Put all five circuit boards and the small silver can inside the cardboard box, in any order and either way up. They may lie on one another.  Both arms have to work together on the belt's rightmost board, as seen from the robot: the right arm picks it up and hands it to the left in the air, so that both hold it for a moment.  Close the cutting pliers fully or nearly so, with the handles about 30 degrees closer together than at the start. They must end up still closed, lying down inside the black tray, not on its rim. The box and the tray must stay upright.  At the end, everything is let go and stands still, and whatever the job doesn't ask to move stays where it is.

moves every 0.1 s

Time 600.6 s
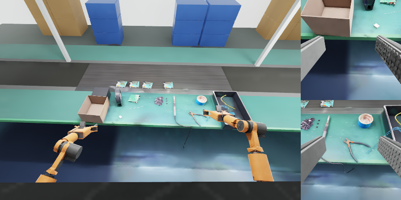C548 R600685398498566575600503500072e606644260 L406701380500569573600501499071e400646242 E500548

B505499499
B509497500
B514496500
B518495500
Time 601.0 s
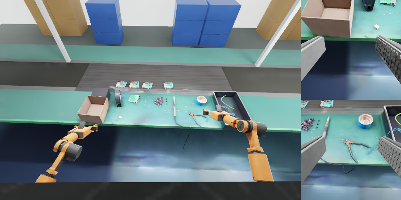C548 R600685399498566575600503500072e606644260 L406701381500569573600501499071e400646243 E500548

B519494500
B519494500
B519494500
B519494500
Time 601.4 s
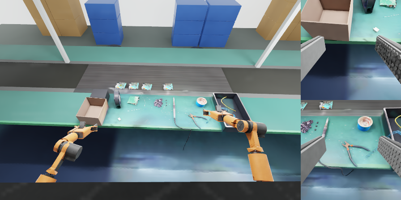C549 R595690394497566575600503501072e603649256 L401707374499569573600501500071e397652236 E500548

B519494500
B519494500
B519494500
B519494500
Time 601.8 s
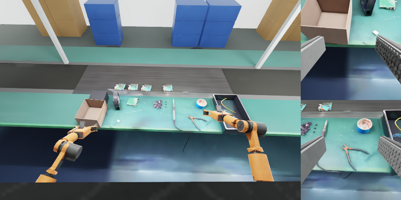C549 R599689392498566575600503501072e606647253 L405705372500569573600501500071e400650234 E500548

B520494500
B520495500
B520495500
B519494500
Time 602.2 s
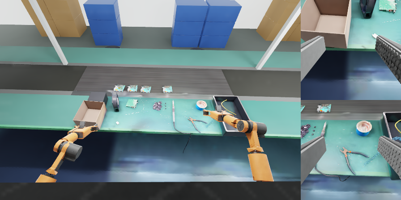C549 R594693389500566575600503498072e597651250 L400709375502569573600501497071e391654237 E500548

B519494500
B519494500
B519494500
B519494500
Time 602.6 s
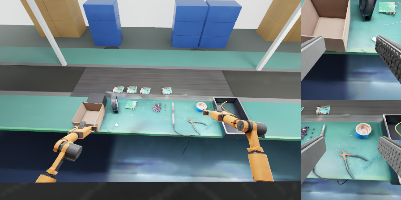C549 R595689392498566575600503501072e602648253 L401706372499569573600501500071e396651234 E500548

B519494500
B519494500
B519494500
B519494500
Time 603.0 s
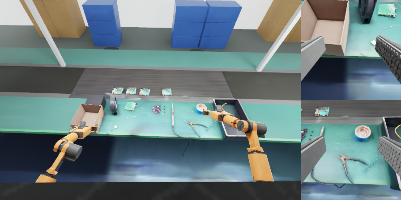C549 R598691392498566575600503500072e604650253 L404708374500569573600501499071e398653236 E500548

B519494500
B519494500
B519494500
B520494500
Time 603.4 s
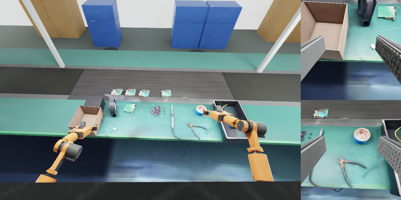C549 R596691393498566575600503500072e602650254 L402707375500569573600501499071e396653237 E500548

B520494500
B520494500
B519494500
B519495500
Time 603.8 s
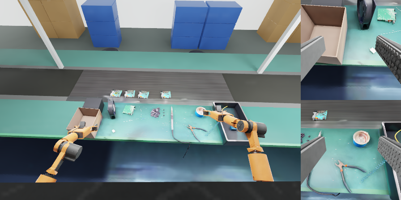C549 R597690394498566575600503501072e605649255 L403706374500569573600501500071e399652236 E500548

B519495500
B519495500
B519494500
B519494500
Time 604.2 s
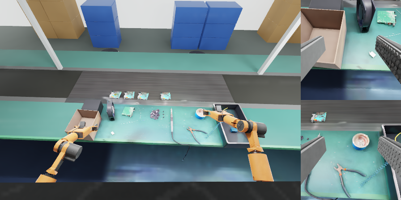C549 R597691397499566575600503499072e603650258 L403708380501569573600501499071e397653242 E500548

B519494500
B519494500
B519494500
B520494500
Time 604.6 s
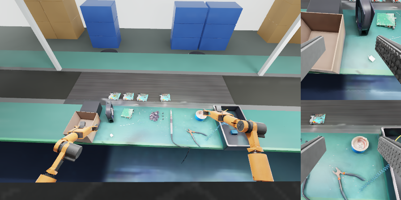C550 R597689387499566575600503499072e601648248 L403706371501569573600501498071e395651233 E500548

B519494500
B520494500
B519494500
B519494500
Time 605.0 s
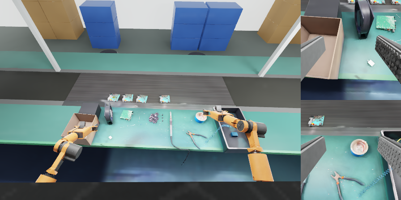C548 R601686401497566575600503501072e609645262 L407702381499569573600501500071e403647242 E500548

B519494500
B519494500
B519494500
B519494500
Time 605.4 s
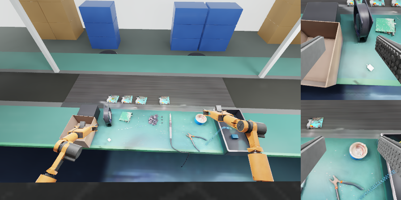C549 R598688394498566575600503500072e603647255 L404704376500569573600501499071e397649238 E500548

B519494500
B519494500
B520494500
B520494500
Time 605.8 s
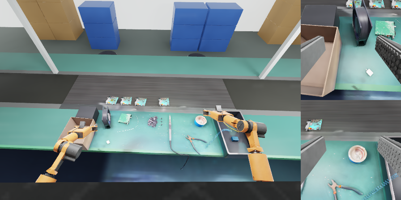C549 R600690392498566575600503500072e606649253 L406706374500569573600501499071e400652235 E500548

B520494500
B519494500
B519494500
B519494500
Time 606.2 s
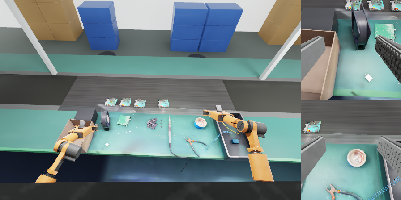C549 R598690392498566575600503500072e604649253 L404706374500569573600501499071e397652236 E500548

B519495500
B519495500
B519494500
B519494500
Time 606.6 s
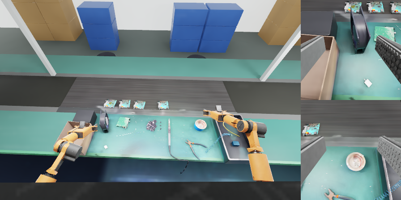C549 R596692390497566575600503502072e604651252 L402708369499569573600501501071e398654231 E500548

B519494500
B519494500
B519494500
B519494500
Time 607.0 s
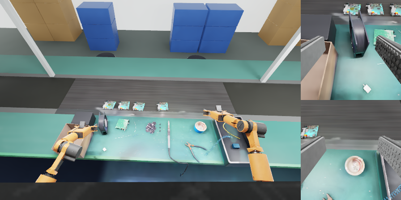C549 R595690394498566575600503500072e601649255 L401707375500569573600501499071e395652237 E500548

B519494500
B519494500
B519494500
B520494500
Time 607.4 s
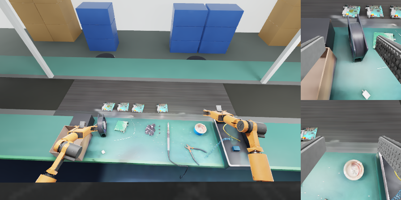C549 R598688391498566575600503500072e605647252 L405704373500569573600501499071e399649234 E500548

B520494500
B520494500
B519494500
B519494500
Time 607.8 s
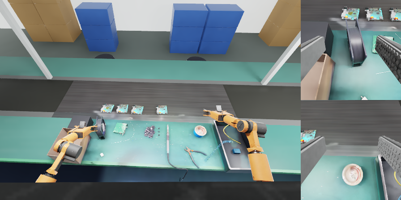C549 R595692398498566575600503500072e601651259 L401708380500569573600501499071e395653242 E500548

B519494500
B519495500
B519495500
B519494500
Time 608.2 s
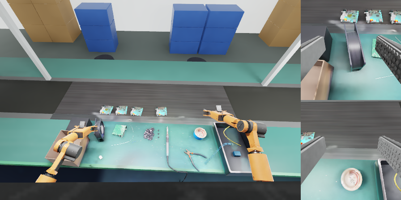C549 R596689386498566575600503500072e602648247 L402705367500569573600501500071e396651229 E500548

B519494500
B519494500
B519494500
B515495500
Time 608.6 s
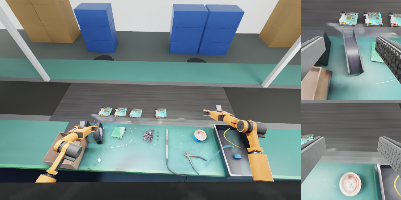C549 R595687392498566575600503500072e601646253 L401703375500569573600501499071e395649236 E500548

B510497500
B505498500
hold
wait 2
R498503496498498499500 L500501496498498499500
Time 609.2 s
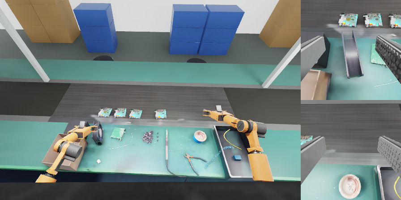C549 R594694394497566575600502501072e601653256 L400710374499569572600500501071e395655237 E500548

R496507491496496498500 L501502493496497499500
R495508489496496498500 L502503492496496498500
R495507491496497498500 L502502493496496498500
R495508491496496498500 L502502492496496499500
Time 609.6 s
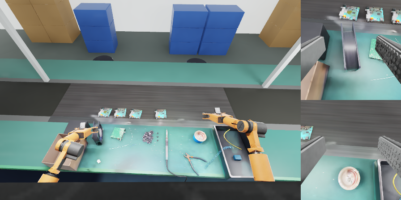C549 R592698390496571570600500507072e603652255 L401711371497573568600498506071e399655237 E500548

R495508490496496498500 L501502492496496498500
R495508489496496499500 L501503491495496498500
R495508489495496498500 L501503491495496498500
R496506492496497498500 L502502493496497499500
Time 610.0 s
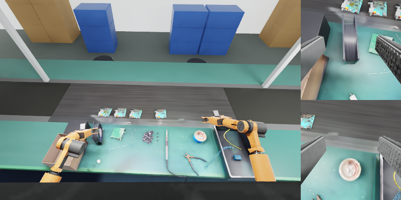C549 R590701385493576565599498513072e604652255 L401713367495578562599496512071e402656238 E500548

R496506492497497499500 L502502493496497499494
R495508490496496498500 L502503492496496498494
R495509489495496498500 L501503491496496498495
R495508490496496498500 L501503491495496498500
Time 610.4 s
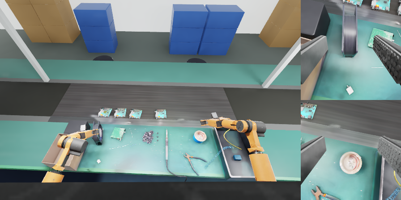C549 R588704381492579560598496518072e605652256 L402714364494582557598495518065e405656239 E500548

R497506493497497498500 L501502493496496499500e497500504
R496507491496496499500 L502501493497496499500e495500503
R495507490496496499500 L501503492496497499500
R495508490496496498500 L501503491495496498500
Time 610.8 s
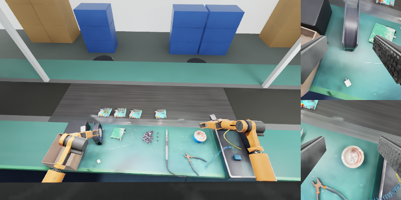C549 R586707378491583555597495524072e606652256 L402715360493585552597494524065e405656241 E500548

R495508490496496498500 L501502491495495498500
R496506491496497498500 L502502493496497498500
R496507491496496498500 L502502493496497498494e495500504
R495508491496496498500 L501503492496496499494e494500504
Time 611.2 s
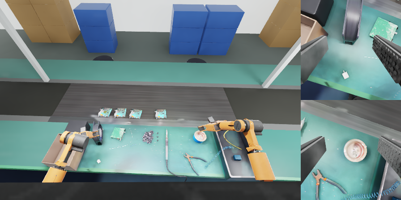C549 R584710374490586550595493530072e606652257 L403716357492589546595493530062e407655243 E500548

R495508490496496498500 L501503491496496499495
R495508490496496498500 L502503491495496498500
R496507491496497499500 L501502493496497498500
R496506492496497499500 L501501494497497499500
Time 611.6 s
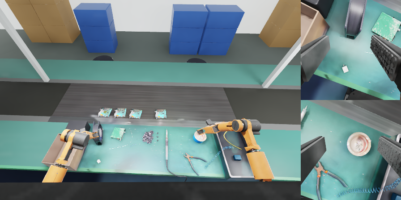C549 R582714369490589544593493536072e606652258 L403717353492591540593493535060e407655244 E500548

R495507490496496498500 L502503491496496499500e495499505
R495508490496496498500 L502503491495495498500e492499506
R495508490496496498500 L501503491495496498500
R495506492496496498500 L501502493496497499500
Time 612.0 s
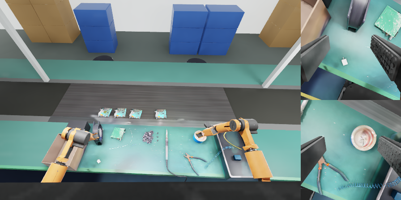C549 R580717365490592538591492542072e606651259 L404719350492594533591493542060e406655246 E500548

R496506492496497498500 L502502493496497499494
R495507490496496498500 L502503492496496498494
R494508490496496499500 L502503491496496498500e494499505
R495508490496496499500 L502503491495496498500e492499506
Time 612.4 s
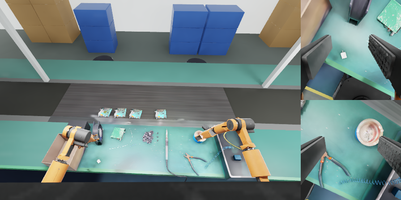C549 R578720361491594532588493547072e605651260 L405720346493596527588493548054e407655248 E500548

R496506491497496498500 L500503493496497499500
R496506491496497498500 L501503493496497499500
R495508490496497498500 L501505491495496498500
R494508490496496498500 L502505492496495498500
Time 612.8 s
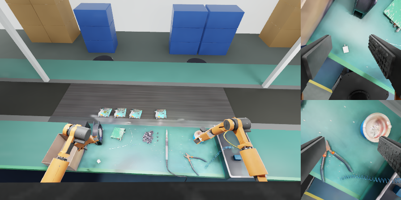C549 R576723357492596526585493552072e605651261 L405722343494598520585495553054e406654250 E500548

R494509490495495498500 L502505491496496498500e494499504
R496506493497497499500 L502505492496497499500e491499504
R497506493497497499500 L501506494496497499494
R496509491496496498500 L501508494496497499494
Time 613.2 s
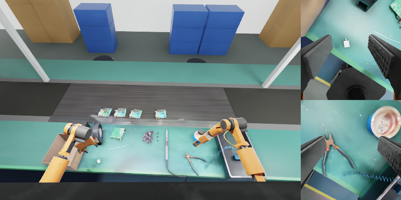C549 R575727353493598520582494557072e604651263 L406725339495599514582496558051e405654252 E500548

R495510490496497498500 L501509493497497499495
R495509491496497499500 L502509493497497498500
R495510491496496499500 L502509493496497498500e494499503
R495510491496496498500 L501509493496497499500e493499504
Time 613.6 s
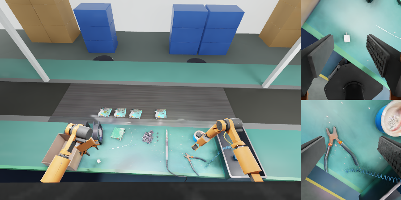C549 R573731349494599514578496562072e602651264 L407729336497600509579497562049e405654253 E500548

R495508492497497498500 L500508494497497499500
R496509493497497499500 L501509495498497499500
R496511492497497499500 L501510496498498499500
R496511492497497498500 L501511496498499499500
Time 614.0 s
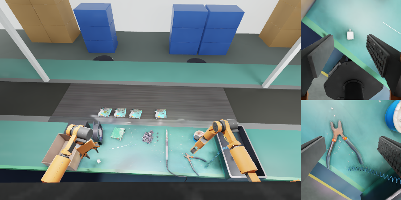C549 R571735345496600509576498565072e600651265 L407733334498600504577499564049e404654253 E500548

R496511492497497498500 L500511497498499499500
R496510494497497499500 L500511497498498499500e494499503
R496511493497497499500 L501510497498498500500e493499502
R496510494497497499500 L501509497
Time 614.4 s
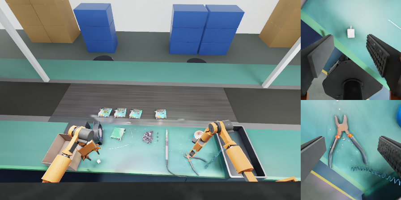C549 R570740342498600504572499569072e598651267 L408737333499600502575500566049e403654254 E500548

R497510495498498499500 L500510498499499499500
R498510497 L500510499
R498510497499499499500 L500508499
R498509497498498499500 L500507499
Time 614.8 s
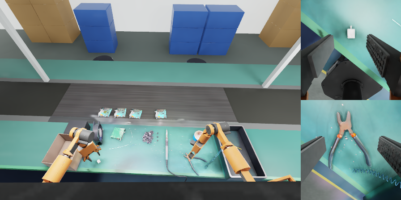C549 R569745340499600501571500570072e597650267 L408741332500600501575499567049e403654254 E500548

R498508498 L500507499
R499507498 L500507500
R499506498499499500500 L500505500
R499505499 L500505500
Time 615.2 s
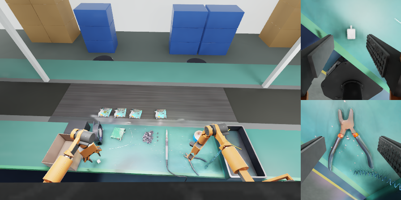C549 R569748339499600500570500571072e596650268 L408744332500600501575500567049e403654255 E500548

R499506499 L500505500
R500505500 L500504500
R500505499 L500503500e494499503
R499504499 L500503499e494499503
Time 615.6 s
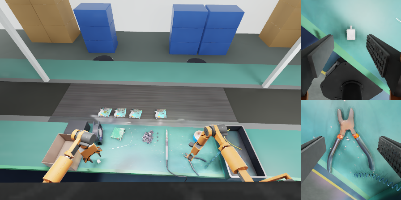C549 R569750339499600500570500571072e595650269 L408746332500600501574499567049e402653255 E500548

R499504500 L499504499
R500504500 L500504500
R500504500 L500503500
R500504500 L500503500
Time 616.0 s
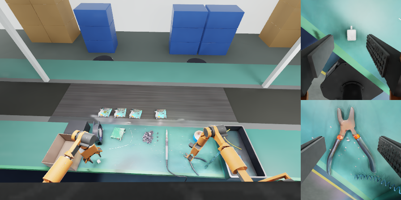C549 R569752339499600500570500571072e595650269 L408747332500600501574500567049e401653255 E500548

R499504500 L499503500
R500503500 L500503500
R500503500 L500503500
R499504500 L500503500
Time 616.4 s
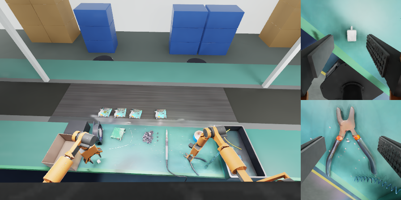C549 R568753339499600500570500571072e595650269 L408749332500600501575500567049e401653255 E500548

R499504500 L500503500
hold
hold
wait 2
R499505499499498500500 L501505501499499500494
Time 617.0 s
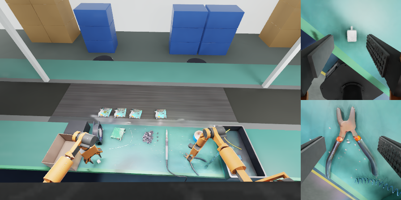C549 R568755339499600500569501572072e594650269 L408750332500600500574500567048e401653255 E500548

R498511498499495499500 L502511501499498500494
R497510498500496500500 L502510501500499500495
R498510499 L502510500
R499513499500499500500 L502512501500499500500
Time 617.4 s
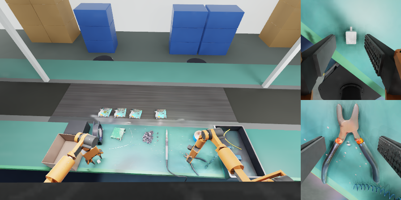C549 R568759339500600499566500575072e593650271 L409755332500600500573500568043e402653257 E500548

R499511499 L502510501
R502508498 L501509501
R505507496 L501510500
R505504495 L501508500
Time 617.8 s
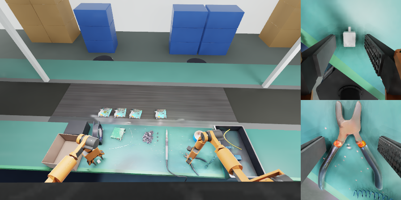C549 R568763338500600500565500576072e592650271 L409759332500600500573500569043e402653259 E500548

R505502495 L500507500
R503500497500500500487 L500503500500500500460
R501497500500500500487 L500501500499500500460
R501496500500500500479 L500500501500500500470
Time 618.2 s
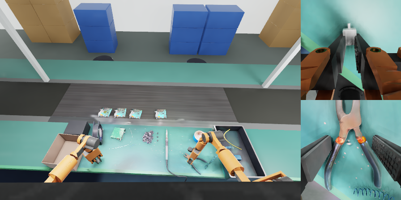C549 R569762338500600500565500576057e593650270 L409760333500600500573500569015e403652260 E500548

R501495500500500500489 L500499501500500500488
R501496499500500500482 L500500499500500500484
R500497499500500500488 L500500500500500500483
R500498499500500500460 L500500500500500500483e494499501
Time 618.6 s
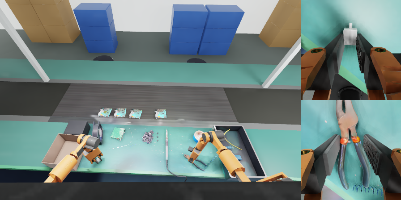C549 R570761337500600500564500576035e594650269 L409760333500600500573500569018e402652260 E500548

R500500499500500500464 Le494500501
R500491500499500500466 L500490500
R500481500499500500466 L500480500
R504470499500500500466 L498469499
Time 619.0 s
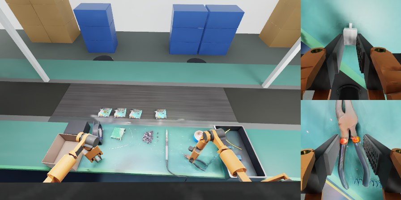C549 R570755336500600499564501577035e596651268 L410754333500600500573500569018e401653258 E500548

R509460499 L496459499
R518460498 L490456499
R524462498 L485457498
R528462498 L481458498
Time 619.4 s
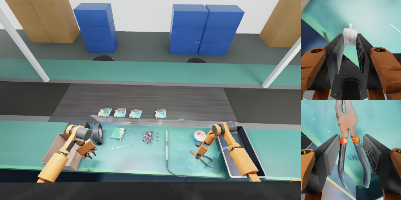C549 R577738336500600500565500576035e603651265 L404735333500600501573500569018e398653256 E500548

R528462498 L480459498
R525468498 L482465499
R520475498 L486472499
R511486499 L493484499
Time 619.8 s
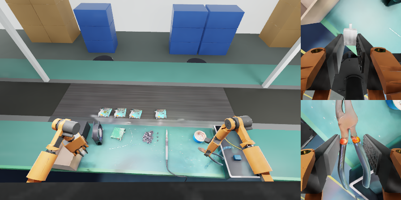C549 R587726336500600500565500576034e611649264 L397722332500600500572500569018e394653256 E500548

R504496500 L499496500
hold
hold
hold
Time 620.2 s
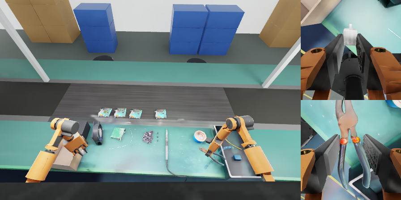C549 R587726336500600499565500576034e612649263 L397721332500600500572500569018e394652256 E500548

hold
hold
hold
hold
L497500500500502500490e496499501
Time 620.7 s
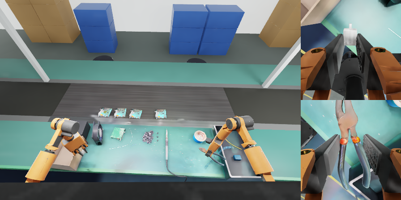C549 R587726335500600499565500576034e612649263 L397722332500600500573500568018e392652256 E500548

L490502501499508500490e486497503
L480505503498515500490e472494506
L470507503498520500490e460490507
L460507501497524500490e451485507
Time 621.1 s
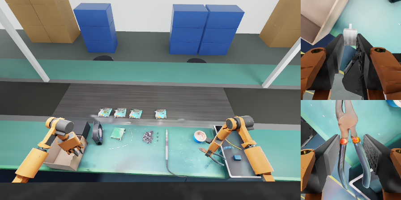C549 R587726335500600499565500576034e612649263 L387724332500600497588502547018e380649258 E500548

L453505499496526500490e446480508
L447502497496525500490e444475508
L444499495496523499490e447471506
L444495494496521499490e450469506
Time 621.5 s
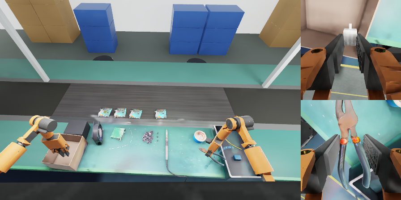C549 R587726335500600499565500576034e612649263 L366725330499600491599502511018e358638261 E500548

L447492494496518499490e456469505
L454491494496515499490e465471504
L464491495498510499490e473476502
L478494497499505499490e484486500
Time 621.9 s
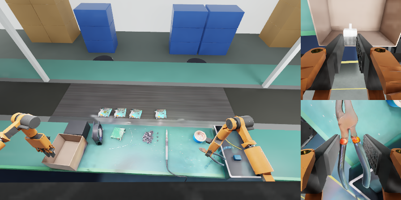C549 R587726335500600499565500576034e612649263 L348722327498599487600500491017e344628263 E500548

L492498498e495495500
hold
hold
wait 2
R505502500500499500490e504499499
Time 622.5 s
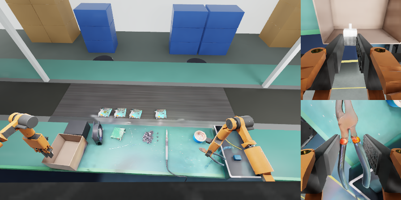C549 R587726335500600499565500576034e612649263 L347721327498599486599500490017e343627263 E500548

R520506498500494500490e517496496
R541511494500488500490e534492492
R558513490499485500490e546487488
R572511487499485500490e554481485
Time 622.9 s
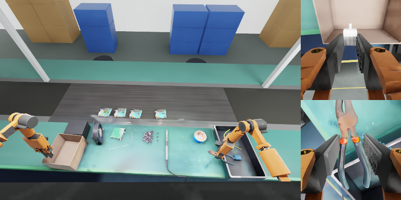C549 R606730333499600499548501588034e627645260 L347721327498599486599500490017e343627263 E500548

R576507485500485500490e555477482
R578503484500486499490e552474480
R571499485501489499490e545474482
R557496488501492500490e535478484
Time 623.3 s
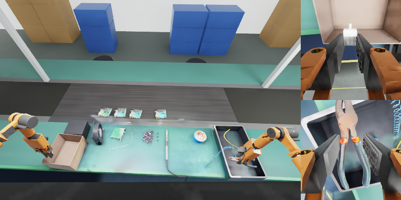C549 R636731327500600499530501595035e646636253 L347721327498599486599500490017e343627263 E500548

R536496492500495500490e520486490
R514498497e508494496
R502500499
hold
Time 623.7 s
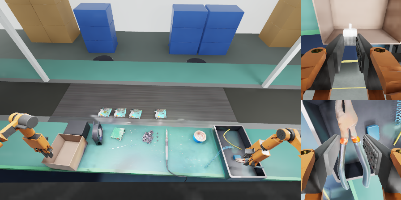C549 R642731325500600499526501596035e651633251 L347721327498599486599500490017e343627263 E500548

hold
hold
hold
R500504501 L500506500
R500508501 L500511501
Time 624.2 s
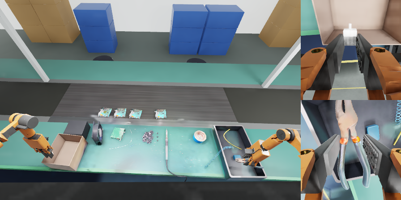C549 R642732326500600499527501596035e651633251 L347723327499599486600500490017e343627263 E500548

R501510500 L500514500
R500508500 L500510500
R499508500 L500510500
R500510500 L500513500
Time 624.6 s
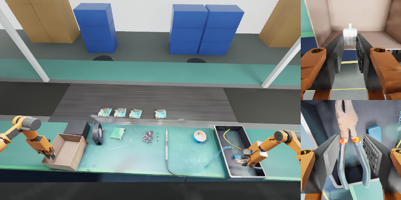C549 R641735326499600499527501596035e649634252 L347728327499599486600499490017e345628263 E500548

R500511500 L501514500
R500511500 L500513501
R499511500 L500514501
R499511500501500499490 L500514500
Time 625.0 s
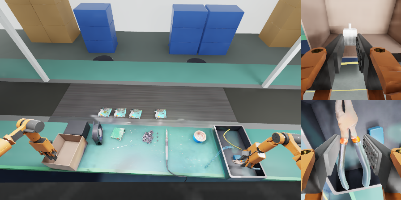C549 R642740326499600500527500596035e648635252 L347734327499599486600499490017e347630265 E500548

R499508501 L501510500
R500508500 L501509501
R500510500 L500512501
R499511500 L500514500
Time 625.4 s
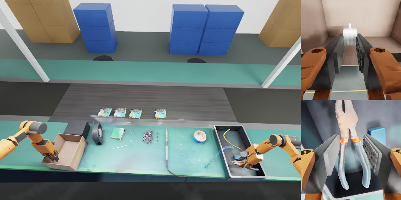C549 R642744326500600500527500596035e646636253 L347739327499599486600499490017e349631266 E500548

R500511500 L501514500
R500511500 L501513501
R499511501 L500514501
R500508500 L500510500
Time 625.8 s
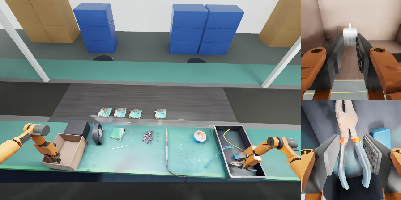C549 R642749326500600500527500596035e644637254 L347745327499599486600499490017e352632268 E500548

R499508500 L501510500
R500509500 L500512501
R500510500 L501513501
R500510500 L501513501
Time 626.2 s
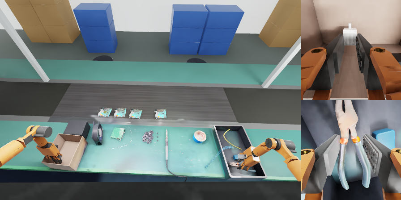C549 R642753326500600500527500596035e642638255 L347750327499599486600499490017e354633270 E500548

R499506501 L501509500
R499506501 L500509500
R500508500 L500512500
R499509500 L501513501
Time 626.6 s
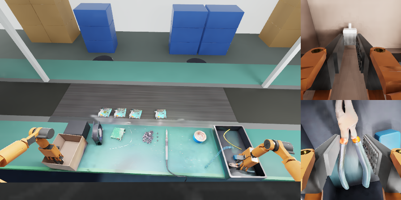C549 R642756326500600500527500596035e641639256 L347755327499599486600499490017e357634272 E500548

R499505500 L501507501
R499505501 L501507501
R500507501 L500510501
R499504501500501500514 L500506501500500500514
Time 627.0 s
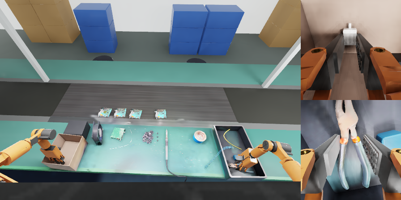C549 R642759326500600500527500596035e639640257 L347759327499599486600500490017e360634275 E500548

R499500500500501500509 L501501501500500500514
R500500500500500500508 L500499500500500500512
L500499500500500500505
hold
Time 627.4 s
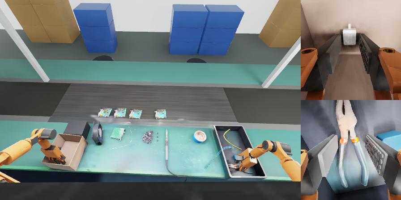C549 R642759326500600500528500596042e639640257 L347759328499599486600500490027e360634275 E500548

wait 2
R500497500 L500494500
R500494500 L500488500
R499494500 L499485500
R500495500 L499488499
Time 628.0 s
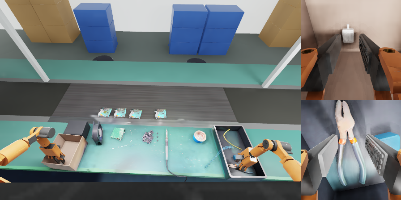C549 R641757327500600501527499596042e640639257 L348754329499599487600499490027e357633273 E500548

R500494500 L499488500500500500508
R501493500 L500487502501500500508
R501493499 L500487502501500500506
R501493499 L500486502
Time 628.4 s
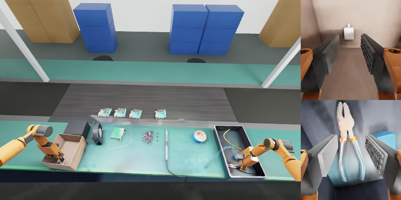C549 R641754327500600501527499596042e641639256 L348748330499599488599500490032e354633270 E500548

R501494500 L500486502
R500493500 L500487503
R500492500 L500486503
R501495500 L500490502501500500500
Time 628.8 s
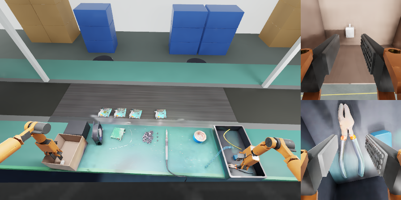C549 R641751327500600501527499596042e643638255 L348743331499599488599500490032e352632269 E500548

R501485500500500500509 L502478512503500500514
R500472500500500500509 L505462522505500500514
R501468500500500500515 L504464525505500500520
R501469500500500500510 L503473521504500500513
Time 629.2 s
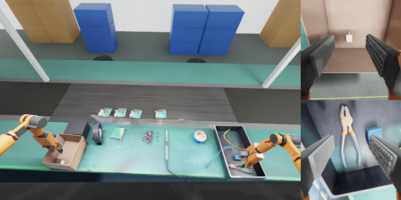C549 R642740327500600501527499596054e647635252 L350730339499600494599500490049e349629268 E500548

R501470499500500500516 L504477521504500499518
R502469500500500500511 L504476521504500499513
R502477499500500500512 L504477520504500500517
R501484500500500500507 L504479518503500500512
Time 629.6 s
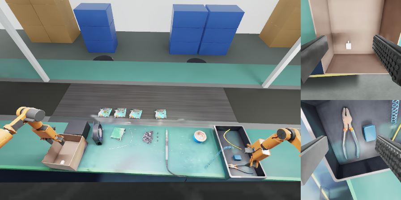C549 R642729327500600501527499596068e651632251 L351721347500600499599500490066e348627271 E500548

R500492500500500500505 L502488511502500500508
L500497503
hold
hold
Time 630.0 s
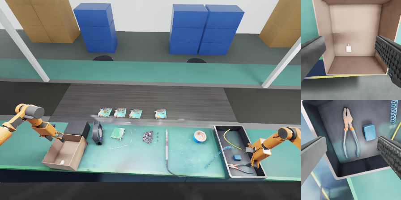C549 R642728327500600501527499596070e652632251 L352719349500600501599500490070e348627272 E500548

hold
B506498495
B511498491
B516497487
B519496485
B520496484
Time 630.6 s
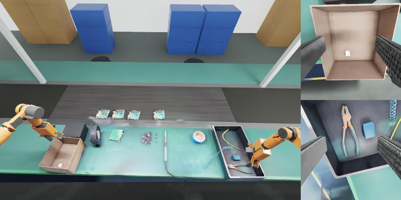C548 R644718329500600501527499596070e655622253 L354709351500600501600500490070e350617273 E500548

B520496484
B520496484
B520496484
B519496484
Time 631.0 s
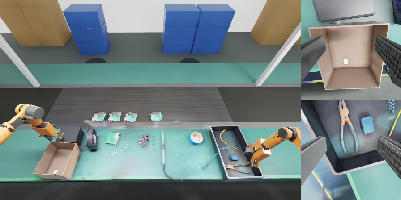C549 R645724325500600501527499596070e655628249 L355715348500600501599500490070e351623271 E500548

B519496484
B519496484
B520496484
B520496484
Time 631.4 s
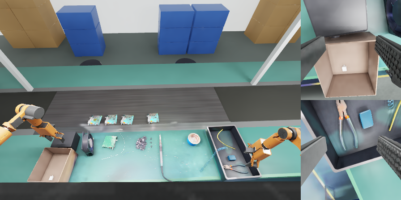C549 R641728324500600501529499596070e649632248 L351719350500600501599500488070e346627273 E500548

B520496484
B520496484
B520496484
B520496484
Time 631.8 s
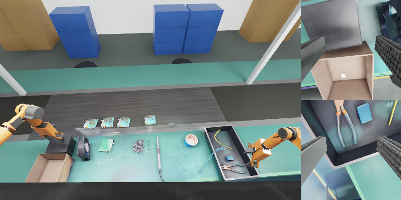C549 R644724329500600501529499596070e653628253 L354714356500600501599500488070e349622279 E500548

B520496484
B520496484
B519496484
B519496484
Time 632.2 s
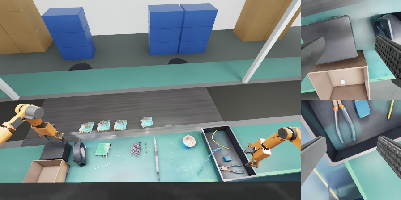C548 R649724326500600501528499596070e658628250 L359715350500600501599500489070e354623273 E500548

B519496484
B520496484
B520496484
B520496484
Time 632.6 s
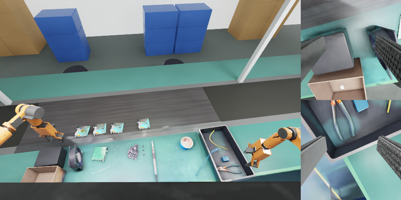C549 R646723324500600501528499596070e655626248 L356713350500600501599500489070e351621273 E500548

B520496484
B520496484
B520496484
B520496484
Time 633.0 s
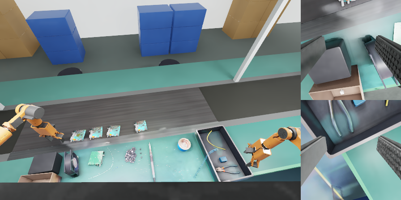C549 R643726320500600501530499595070e650630244 L353717352500600501599500487070e347625274 E500548

B520496484
B520496484
B520496484
B520496484
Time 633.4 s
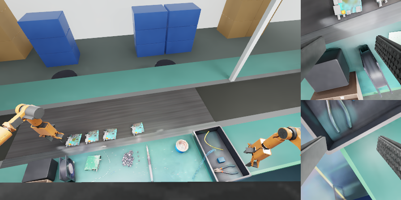C549 R645725324500600501527499596070e655629248 L355716348500600501599500490070e351624270 E500548

B520496484
B519496484
B519496484
B519496484
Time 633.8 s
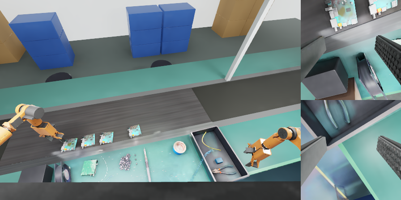C549 R644724325500600501528499596070e653628249 L354714350500600501599500489070e349622273 E500548

B520496484
B515497489
B510498493
B506499497
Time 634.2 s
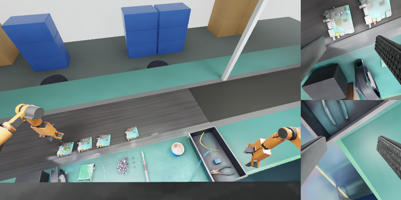C549 R648724323500600501527499596070e658628247 L358714347500600501599500490070e354622269 E500548

hold
hold
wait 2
L501503502501500499500e501501499
L502512506504499498500e504507494
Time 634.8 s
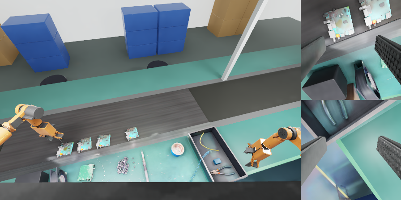C549 R645723320500600501529499596070e654627244 L356714350501600503599500488070e350622270 E500548

L502523511509497496500e509514485
L499532512513495495500e512520477
L494536510515494496500e515522471
L487538506516493498500e517523467
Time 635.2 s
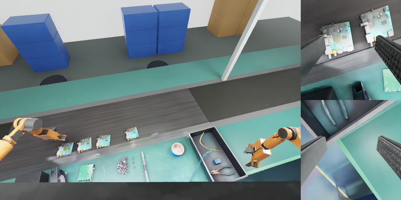C549 R645723320500600501529499596070e654627244 L354727356506597523600495495070e355630261 E500548

L480537499516491499500e518522464
L474534491515491501500e519520463
L471529485513492503500e517516465
L471523481511493504500e515512469
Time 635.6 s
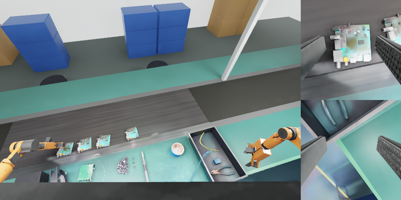C549 R645723320500600501529499596070e654627244 L342740352499590544600497507070e362638246 E500548

L476516481507495504500e512508476
L485510487504497502500e508505486
L495504495e503502495
hold
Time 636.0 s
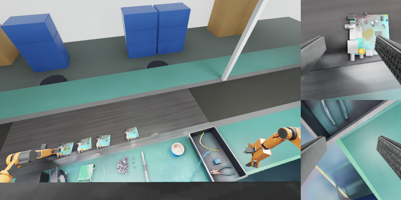C549 R645723320500600501529499596070e654627244 L336744347495588548599501510070e365640240 E500548

hold
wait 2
L503505501499500500496
L506510503497500500500
L506508504
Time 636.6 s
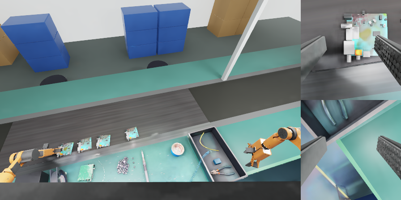C549 R645723320500600501529499596070e654627244 L338746349495588547599500510068e366640243 E500548

L505509504498500500494
L505512503498500500495
L504509503
L502509502
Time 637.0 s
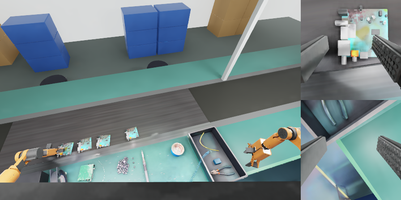C549 R645723320500600501529499596070e654627244 L340751349495589544599500510063e368640247 E500548

L501511501
L501509501
L500506501
L500503501499500500460
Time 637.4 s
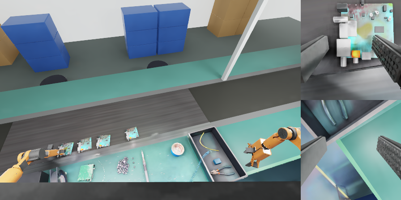C549 R645723320500600501529499596070e654627244 L339754349495589544599501510058e369640250 E500548

L501501500499499500460
L500500500500500500460
L500500500500500500467
L500500500500500500468
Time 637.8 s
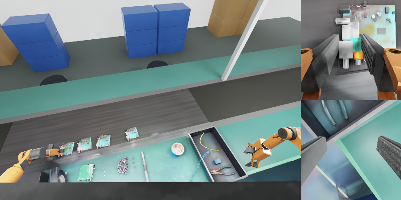C549 R645723320500600501529499596070e654627244 L340754350495589544599501511033e369640250 E500548

L500500500500500500468
L500500500500500500468
L500487500
L500475500
L499463495
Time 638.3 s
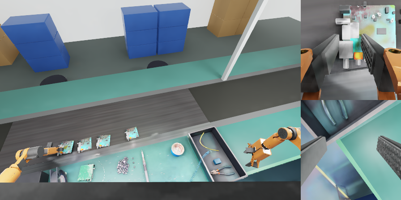C549 R645723320500600501529499596070e654627244 L341747350495589545599500511033e368641246 E500548

L498452492
L497450483
L496452476
L496455471
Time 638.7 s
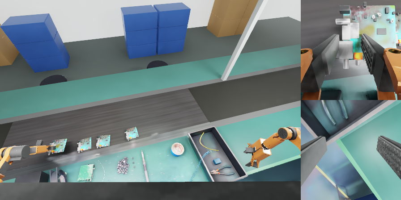C549 R645723320500600501529499596070e654627244 L339726343495589545599500511033e364639232 E500548

L496456469
L496462471
L497468476
L498483487
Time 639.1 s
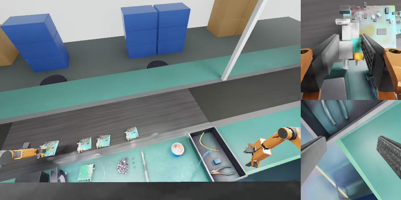C549 R645723320500600501529499596070e654627244 L338711333495589544599501510033e360636220 E500548

L499496496
hold
hold
L497504482497499500490e501499491
L489511433489498498490e506495468
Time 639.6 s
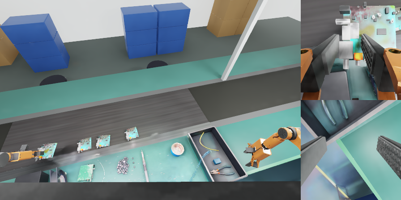C549 R645723320500600501529499596070e654627244 L336712325495591540599501511033e360635215 E500548

L481513378481496497490e511488442
L481505344476496496490e514478426
L487489338476497496490e515470426
L494478363480498496490e514469438
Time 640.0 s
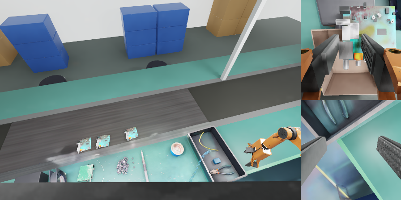C549 R645723320500600501529499596070e654627244 L329711263498600508599500515033e365627189 E500548

L499482415487500498490e509478463
L500492466494500499490e503491486
L500498493
L501500501
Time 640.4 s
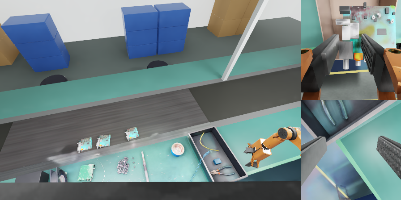C549 R645723320500600501529499596070e654627244 L329707248500600500599500515033e367622180 E500548

hold
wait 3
L500506500502500501490
L500512500503500501490
L500514500503499500490
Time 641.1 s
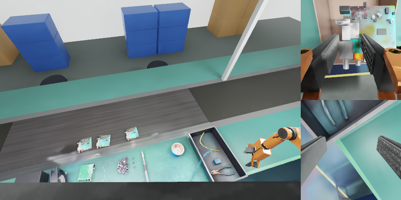C549 R645723320500600501529499596070e654627244 L329711249500600503599500515033e369623180 E500548

L500513501503500500490
L500513500503500501490
L500514500503500501490e516508501
L501511500e514508502
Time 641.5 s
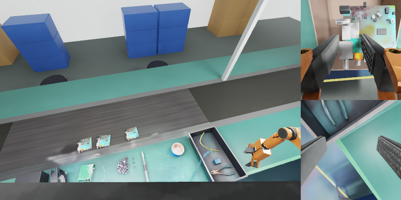C549 R645723320500600501529499596070e654627244 L329716248499600507599500515033e374625179 E500548

L501511501502499500490
L500513501503500501490
L501513501503500501490
L501514501503499500490
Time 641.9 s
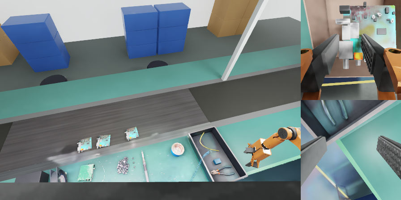C549 R645723320500600501529499596070e654627244 L329722249498599511599501515033e378626179 E500548

L500514500503500500490
L500514500503500501490
L500513501503500501490e513505501
L501509500
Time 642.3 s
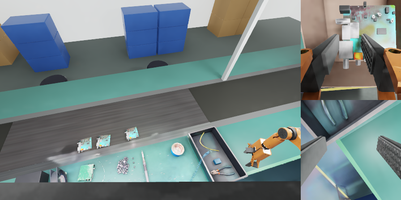C549 R645723320500600501529499596070e654627244 L329727249497599515599501515033e381628179 E500548

L501508501503499500490
L500512501503500501490
L500514500503500501490
L500514501503500501490
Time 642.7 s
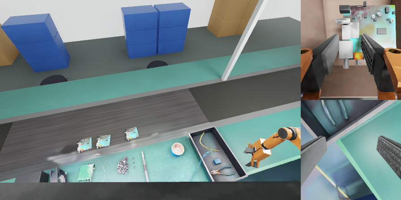C549 R645723320500600501529499596070e654627244 L328732249495598519599502515033e384629179 E500548

L500513501503500501490
L501514501503500500490
L501514500503499500490
L500509501
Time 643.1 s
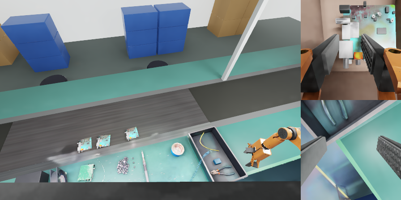C549 R645723320500600501529499596070e654627244 L328738249495597523599502516033e386630180 E500548

L500508501502500500490
L500512501503500501490
L501514501503500501490
L501514501503500500490
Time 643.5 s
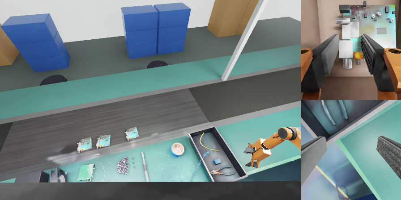C549 R645723320500600501529499596070e654627244 L328743249494596527599502516033e387630180 E500548

L500513501504500500490
L500513501504500501490
L500508500
L500507501
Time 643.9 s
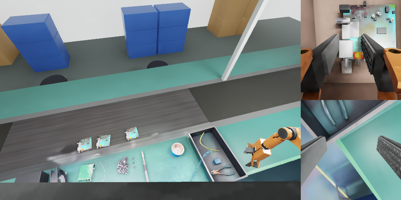C549 R645723320500600501529499596070e654627244 L328748249493595531599502516033e387631181 E500548

L500511501502500500490
L501508501502500500514
L500502501501499500513
L500500501500500500512
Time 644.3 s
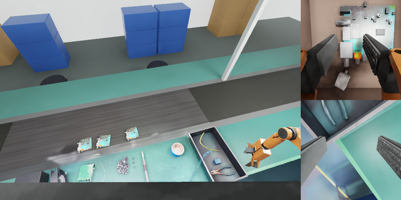C549 R645723320500600501529499596070e654627244 L329750249493594533599502516040e387631181 E500548

L500500500500500500506
hold
hold
hold
L500487500
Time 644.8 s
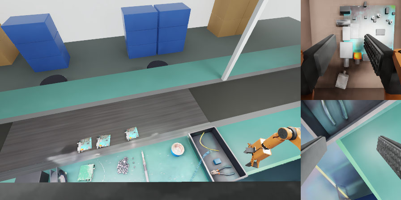C549 R645723320500600501529499596070e654627244 L329749250493594534599501516042e387631181 E500548

L500475500
L500461504498501500508
L501451504496500500508
L500448510492500499519
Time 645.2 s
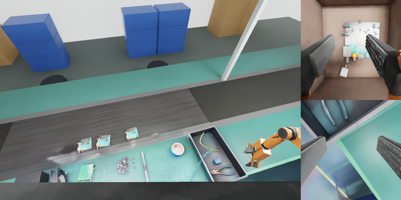C549 R645723320500600501529499596070e654627244 L329734252493595531599501517047e388628177 E500548

L502450515489501497516
L499456517489502498522
L500463514490501499514
L500481508495501500510
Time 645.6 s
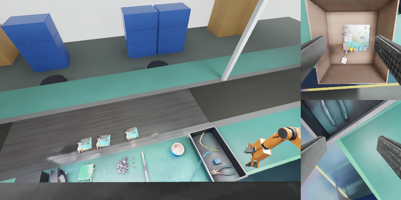C549 R645723320500600501529499596070e654627244 L330715257497599515599501516069e378628181 E500548

L499495503
hold
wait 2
L504503507500499499500e500504506
L513512527501498499500e503515521
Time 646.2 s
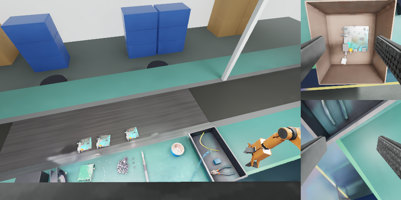C549 R645723320500600501529499596070e654627244 L331716260497599514599500516070e377630186 E500548

L525521554502498498500e508527540
L534522577502498498500e511534557
L539515595503498500500e513533569
L541504603505499502500e514528572
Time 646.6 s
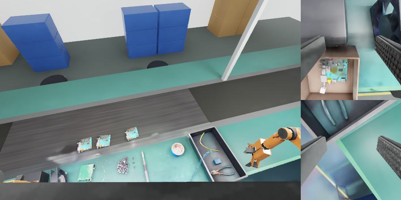C549 R645723320500600501529499596070e654627244 L346724293498598518598499520070e382642208 E500548

L538493598506500502500e513519567
L529486583506501502500e511512557
L517488551504501502500e507505535
L507494522e503502515
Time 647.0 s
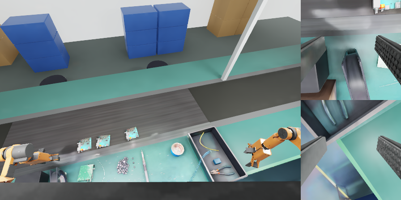C549 R645723320500600501529499596070e654627244 L356719322495597525598500520070e386647228 E500548

L501499504
hold
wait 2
L502503504e500500503
L507512517500499500500e500500512
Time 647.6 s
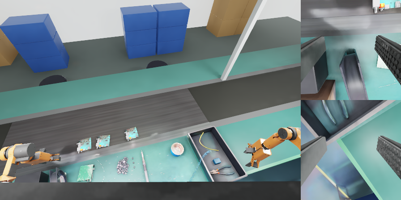C549 R645723320500600501529499596070e654627244 L357721322495597523598500520070e386647230 E500548

L514524532501498499500e498500523
L519531544e497499532
L520533548502499500500e497498537
L520532550503499500500e497496539
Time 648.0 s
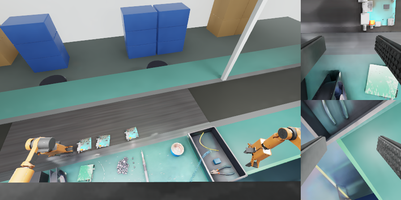C549 R645723320500600501529499596070e654627244 L366735340496597525597498523070e385647243 E500548

L518529546503500501500e497494538
L514524536e497493534
L509517529502501502500e497494528
L504509519e499496517
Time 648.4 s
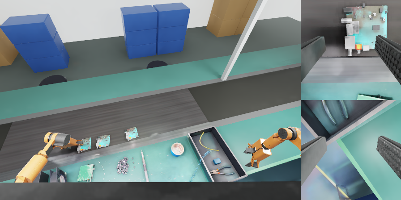C549 R645723320500600501529499596070e654627244 L371744355494596529597499523070e384645256 E500548

L502503507e500498507
hold
hold
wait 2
L501505501498499500496
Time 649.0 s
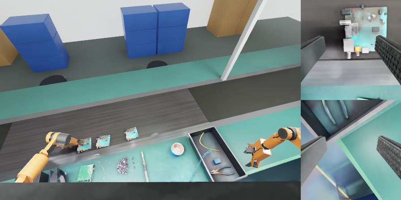C549 R645723320500600501529499596070e654627244 L371745355493596528597500523070e384644258 E500548

L502511502497498499500
L502509503
L503509502499499499494
L502512502498498500495
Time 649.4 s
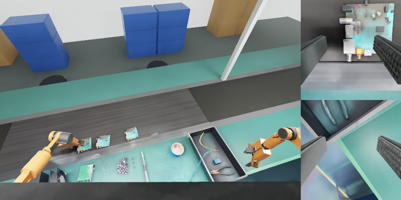C549 R645723320500600501529499596070e654627244 L371750356493597525597500525065e385643262 E500548

L501509502
L502508502
L501510501
L501509500
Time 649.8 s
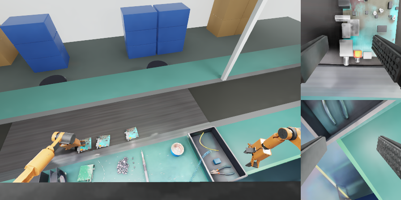C549 R645723320500600501529499596070e654627244 L372754356493597524596500526063e386642266 E500548

L500506500
L500503500499500499460
L500501500499500499460
L500499501500500500460
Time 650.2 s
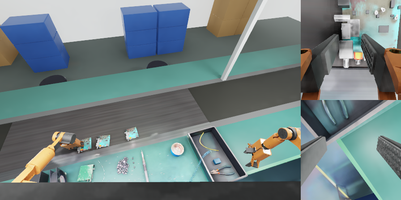C549 R645723320500600501529499596070e654627244 L372755357494597524596500526033e387642267 E500548

L501500500500500500467
L500500500500500500468
L500500500500500500468
L500500500500500500468
L500488500
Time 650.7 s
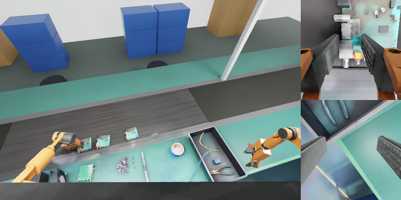C549 R645723320500600501529499596070e654627244 L372755357494597524596500526033e387642267 E500548

L500477500
L499463497
L498452494
L494452485
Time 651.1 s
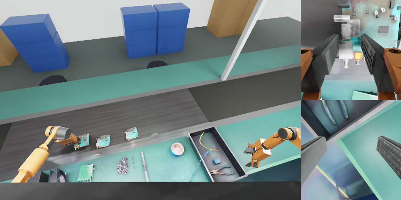C549 R645723320500600501529499596070e654627244 L372737356494597524597500526033e384643259 E500548

L491456478
L488457473
L488459471
L488459470
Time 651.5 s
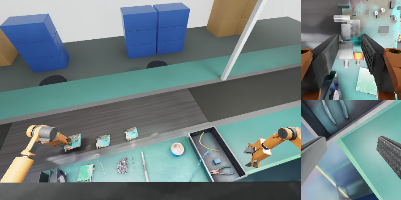C549 R645723320500600501529499596070e654627244 L368721346494597524596500526033e379645249 E500548

L488460470
L489464473
L491471477
L495484488
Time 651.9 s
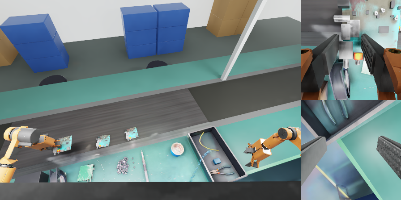C549 R645723320500600501529499596070e654627244 L363704335493597524596500526033e375644240 E500548

L499497497
hold
hold
L496504490499500500490e500500493
L486515464496501498490e500500475
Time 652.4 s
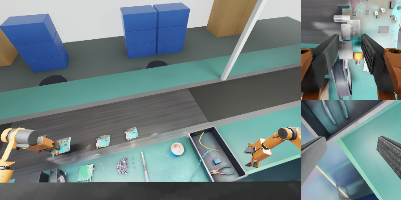C549 R645723320500600501529499596070e654627244 L361706330494597523597500526033e374644236 E500548

L474526431492502497490e499498454
L464529403489503496490e498494438
L459522387489504496490e499487429
L455511379491503497490e500480423
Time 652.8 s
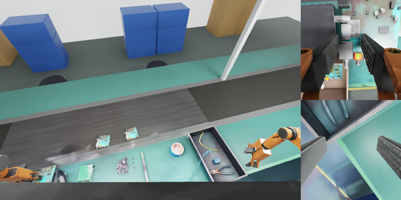C549 R645723320500600501529499596070e654627244 L345716289500600509598498520033e374640212 E500548

L457499386492503499490e501474429
L461490399493504500490e501472439
L468485423496504501490e501475453
L481489453e502483470
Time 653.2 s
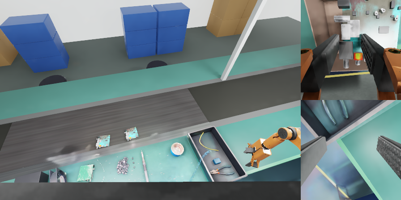C549 R645723320500600501529499596070e654627244 L330712251500600500599500514033e374631188 E500548

L494496481e501493489
L500499497
hold
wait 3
L499505500500500501490
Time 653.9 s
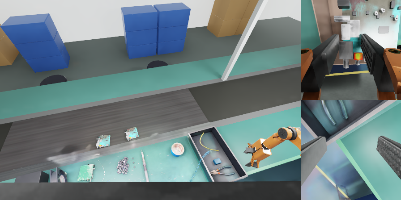C549 R645723320500600501529499596070e654627244 L329712249500600500599500514033e374629186 E500548

L500512500501500502490
L500514500502500502490
L500514499502500502490
L500514500502500503490
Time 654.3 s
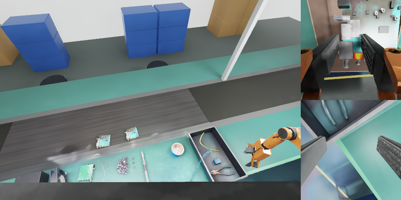C549 R645723320500600501529499596070e654627244 L329717250497600504599503514033e378631185 E500548

L500514500501500503490e517507503
L501509500e512507505
L501509501502499501490
L500512500502499502490
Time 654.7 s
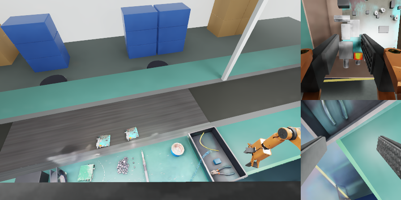C549 R645723320500600501529499596070e654627244 L329722250494600505599505514033e383633186 E500548

L500514499501500502490
L500514500502500502490
L500514500502500502490
L501514500502500502490
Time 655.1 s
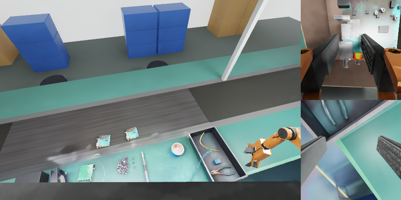C549 R645723320500600501529499596070e654627244 L329727249491599508599508514033e387634185 E500548

L500514500502499503490e515505504
L500508500e511505505
L500508501
L499511501501500502490
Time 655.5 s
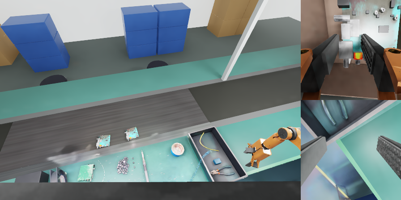C549 R645723320500600501529499596070e654627244 L329733250488599510598511516033e392635187 E500548

L500514500502500503490
L501514499
L500511500501500502490
L500512501502500502490
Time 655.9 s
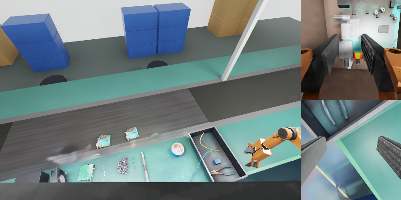C549 R645723320500600501529499596070e654627244 L328738250484598512598514516033e395636187 E500548

L501514500502500502490
L500514500502500502490
L500511500501500502490
L500511500501500502490
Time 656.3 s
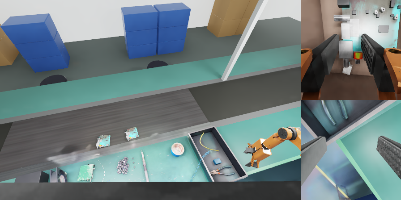C549 R645723320500600501529499596070e654627244 L328743250482597514597516516033e397637188 E500548

L501512501502500502490
L501507500501500501514
L501502500500500500513
L500500500500500500512
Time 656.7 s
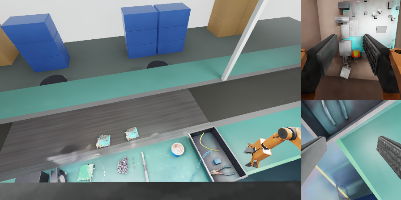C549 R645723320500600501529499596070e654627244 L329746250480597515597517517040e399637188 E500548

L499500500500500500506
hold
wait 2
L500489501
L500479500
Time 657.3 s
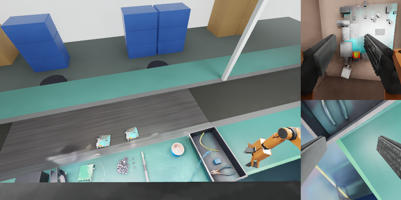C549 R645723320500600501529499596070e654627244 L328743251480597516597517516042e399637188 E500548

L500466503499500499510
L500455507498500497510
L499453511496500495520
L500453515494501493516
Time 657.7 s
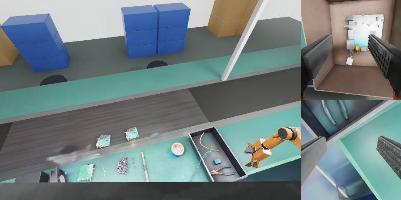C549 R645723320500600501529499596070e654627244 L329725253486598510598512515057e393636187 E500548

L500460515495501494520
L499468513496501495513e478504517
L500483506498500497509e490503512
L500496502
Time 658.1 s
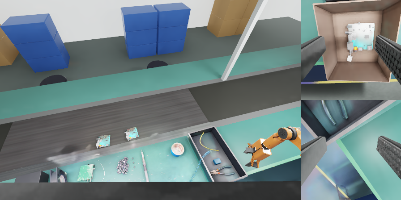C549 R645723320500600501529499596070e654627244 L328714259491599507599508514070e384637193 E500548

hold
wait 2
L505502503499503500500e502501501
L520509512498512500500e507505507
L538515524497522500500e514510513
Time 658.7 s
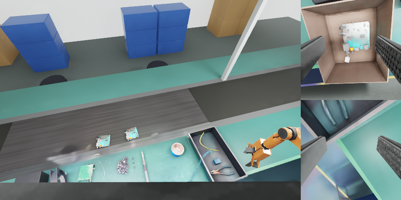C549 R645723320500600501529499596070e654627244 L335717261492600505600507501070e386638194 E500548

L552516535496529500500e519514520
L559512545497533501500e522515524
L562506551500533502500e524515525
L557500550502530502500e523512523
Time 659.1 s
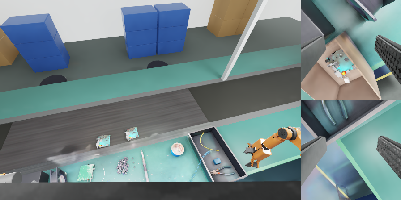C549 R645723320500600501529499596070e654627244 L360721280493600506588509454070e395644203 E500548

L546496542502524502500e519509520
L528495527502515502500e512505513
L511497510501506501500e505502505
L501499501
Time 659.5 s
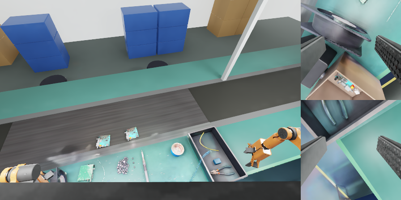C549 R645723320500600501529499596070e654627244 L370720290492599510578512439070e399646209 E500548

hold
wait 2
L506503506500502499500e498501505
L520512522500509498500e494503514
L538523539500518498500e489506526
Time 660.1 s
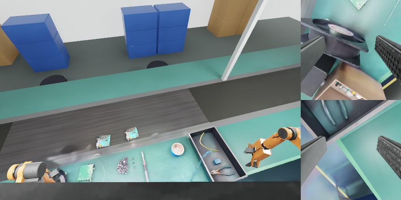C549 R645723320500600501529499596070e654627244 L377724295495599509572510431070e398647213 E500548

L553528550500524499500e485507536
L559530550500528500500e483506542
L559530546499532502500e483504546
L552528536499531504500e485501545
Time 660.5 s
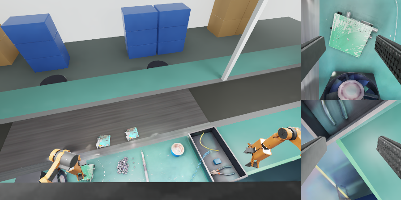C549 R645723320500600501529499596070e653627244 L402737314498600509536509407070e392649229 E500548

L541524527500527505500e486499540
L526519517500521505500e489498530
L513511510500513504500e494498519
L504503504500505502500e498499507
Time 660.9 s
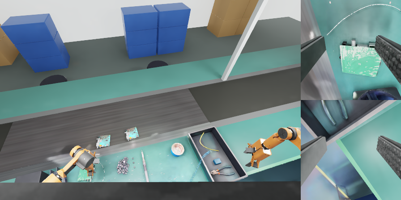C549 R645723320500600501529499596070e653627244 L412744320495599510510510401070e388649240 E500548

hold
hold
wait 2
L498500496500492498500
L497500492500485497500
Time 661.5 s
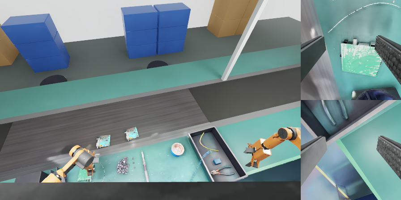C549 R645723320500600501529499596070e653627244 L411744320495599510517511402070e389649240 E500548

L497500489499483497500
L497500489499482497500
L497500489499482497500
L497499489499481496500
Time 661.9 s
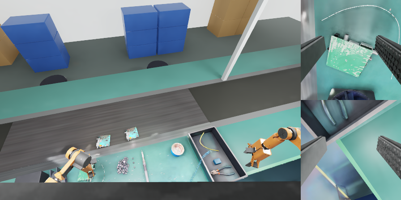C549 R645723320500600501529499596070e653627244 L409744316497600508544508411070e393650235 E500548

L497499489499481496500
L497500489499482497500
L498500488500482497500
L498500489500481497500
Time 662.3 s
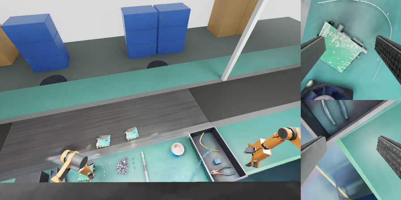C549 R645723320500600501529499596070e654627244 L408743312500600507565505424070e398650230 E500548

L497500489499481497500
L497499489499481496500
L497499489499481496500
L498500490499483497500
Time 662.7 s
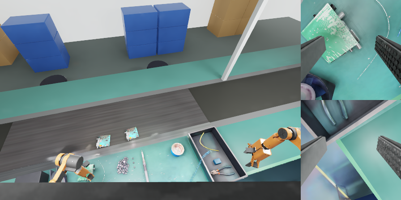C549 R645723320500600501529499596070e654627244 L405743307503600506586501449070e404650225 E500548

L499500493500490498500
L499500494500491498500
L498500493499487498500
L499500493499489498500e500499494
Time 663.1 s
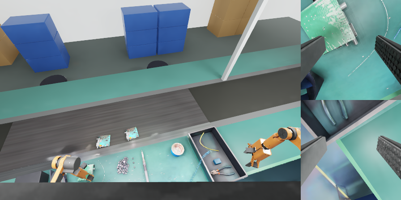C549 R645723320500600501529499596070e654627244 L405743304505600506593498464070e407650223 E500548

L499499494500490498500e497499493
L497499493500490498500
L498500494500490498500
L499500495499491499500
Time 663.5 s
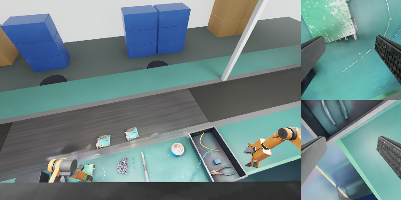C549 R645723320500600501529499596070e654627244 L404743302507600507598495478070e408649220 E500548

L500500495499492499500
L500500496500493499500e494499494
L499500496500493499500e491499494
L497500495500494499500
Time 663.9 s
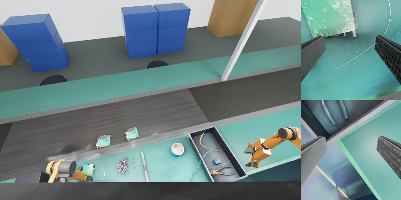C549 R645723320500600501529499596070e654627244 L403743300507600507599494489070e407649218 E500548

L498499496500493498500
L500500497500495499500
L500500497500495499500
L500500496500494499500e494499496
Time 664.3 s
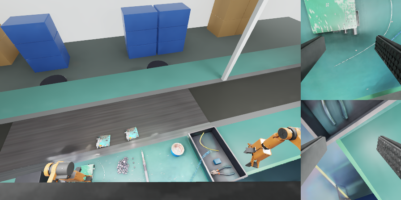C549 R645723320500600501529499596070e654627244 L403743299508599508600492498070e408649217 E500548

L499500496499493499500e492499495
L498500496499494499500
L499499497500493498500
L500499497500495499500
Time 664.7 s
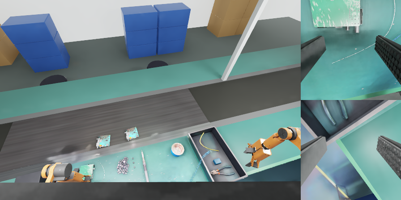C549 R645723320500600501529499596070e654627244 L402743297509599508599490508070e407648215 E500548

L500500498
Le495500498
Le495500498
hold
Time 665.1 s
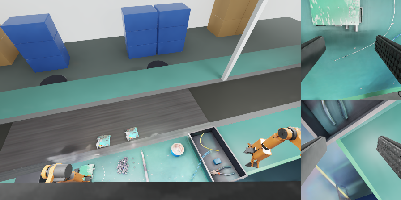C549 R645723320500600501529499596070e654627244 L402743297509599508599490509070e407648215 E500548

hold
hold
hold
L501505500500500499492
L503511501500500499492
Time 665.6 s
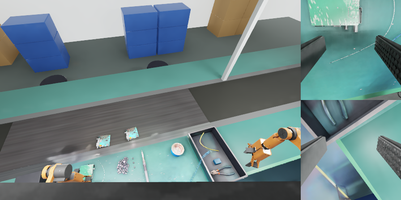C549 R645723320500600501529499596070e654627244 L403745297510599508599489509067e407648215 E500548

L503514501500500500493
L502509501
L502508501e492500503
L502511502e491501504
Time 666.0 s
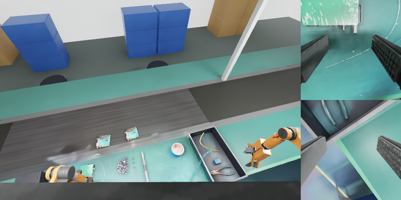C549 R645723320500600501529499596070e654627244 L404750297510599508599489509062e406649216 E500548

L501513501
L501508501
L501508502
L501511504
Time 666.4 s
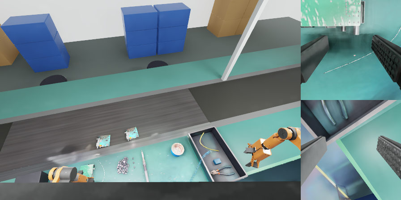C549 R645723320500600501529499596071e654627244 L404754297510599508599489509062e405649217 E500548

L500507507
L500502508
L500500505500500500460
L500500502499500500460e494500502
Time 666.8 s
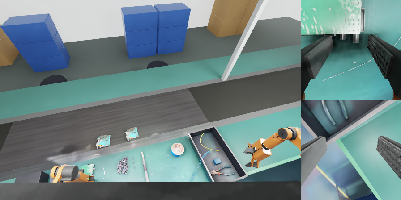C549 R645723320500600501529499596071e654627244 L404755300510599508599490509043e404649220 E500548

L500500500499499500460e494500501
L500499500500500500467
L500500500500500500468
L500500500500500500468
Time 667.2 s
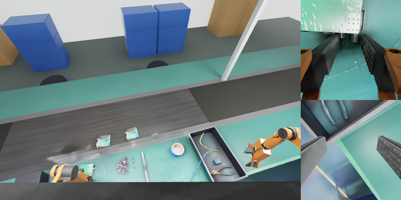C549 R645723320500600501529499596071e654627244 L404755300509599507599490510033e403649220 E500548

hold
L500489500
L500479500
L500467499
L499458498
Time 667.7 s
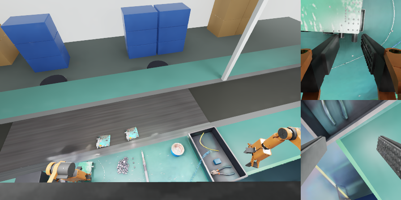C549 R645723320500600501529499596071e654627244 L404744301510599508599489509033e403649218 E500548

L499455499
L498455498
L498456497
L499454499
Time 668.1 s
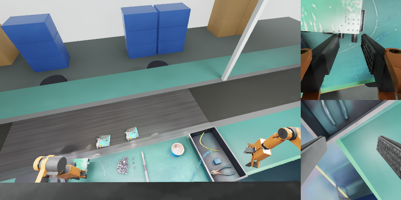C549 R645723320500600501529499596071e654627244 L403725299510599507599489509033e403649217 E500548

L499460499
L499467499
L500483500
L501495501e510500502
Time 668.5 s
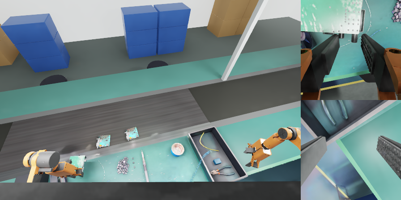C549 R645723320500600501529499596071e654627244 L403714299510599508599489509033e406649219 E500548

Le506500500
hold
hold
hold
L497501499e501499499
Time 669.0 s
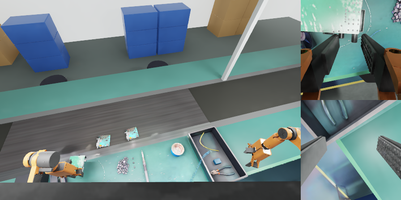C549 R645723320500600501529499596071e654627244 L403714299510599508599489509033e407649219 E500548

L488503496e501499498
L477504493e501499497
L468506489499499501490e501499497
L459507484499498502490e501498497
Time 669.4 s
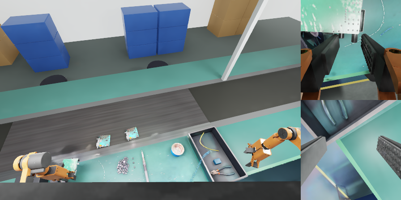C549 R645723320500600501529499596071e654627244 L391716295508599506599491510033e407649218 E500548

L453508479499498502490e502498496
L449508472499497502490e503498496
L447507467499497502490e503498496
L447505462499496502490e504498496
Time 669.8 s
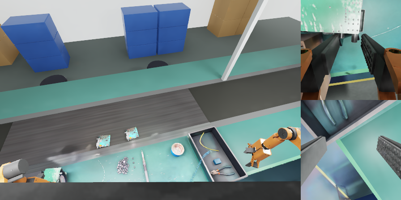C549 R645723320500600501529499596071e654627244 L369719282505600505599494513033e409648216 E500548

L450503458500496502490e505498496
L454502454501496502490e506497496
L458501451501496502490e507498497
L464500451501496502490e507498498
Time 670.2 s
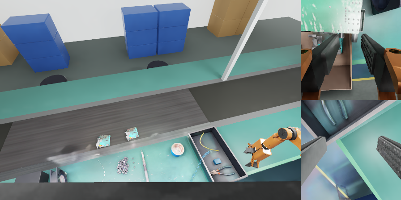C549 R645723320500600501529499596071e654627244 L350720262502600506599497517033e411647214 E500548

L470498452502495502490e507498499
L475497455502496502490e507498499
L481498461502497502490e505499500
L486498468501497502490e505499500
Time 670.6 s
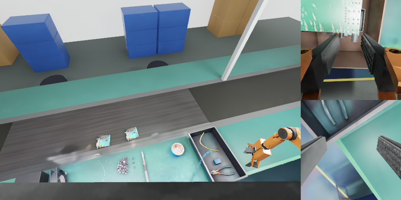C549 R645723320500600501529499596071e654627244 L340719244498600509598500521033e414646214 E500548

L491497476501497502490e504499500
L496498487e503499500
L499500495e500500500
hold
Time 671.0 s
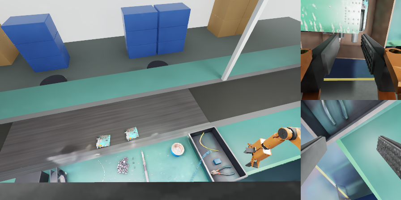C549 R645723320500600501529499596071e654627244 L338719239497599510597501523033e415646213 E500548

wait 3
L500505500
L500512500
L500514500
L500511500
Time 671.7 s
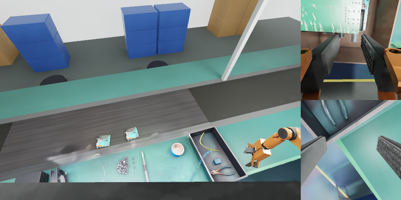C549 R645723320500600501529499596071e654627244 L338723240497599510597500523033e415646214 E500548

L500511500
L500513500
L500514500
L501514500
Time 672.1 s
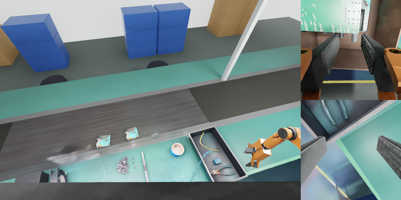C549 R645723320500600501529499596071e654627244 L338729240497599510597500523033e416646214 E500548

L501511500
L500511500
L500513500
L500514500
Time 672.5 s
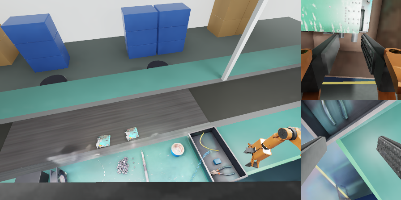C549 R645723320500600501529499596071e654627244 L338734240497599510597500524033e416646214 E500548

L500513500
L500510500
L500510501
L500513500
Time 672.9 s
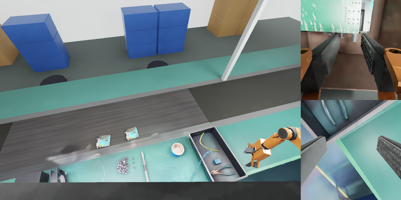C549 R645723320500600501529499596071e654627244 L338739240497599510597500524033e416646215 E500548

L500514500
L500509500
L500507500
L500510500
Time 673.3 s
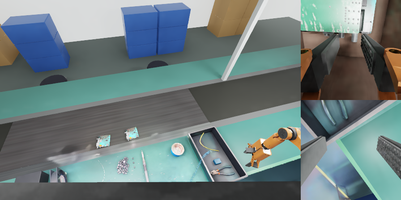C549 R645723320500600501529499596071e654627244 L339744240497599510597500524033e415646215 E500548

L500506500500500500514
L499501500500500500513
L500500500499500500512
L500500500499500500506
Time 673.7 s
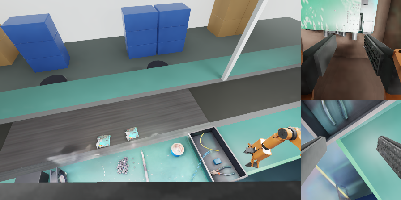C549 R645723320500600501529499596071e654627244 L338745240497599510597500524042e415647216 E500548

hold
hold
hold
L500489500
L499477501
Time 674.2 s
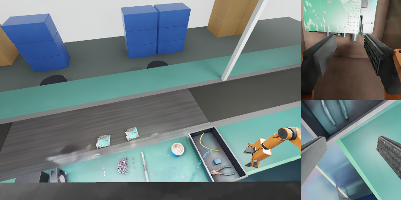C549 R645723320500600501529499596071e654627244 L338742241497599510597501523042e414647216 E500548

L497465509499500500511
L494456515498500500510
L490455523498501500520
L489459528497501499515
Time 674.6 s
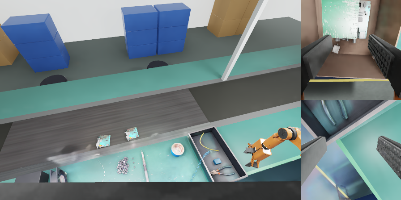C549 R645723320500600501529499596071e654627244 L336724248498600507597500523057e411647220 E500548

L489464526498500499519
L491471521498500499512
L494484512499500500509
L498495505
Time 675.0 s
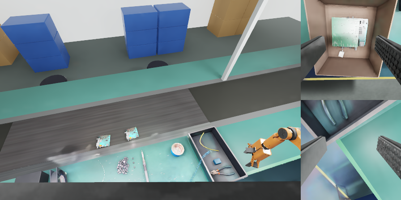C549 R645723320500600501529499596071e654627244 L332714256498600505597500523070e405648227 E500548

hold
hold
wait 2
L510505513e508500507
L535514549502502500500e530501525
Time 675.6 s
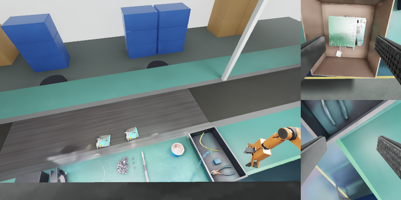C549 R645723320500600501529499596071e654627244 L336716259498600504597501523070e409648230 E500548

L563516592505504500500e553497544
L579505621509505501500e564490554
L575489620512506502500e560484550
L552483584510505501500e541486533
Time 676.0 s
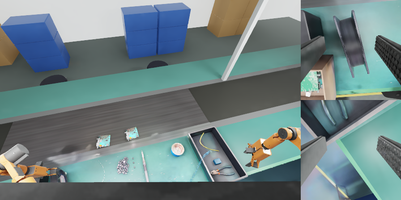C549 R645723320500600501529499596071e654627244 L366716305498598518599499516070e431645247 E500548

L523491534504502500500e516493514
L504498506
hold
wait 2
L501502504e500500501
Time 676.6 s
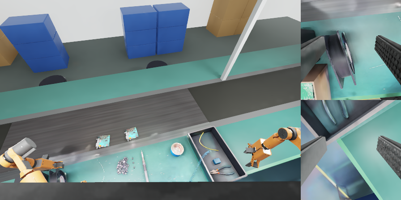C549 R645723320500600501529499596071e654627244 L369715310498598520599499515070e434643251 E500548

L504509517e498500504
L509518533502500500500e497500507
L515524547503500501500e496499510
L522528554503501501500e495499512
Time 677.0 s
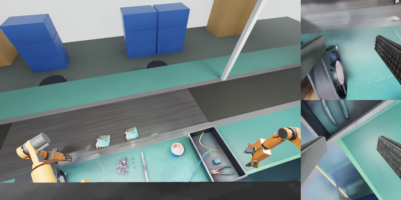C549 R645723320500600501529499596071e654627244 L373722322497598522599499516070e433643253 E500548

L529531561504502501500e494498515
L535531562504502501500e494498517
L540529559504504502500e494498517
L542527553505505502500e494497515
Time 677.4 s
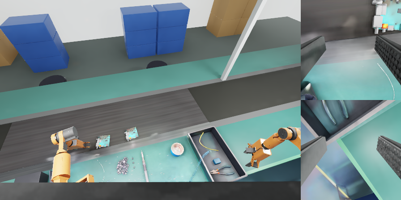C549 R645723320500600501529499596071e654627244 L390737350496596528599500513070e430642260 E500548

L541523544505504501500e495497514
L536519534504504500500e496497512
L527513524503503500500e496498509
L516507513502502500500e498499505
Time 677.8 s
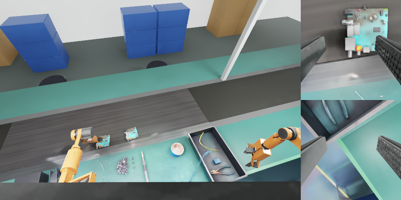C549 R645723320500600501529499596071e654627244 L404744363498594533600499508070e429641265 E500548

L506502505e500499501
hold
hold
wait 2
L500506501499499500496
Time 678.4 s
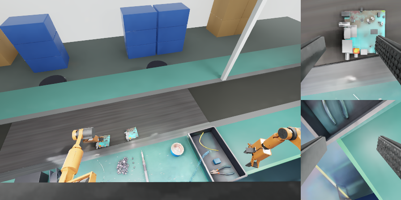C549 R645723320500600501529499596071e654627244 L405745363498594534600499508070e428641265 E500548

L499512501497499500500
L498508501
L498508502498499500494e483502504
L499512501498499500495e479502505
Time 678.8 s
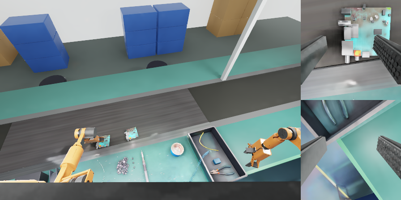C549 R645723320500600501529499596071e654627244 L404750364497595530600500509065e424641269 E500548

L497510500
L499508501
L499509501
L499508501
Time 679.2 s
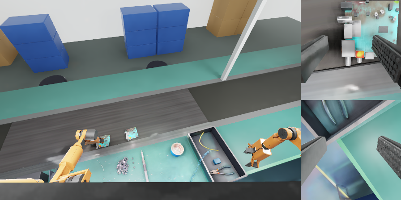C549 R645723320500600501529499596071e654627244 L404754364497595530600501509063e420641270 E500548

L499506500e487502501
L500503500499500500460e489502500
L499500499499500500460
L500500499500500500460
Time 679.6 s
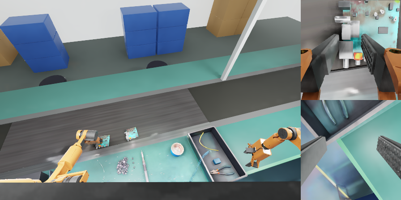C549 R645723320500600501529499596071e654627244 L404755365497596529600500509033e417641271 E500548

L500500499500500500467
L499500500500500500468
L500500500500499500468
L500500500500500500468
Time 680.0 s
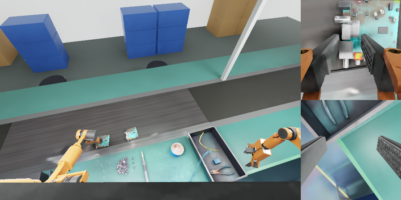C549 R645723320500600501529499596071e654627244 L403755365497595530600500509033e418641271 E500548

L500489500
L500478500
L499467497
L498456496e501507481
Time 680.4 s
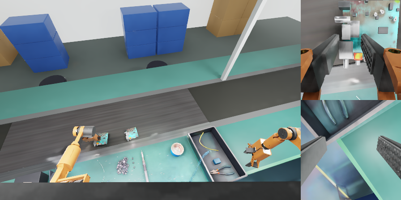C549 R645723320500600501529499596071e654627244 L403743365497595530600501509033e420643266 E500548

L495455490e495509478
L490455484
L488457479
L486459478
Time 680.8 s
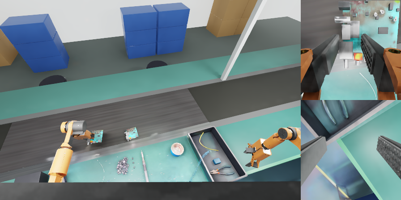C549 R645723320500600501529499596071e654627244 L398723358496595530600501509033e419646258 E500548

L488466480e482507481
L491473483e476507484
L493486489
L498496498
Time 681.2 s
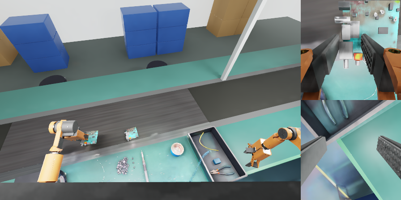C549 R645723320500600501529499596071e653627244 L395714352496596529600501509033e414648253 E500548

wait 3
B500504505
B500509511
B500514515
B500518518
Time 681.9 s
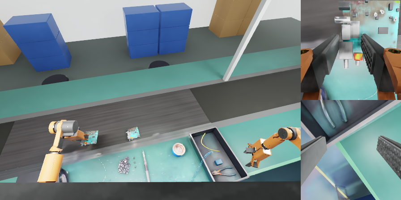C549 R644723321500600501529499596071e653627245 L394714352496596529600501509033e413648253 E500548

B500520519
B500520520
B500520520
B499520520
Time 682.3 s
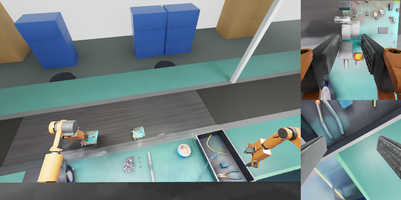C548 R642721325500600501528499596071e652625249 L392712353496596529599501510033e412646254 E500548

B499520520
B499520520
B500520520
B500520520
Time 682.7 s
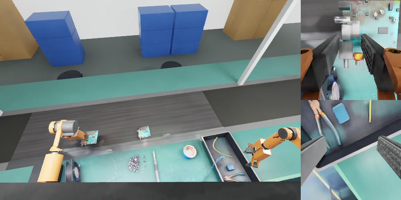C549 R643723327500600501527499596071e654627251 L393714353496596529599501511033e414648254 E500548

B500520520
B500520520
B500520520
B500519520
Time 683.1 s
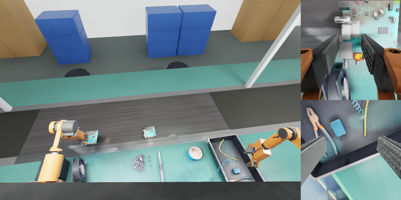C549 R644725327500600501528499596071e654628251 L394716355496596529599501511033e414649256 E500548

B500519520
B500519520
B500520520
B500520520
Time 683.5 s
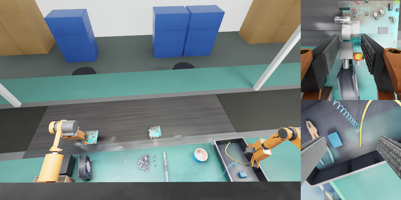C549 R641726327500600501527499596071e651630251 L390718353496596529599501511033e411651254 E500548

B500520520
B500520520
B500520520
B500520520
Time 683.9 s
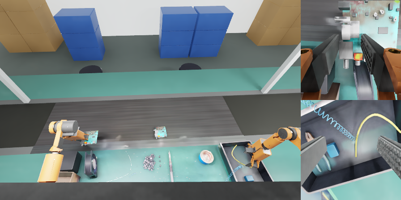C549 R644725323500600501528499596071e654629247 L394716351496596529599501510033e414650252 E500548

B500520520
B500519520
B500519520
B500519520
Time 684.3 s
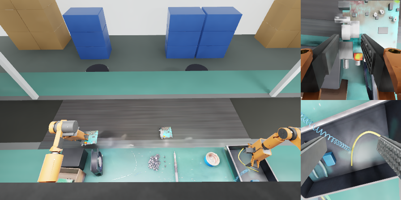C549 R645725324500600501528499596071e654629248 L394716352496596529599501511033e414650253 E500548

B500519520
B500520520
B500520520
B500520520
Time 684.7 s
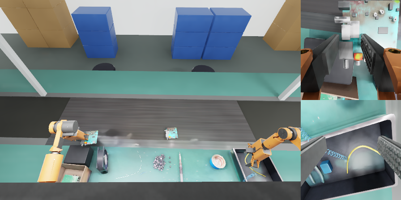C549 R642725321500600501527499596071e652629245 L391716347496596529599501511033e412650249 E500548

B500520520
B500519520
B499519520
B499519520
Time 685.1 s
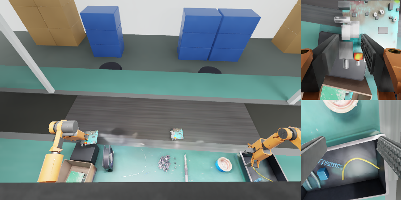C549 R644725325500600501527499596071e653628249 L393716352496596529599501511033e413649253 E500548

B499520520
B499520520
B498520520
B498520520
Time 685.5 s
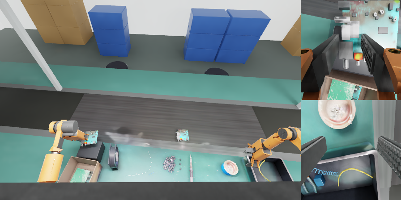C548 R643720331500600501528499596071e653624255 L392712359496596529599501511033e413645260 E500548

B498520520
B498519520
B498519520
B497519520
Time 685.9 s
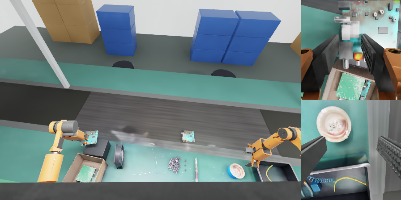C549 R641724324500600501527499596071e651628248 L390715351496596529599501511033e411649252 E500548

B497520520
B498515514
B498510508
B499506504
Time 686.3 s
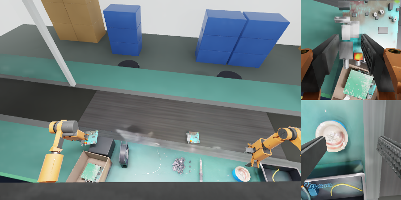C549 R646722325500600501528499596071e655626249 L395714355496596529599501510033e415647256 E500548

hold
hold
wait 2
L502500492498502500490e497501496
L508498472494508501490e488503487
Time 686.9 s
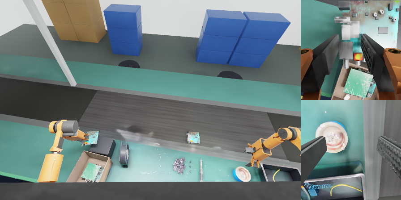C549 R646722325500600501528499596071e655626249 L397714353497596528600501507033e413648254 E500548

L516496447489515502490e478506476
L521496426485519502490e472506469
L520495419484521501490e472504468
L516494424485519501490e475502472
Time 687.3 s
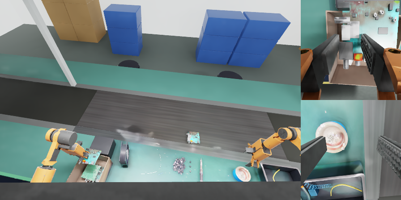C549 R646722325500600501528499596071e655626249 L405712327500600510598502482033e404650244 E500548

L509495450490512501490e484500483
L503499480496505500490e494500493
L500500496
hold
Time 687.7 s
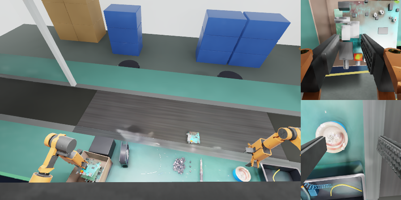C549 R646722325500600501528499596071e655626249 L407711313500600500596500471033e400650239 E500548

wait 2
R496499503501503500500 L500506500501500501490
R492499506502506501500 L500512500503500502490
R491500507503506502500 L499514499503500502490
R492500505502505502500 L500512499503500501490
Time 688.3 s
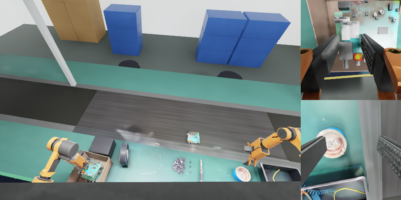C549 R643722327499600503536497593071e654627249 L407715314498600504596503471033e400650235 E500548

R492500505502506501500 L500511500503500501490
R491500507503506501500 L500513499503499502490
R491500507503506502500 L499514499503499502490e507500487
R491500507502507502500 L499514499503500502490
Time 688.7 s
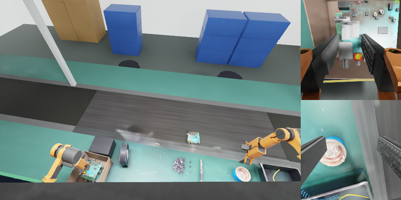C549 R639722330497600507545495589071e652629248 L407721314495599509596507472033e401650230 E500548

R492500506502506502500 L500512500503500501490
R492500506502505502500 L500512499503500501490
R491500506502506501500 L500513499503500502490
R490500506503506501500 L500514499503500502490
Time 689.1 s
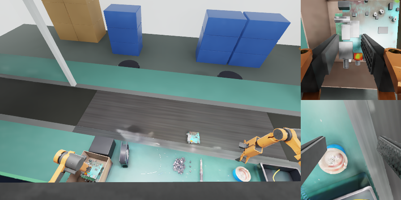C549 R635722333495599511553493584071e650630248 L407726314493599514595511472033e402650226 E500548

R490500506503506502500 L500514499503499502490
R493500505502505502500 L499511499502499501490
R492500506502505501500 L500511500503500501490
R491500506503506501500 L500513500504500502490
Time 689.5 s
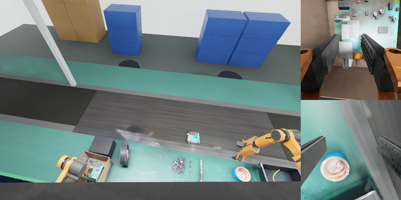C549 R632722335494599515560491579071e649631247 L407731314491598519595514474033e403649222 E500548

R490500506503506502500 L500514499503500502490
R493500504501505502500 L500510499
R494500505501504501500 L500509499502500501490
R494500505502505501500 L499511500503500502490
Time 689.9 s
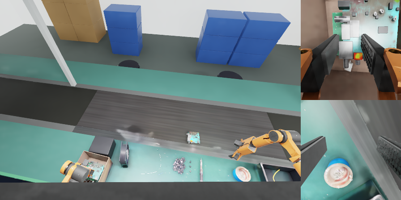C549 R629722338493598518567491574071e647633246 L406736314489597522595517474033e403649220 E500548

R495500503502503501500 L500507499502500501514
L500502500500500500513
L500500500500500500512
L500499500500500500506
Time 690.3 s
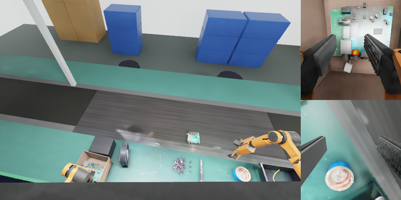C549 R628722338493598520568490573071e646633246 L406738313488597523595518474042e403649219 E500548

hold
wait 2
R494490504501504501500 L500488501500500500505
R488480509503508502500 L501476502499500499505
R482469513505511503500 L505463508495500497518
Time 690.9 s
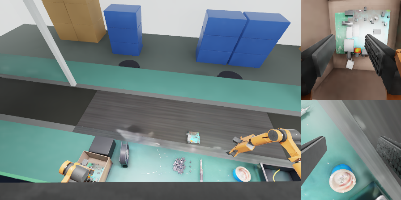C549 R624716341493597524574489566071e645634246 L406731314489597521595517474046e404649221 E500548

R477461518506514503500 L508453514492500496517
R478464517505513503500 L508456518492500496524
R482470514504511503500 L507465515492501496516
R490483507503506502500 L504480509496501497511
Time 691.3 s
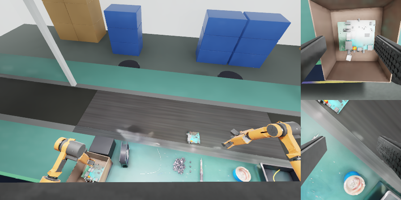C549 R616702347493595532586489551071e642635247 L410714320495599510596508472069e405650237 E500548

R497496502 L501495504
hold
hold
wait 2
R500503504500502500500e497501502
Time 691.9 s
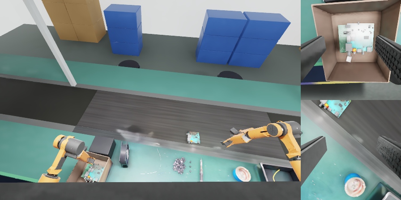C549 R616702348494594532586489550071e641636248 L410714321495599510596508472070e405650238 E500548

R499511515502508501500e488506505
R497523527504516502500e476512508
R493533535506521503500e466515511
R487540538508523503500e457517512
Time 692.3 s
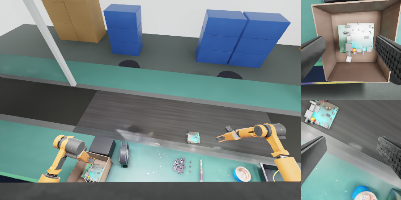C549 R615714359500592540596489524071e630641251 L410714321495599510596508472070e405650238 E500548

R480545536508523503500e450517513
R468547531508521503500e446514514
R457545526508518504500e444511513
R447541519507513504500e444508512
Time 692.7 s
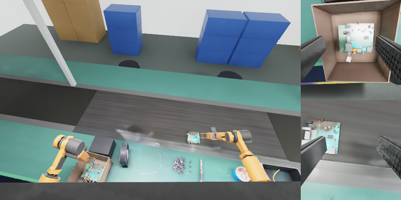C549 R601734372509587548599493492071e608646256 L410714321495599510596508472070e405650238 E500548

R442534513507509504500e449504509
R442526509506505504500e457501506
R452517505505502503500e468500505
R469509502503501502500e480499502
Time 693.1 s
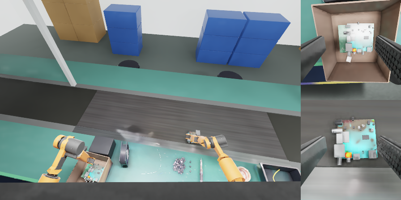C549 R580744375509583555599500484071e592647259 L410714321495599510596508472070e405650238 E500548

R488503500e493499501
R497500500
hold
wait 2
R498506502502499500494
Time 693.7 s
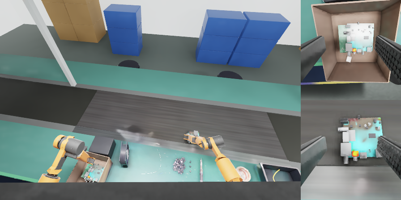C549 R578744375509583555599500484071e590647259 L410714321495599510596508472070e405650238 E500548

R496511504504498500494
R496513503503498500491
R497514502502498500500
R498512501
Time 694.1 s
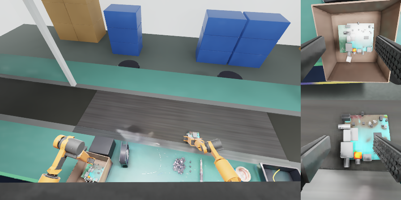C549 R578751376508581559599501487061e590647261 L410714321495599510596508472070e405650238 E500548

R499510500
R499507501
R499506501
R500503500500500500460
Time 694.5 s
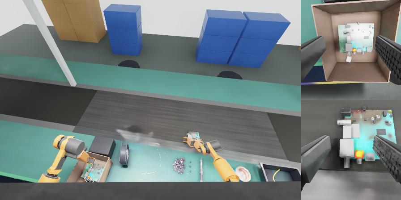C549 R577754376507580559599501487056e589646263 L410714321495599510596508472070e405650238 E500548

R500500500500500500460
R500500500500500500460
R500500500500500500468
R499499500500500500468
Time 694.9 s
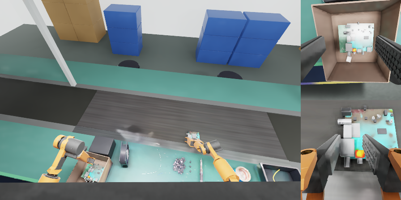C549 R577754376507580559599501487033e589646263 L410714321495599510596508472070e405650238 E500548

R500500500500500500468
R500488500
R500475500
R497462498
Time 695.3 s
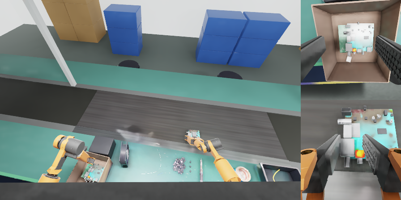C549 R576746377507580559599500487033e590647259 L410714321495599510596508472070e405650238 E500548

R496453496
R488451494
R482450491
R480458491
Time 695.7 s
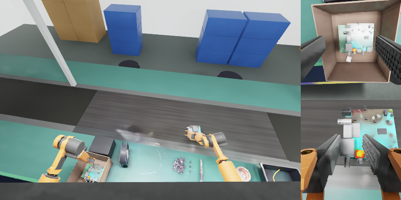C549 R571725375507580560599501487033e589649252 L410714321495599510596508472070e405650238 E500548

R481466492
R490483496
R497496500
hold
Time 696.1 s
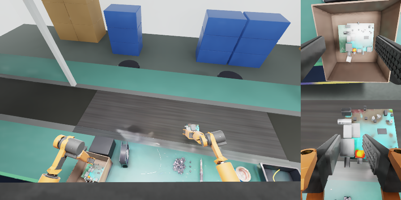C549 R567719372507580559599501487033e586649250 L410714321495599510596508472070e405650239 E500548

hold
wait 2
L508499505500503499500e500500504
L529497517501513496500e499499515
L556494529503526493500e496498528
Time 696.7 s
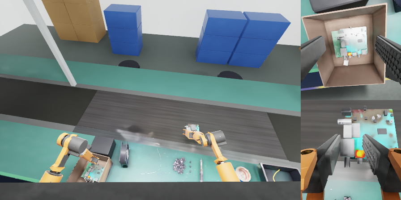C549 R567719372507580559599501487033e586649250 L419713325501599511591504458070e405650243 E500548

L576490535504537491500e494496541
L587486532504544491500e493493551
L589484524504547492500e493489556
L582484512504548494500e494485557
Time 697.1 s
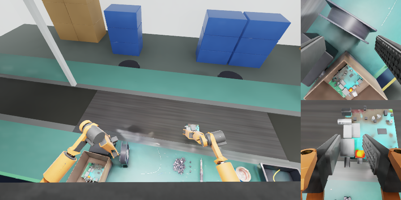C549 R567719372507581559599501487033e586649250 L456708335520598508544498410070e402646263 E500548

L568487501503546496500e494482554
L553490493502541497500e495480549
L536494490501534499500e495481541
L521498491501525500500e496484530
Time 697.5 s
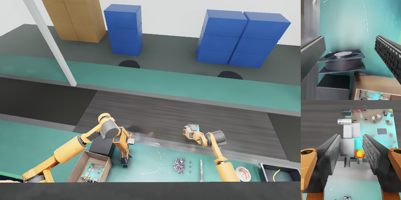C549 R567719372507581559599501487033e586649250 L476705332525597497488500401070e400639282 E500548

L510499495500515500500e497490517
L502499498500505500500e499496507
hold
hold
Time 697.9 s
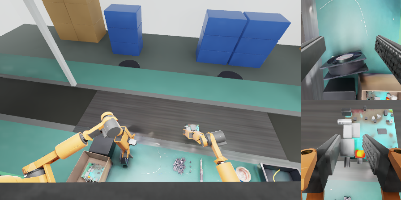C549 R567719372507581559599501487033e587649250 L478705332525597495479500402070e399637286 E500548

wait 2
R496499500500499500490e500500500
R485497501500494500490e502500502
R470494502500488500490e505499506
R455492501500483501490e507499510
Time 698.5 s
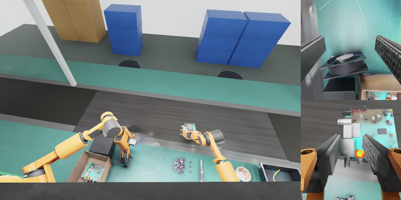C549 R558718373500581559600500500033e588649252 L478705332525597495479500402070e399637286 E500548

R445491499500478501490e509499513
R438490494500474500490e510498515
R435490486500472500490e512497517
R434492478500470500490e513497518
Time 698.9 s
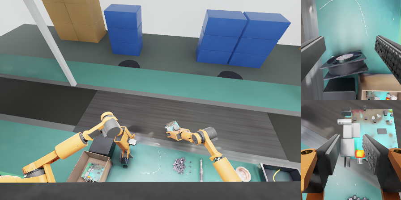C549 R531714369476580555592500540032e593648258 L478705332525597495479501402070e399637286 E500548

R437494471500468499490e514496520
R443496465499468499490e514495520
R450497459499468499490e515494520
R459499456500470500490e516494517
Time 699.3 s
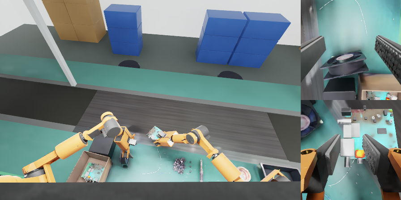C549 R507712352454581537562499579032e598646266 L478705332525597495479501402070e399637286 E500548

R468502455500472500490e516494516
R477502458499476500490e513494515
R484502463499479500490e511494513
R489502469499483500490e509495511
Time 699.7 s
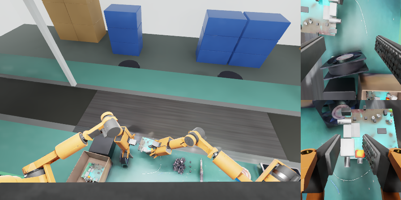C549 R497713335444581518530500595032e604644271 L478705332525597495479501402070e399637286 E500548

R494502477499488500490e507496508
R497501487499493501490e505497505
R499500495e502499502
hold
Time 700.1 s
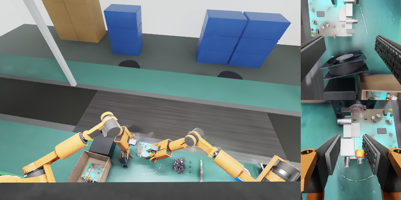C549 R496713330443581512521501598032e606643273 L478705332525597495479501402070e399637286 E500548

hold
hold
hold
L503504500499500500485
L506507499499500500485
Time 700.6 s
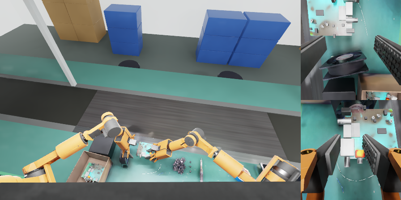C549 R496713330443581512521501598032e606643273 L478706332525597495479500402062e400637285 E500548

L506507498499500500488
L504506498e511505492
L504506499500500500486e512506491
L505506498500499500486
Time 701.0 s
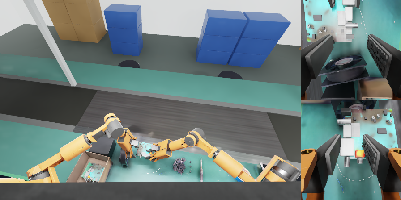C549 R496713330443581512521501598032e606643273 L480709331525597494480499402045e404638284 E500548

L504505499499500500489
L503505499
L503504499
L503503499e507503494
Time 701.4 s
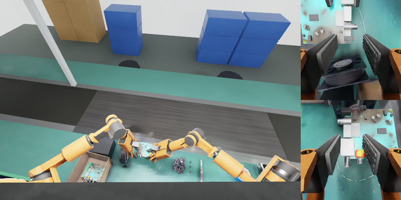C549 R496713330443581512521501598032e606643273 L482711331525597493480498402039e405639283 E500548

L502502499e507503494
L502503499
L501504500
L501504500
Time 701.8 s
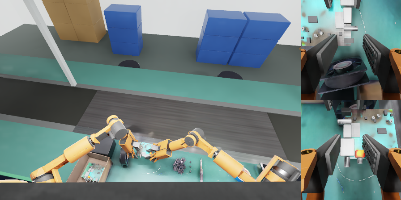C549 R496713330443581512521501598032e606643273 L482712330525597493480498402039e407639282 E500548

L501504499
L501504499
L501504500
hold
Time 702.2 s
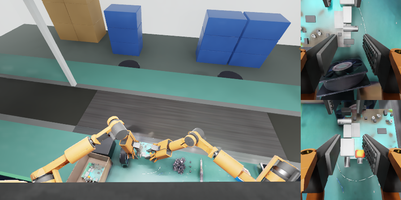C549 R496713330443581512521501598032e606643273 L482714330525597493480498402039e407640282 E500548

L500502500
L500503500
L500504500
L500503500
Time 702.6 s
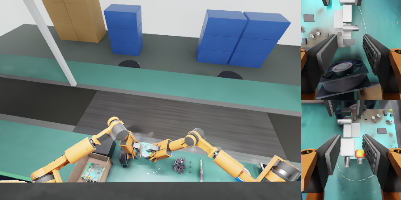C549 R496713330443581512521501598032e606643273 L482715330525597493480498402039e407640281 E500548

L500501499500499500461
L500500500500499500461
L500500500499500500473
L500500500499500500487
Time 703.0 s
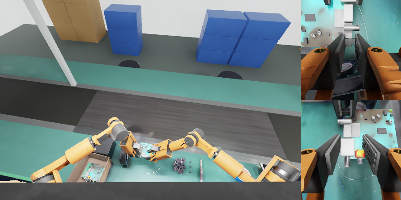C549 R497714329443581511521501598032e606643273 L483716330525596493480498402014e407640281 E500548

L501499500500500500487
L500500500500500500487
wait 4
R500500500500500500516
R500500500500500500516
R500500500500500500515
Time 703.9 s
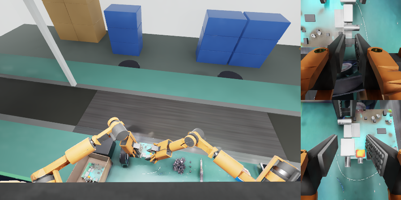C549 R496714330443581511521501598044e606643273 L483716330525596493480498402014e407640281 E500548

R500500500500500500506
hold
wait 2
R503494499500500500505
R507490499500500500505
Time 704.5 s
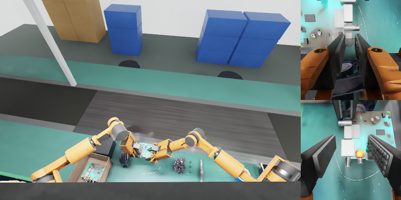C549 R497712329443581512521501598048e607642273 L483716330525596493480498402014e407640281 E500548

R509489499
R507492499
R507492499500500499512 L499497499
R508490499500500500512 L497494499
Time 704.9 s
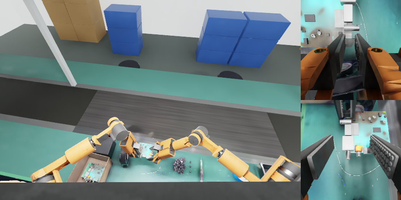C549 R500708329443581512521501598056e610642273 L482715330525596493480498402014e407640281 E500548

R508489499500500500509 L496494499
R509489499 L496494499
R508489498 L496494499
R508489499e506500496 L497494499
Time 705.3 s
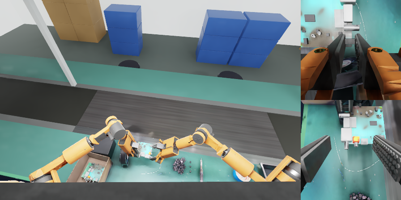C549 R503703329443581512521501598060e613641273 L481712330525597493480498402014e406640281 E500548

R508490499 L497494499
R507490499 L497495499
R505495499 L498497499e502502496
R511485498500500500512 L489481497
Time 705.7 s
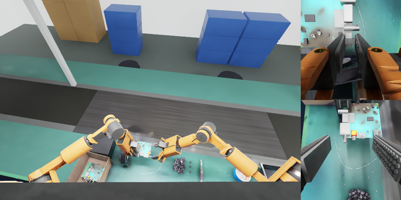C549 R506699328443581512521500598062e616641273 L479709329525596493480498402014e405640281 E500548

R520473496500500500512 L480464494
R515482498500500500509 L485477496
R505496500 L496495499
hold
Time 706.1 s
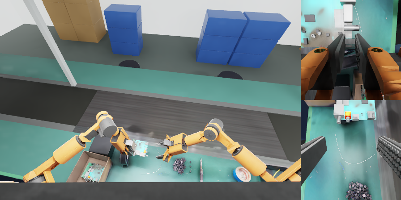C549 R511693328443581512521500598071e620639273 L474701328525597493480498402014e400640279 E500548

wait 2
L484505496500500501490e491502493
L442518487498499504490e467507475
L393530473497499508490e441508454
L360528461497501511490e425502440
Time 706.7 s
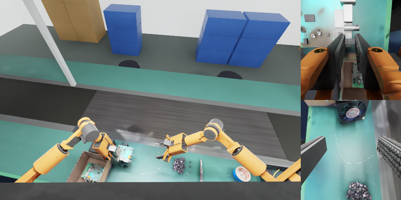C549 R511693328443581512521500598071e620639273 L443709321518598491480494402014e385642268 E500548

L356516457498503513490e425492439
L374502461499503513490e436484448
L420497473499503509490e460486467
L470499488499501504490e484494487
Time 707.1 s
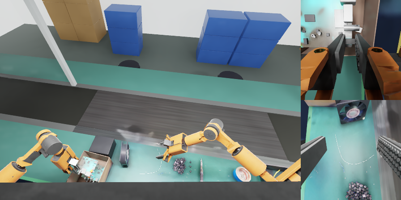C549 R511693328443581512521500598071e620639273 L399711307502599489477489403014e362638249 E500548

L495500497
hold
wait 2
L500506500
L499512499
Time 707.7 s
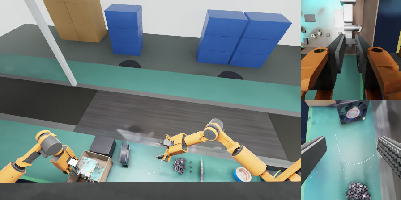C549 R511693328443581512521500598071e620639273 L399712307502599489477489403014e362638249 E500548

L500514499
L500508499
L500508500
L500512500
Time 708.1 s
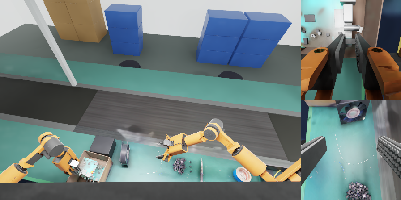C549 R511693328443581512521500598071e620639273 L399717307502599489477489403014e363638248 E500548

L500514500
L500513500
L500507499
L500508499501501500490
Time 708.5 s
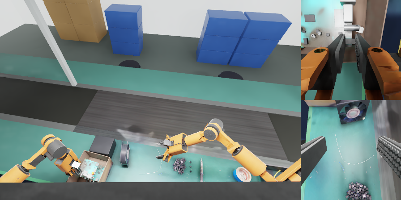C549 R511693328443581512521500598071e620639273 L399722307502599489477490403014e363639247 E500548

L500512500
L500514499
L500512500
L500512500
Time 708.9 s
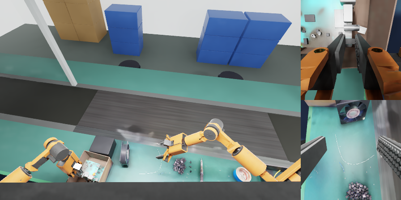C549 R511693328443581512521500598071e620639273 L399727307502599489476490403014e364639246 E500548

L500513500
L501512500
L500510500
L500509500
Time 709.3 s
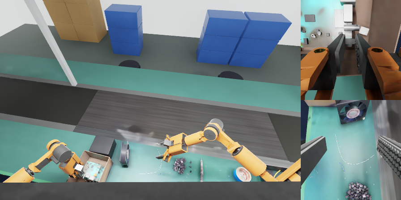C549 R511693328443581512521500598071e620639273 L399732307502599489476490403014e365640246 E500548

L500505499500500499515
L501501500500500499515
L500500500500500500513
L500500500500500500505
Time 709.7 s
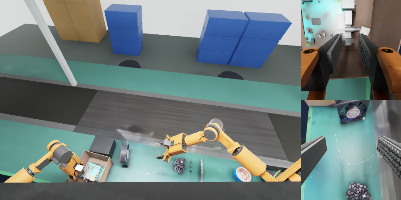C549 R511693328443581512521500598071e620639273 L399733307503599490476491403025e365640246 E500548

hold
hold
hold
L501490501500500500506
L503480502500500500506
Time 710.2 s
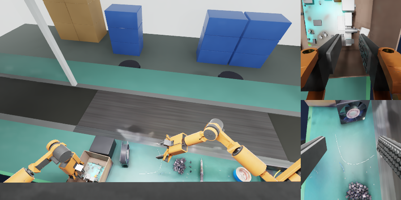C549 R511693328443581512521500598071e620639273 L400730307503599490476491403027e366640246 E500548

L509477507502500501527
L516475512504500501525
L518480513505500501537
L516486512504500501524
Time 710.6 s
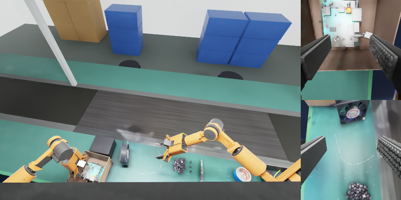C549 R511693328443581512521500598071e620639273 L406722311502600495477495403062e367641248 E500548

L509494506502500501516
L503498502501500500505
hold
hold
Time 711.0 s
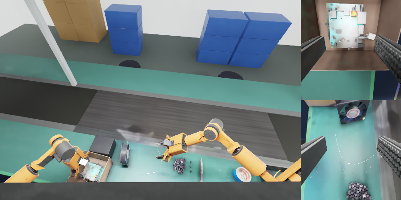C549 R511693328443581512521500598071e620639273 L407720313501600496477497403070e369641249 E500548

hold
hold
hold
hold
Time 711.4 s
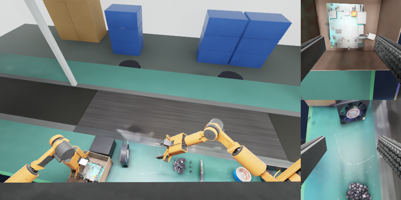C549 R511693328443581512521500598071e620639273 L407720313501600496477497403070e369641249 E500548

hold
hold
hold
hold
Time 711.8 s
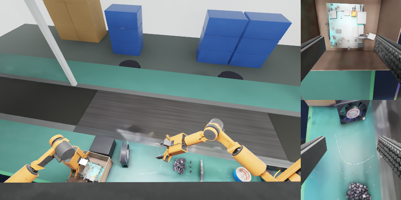C549 R511693328443581512521500598071e620639273 L407720313501600496477497403070e369641249 E500548

hold
hold
hold
hold
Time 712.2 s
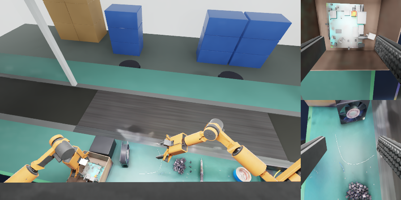C549 R511693328443581512521500598071e620639273 L407720313501600496477497403070e369641249 E500548

done
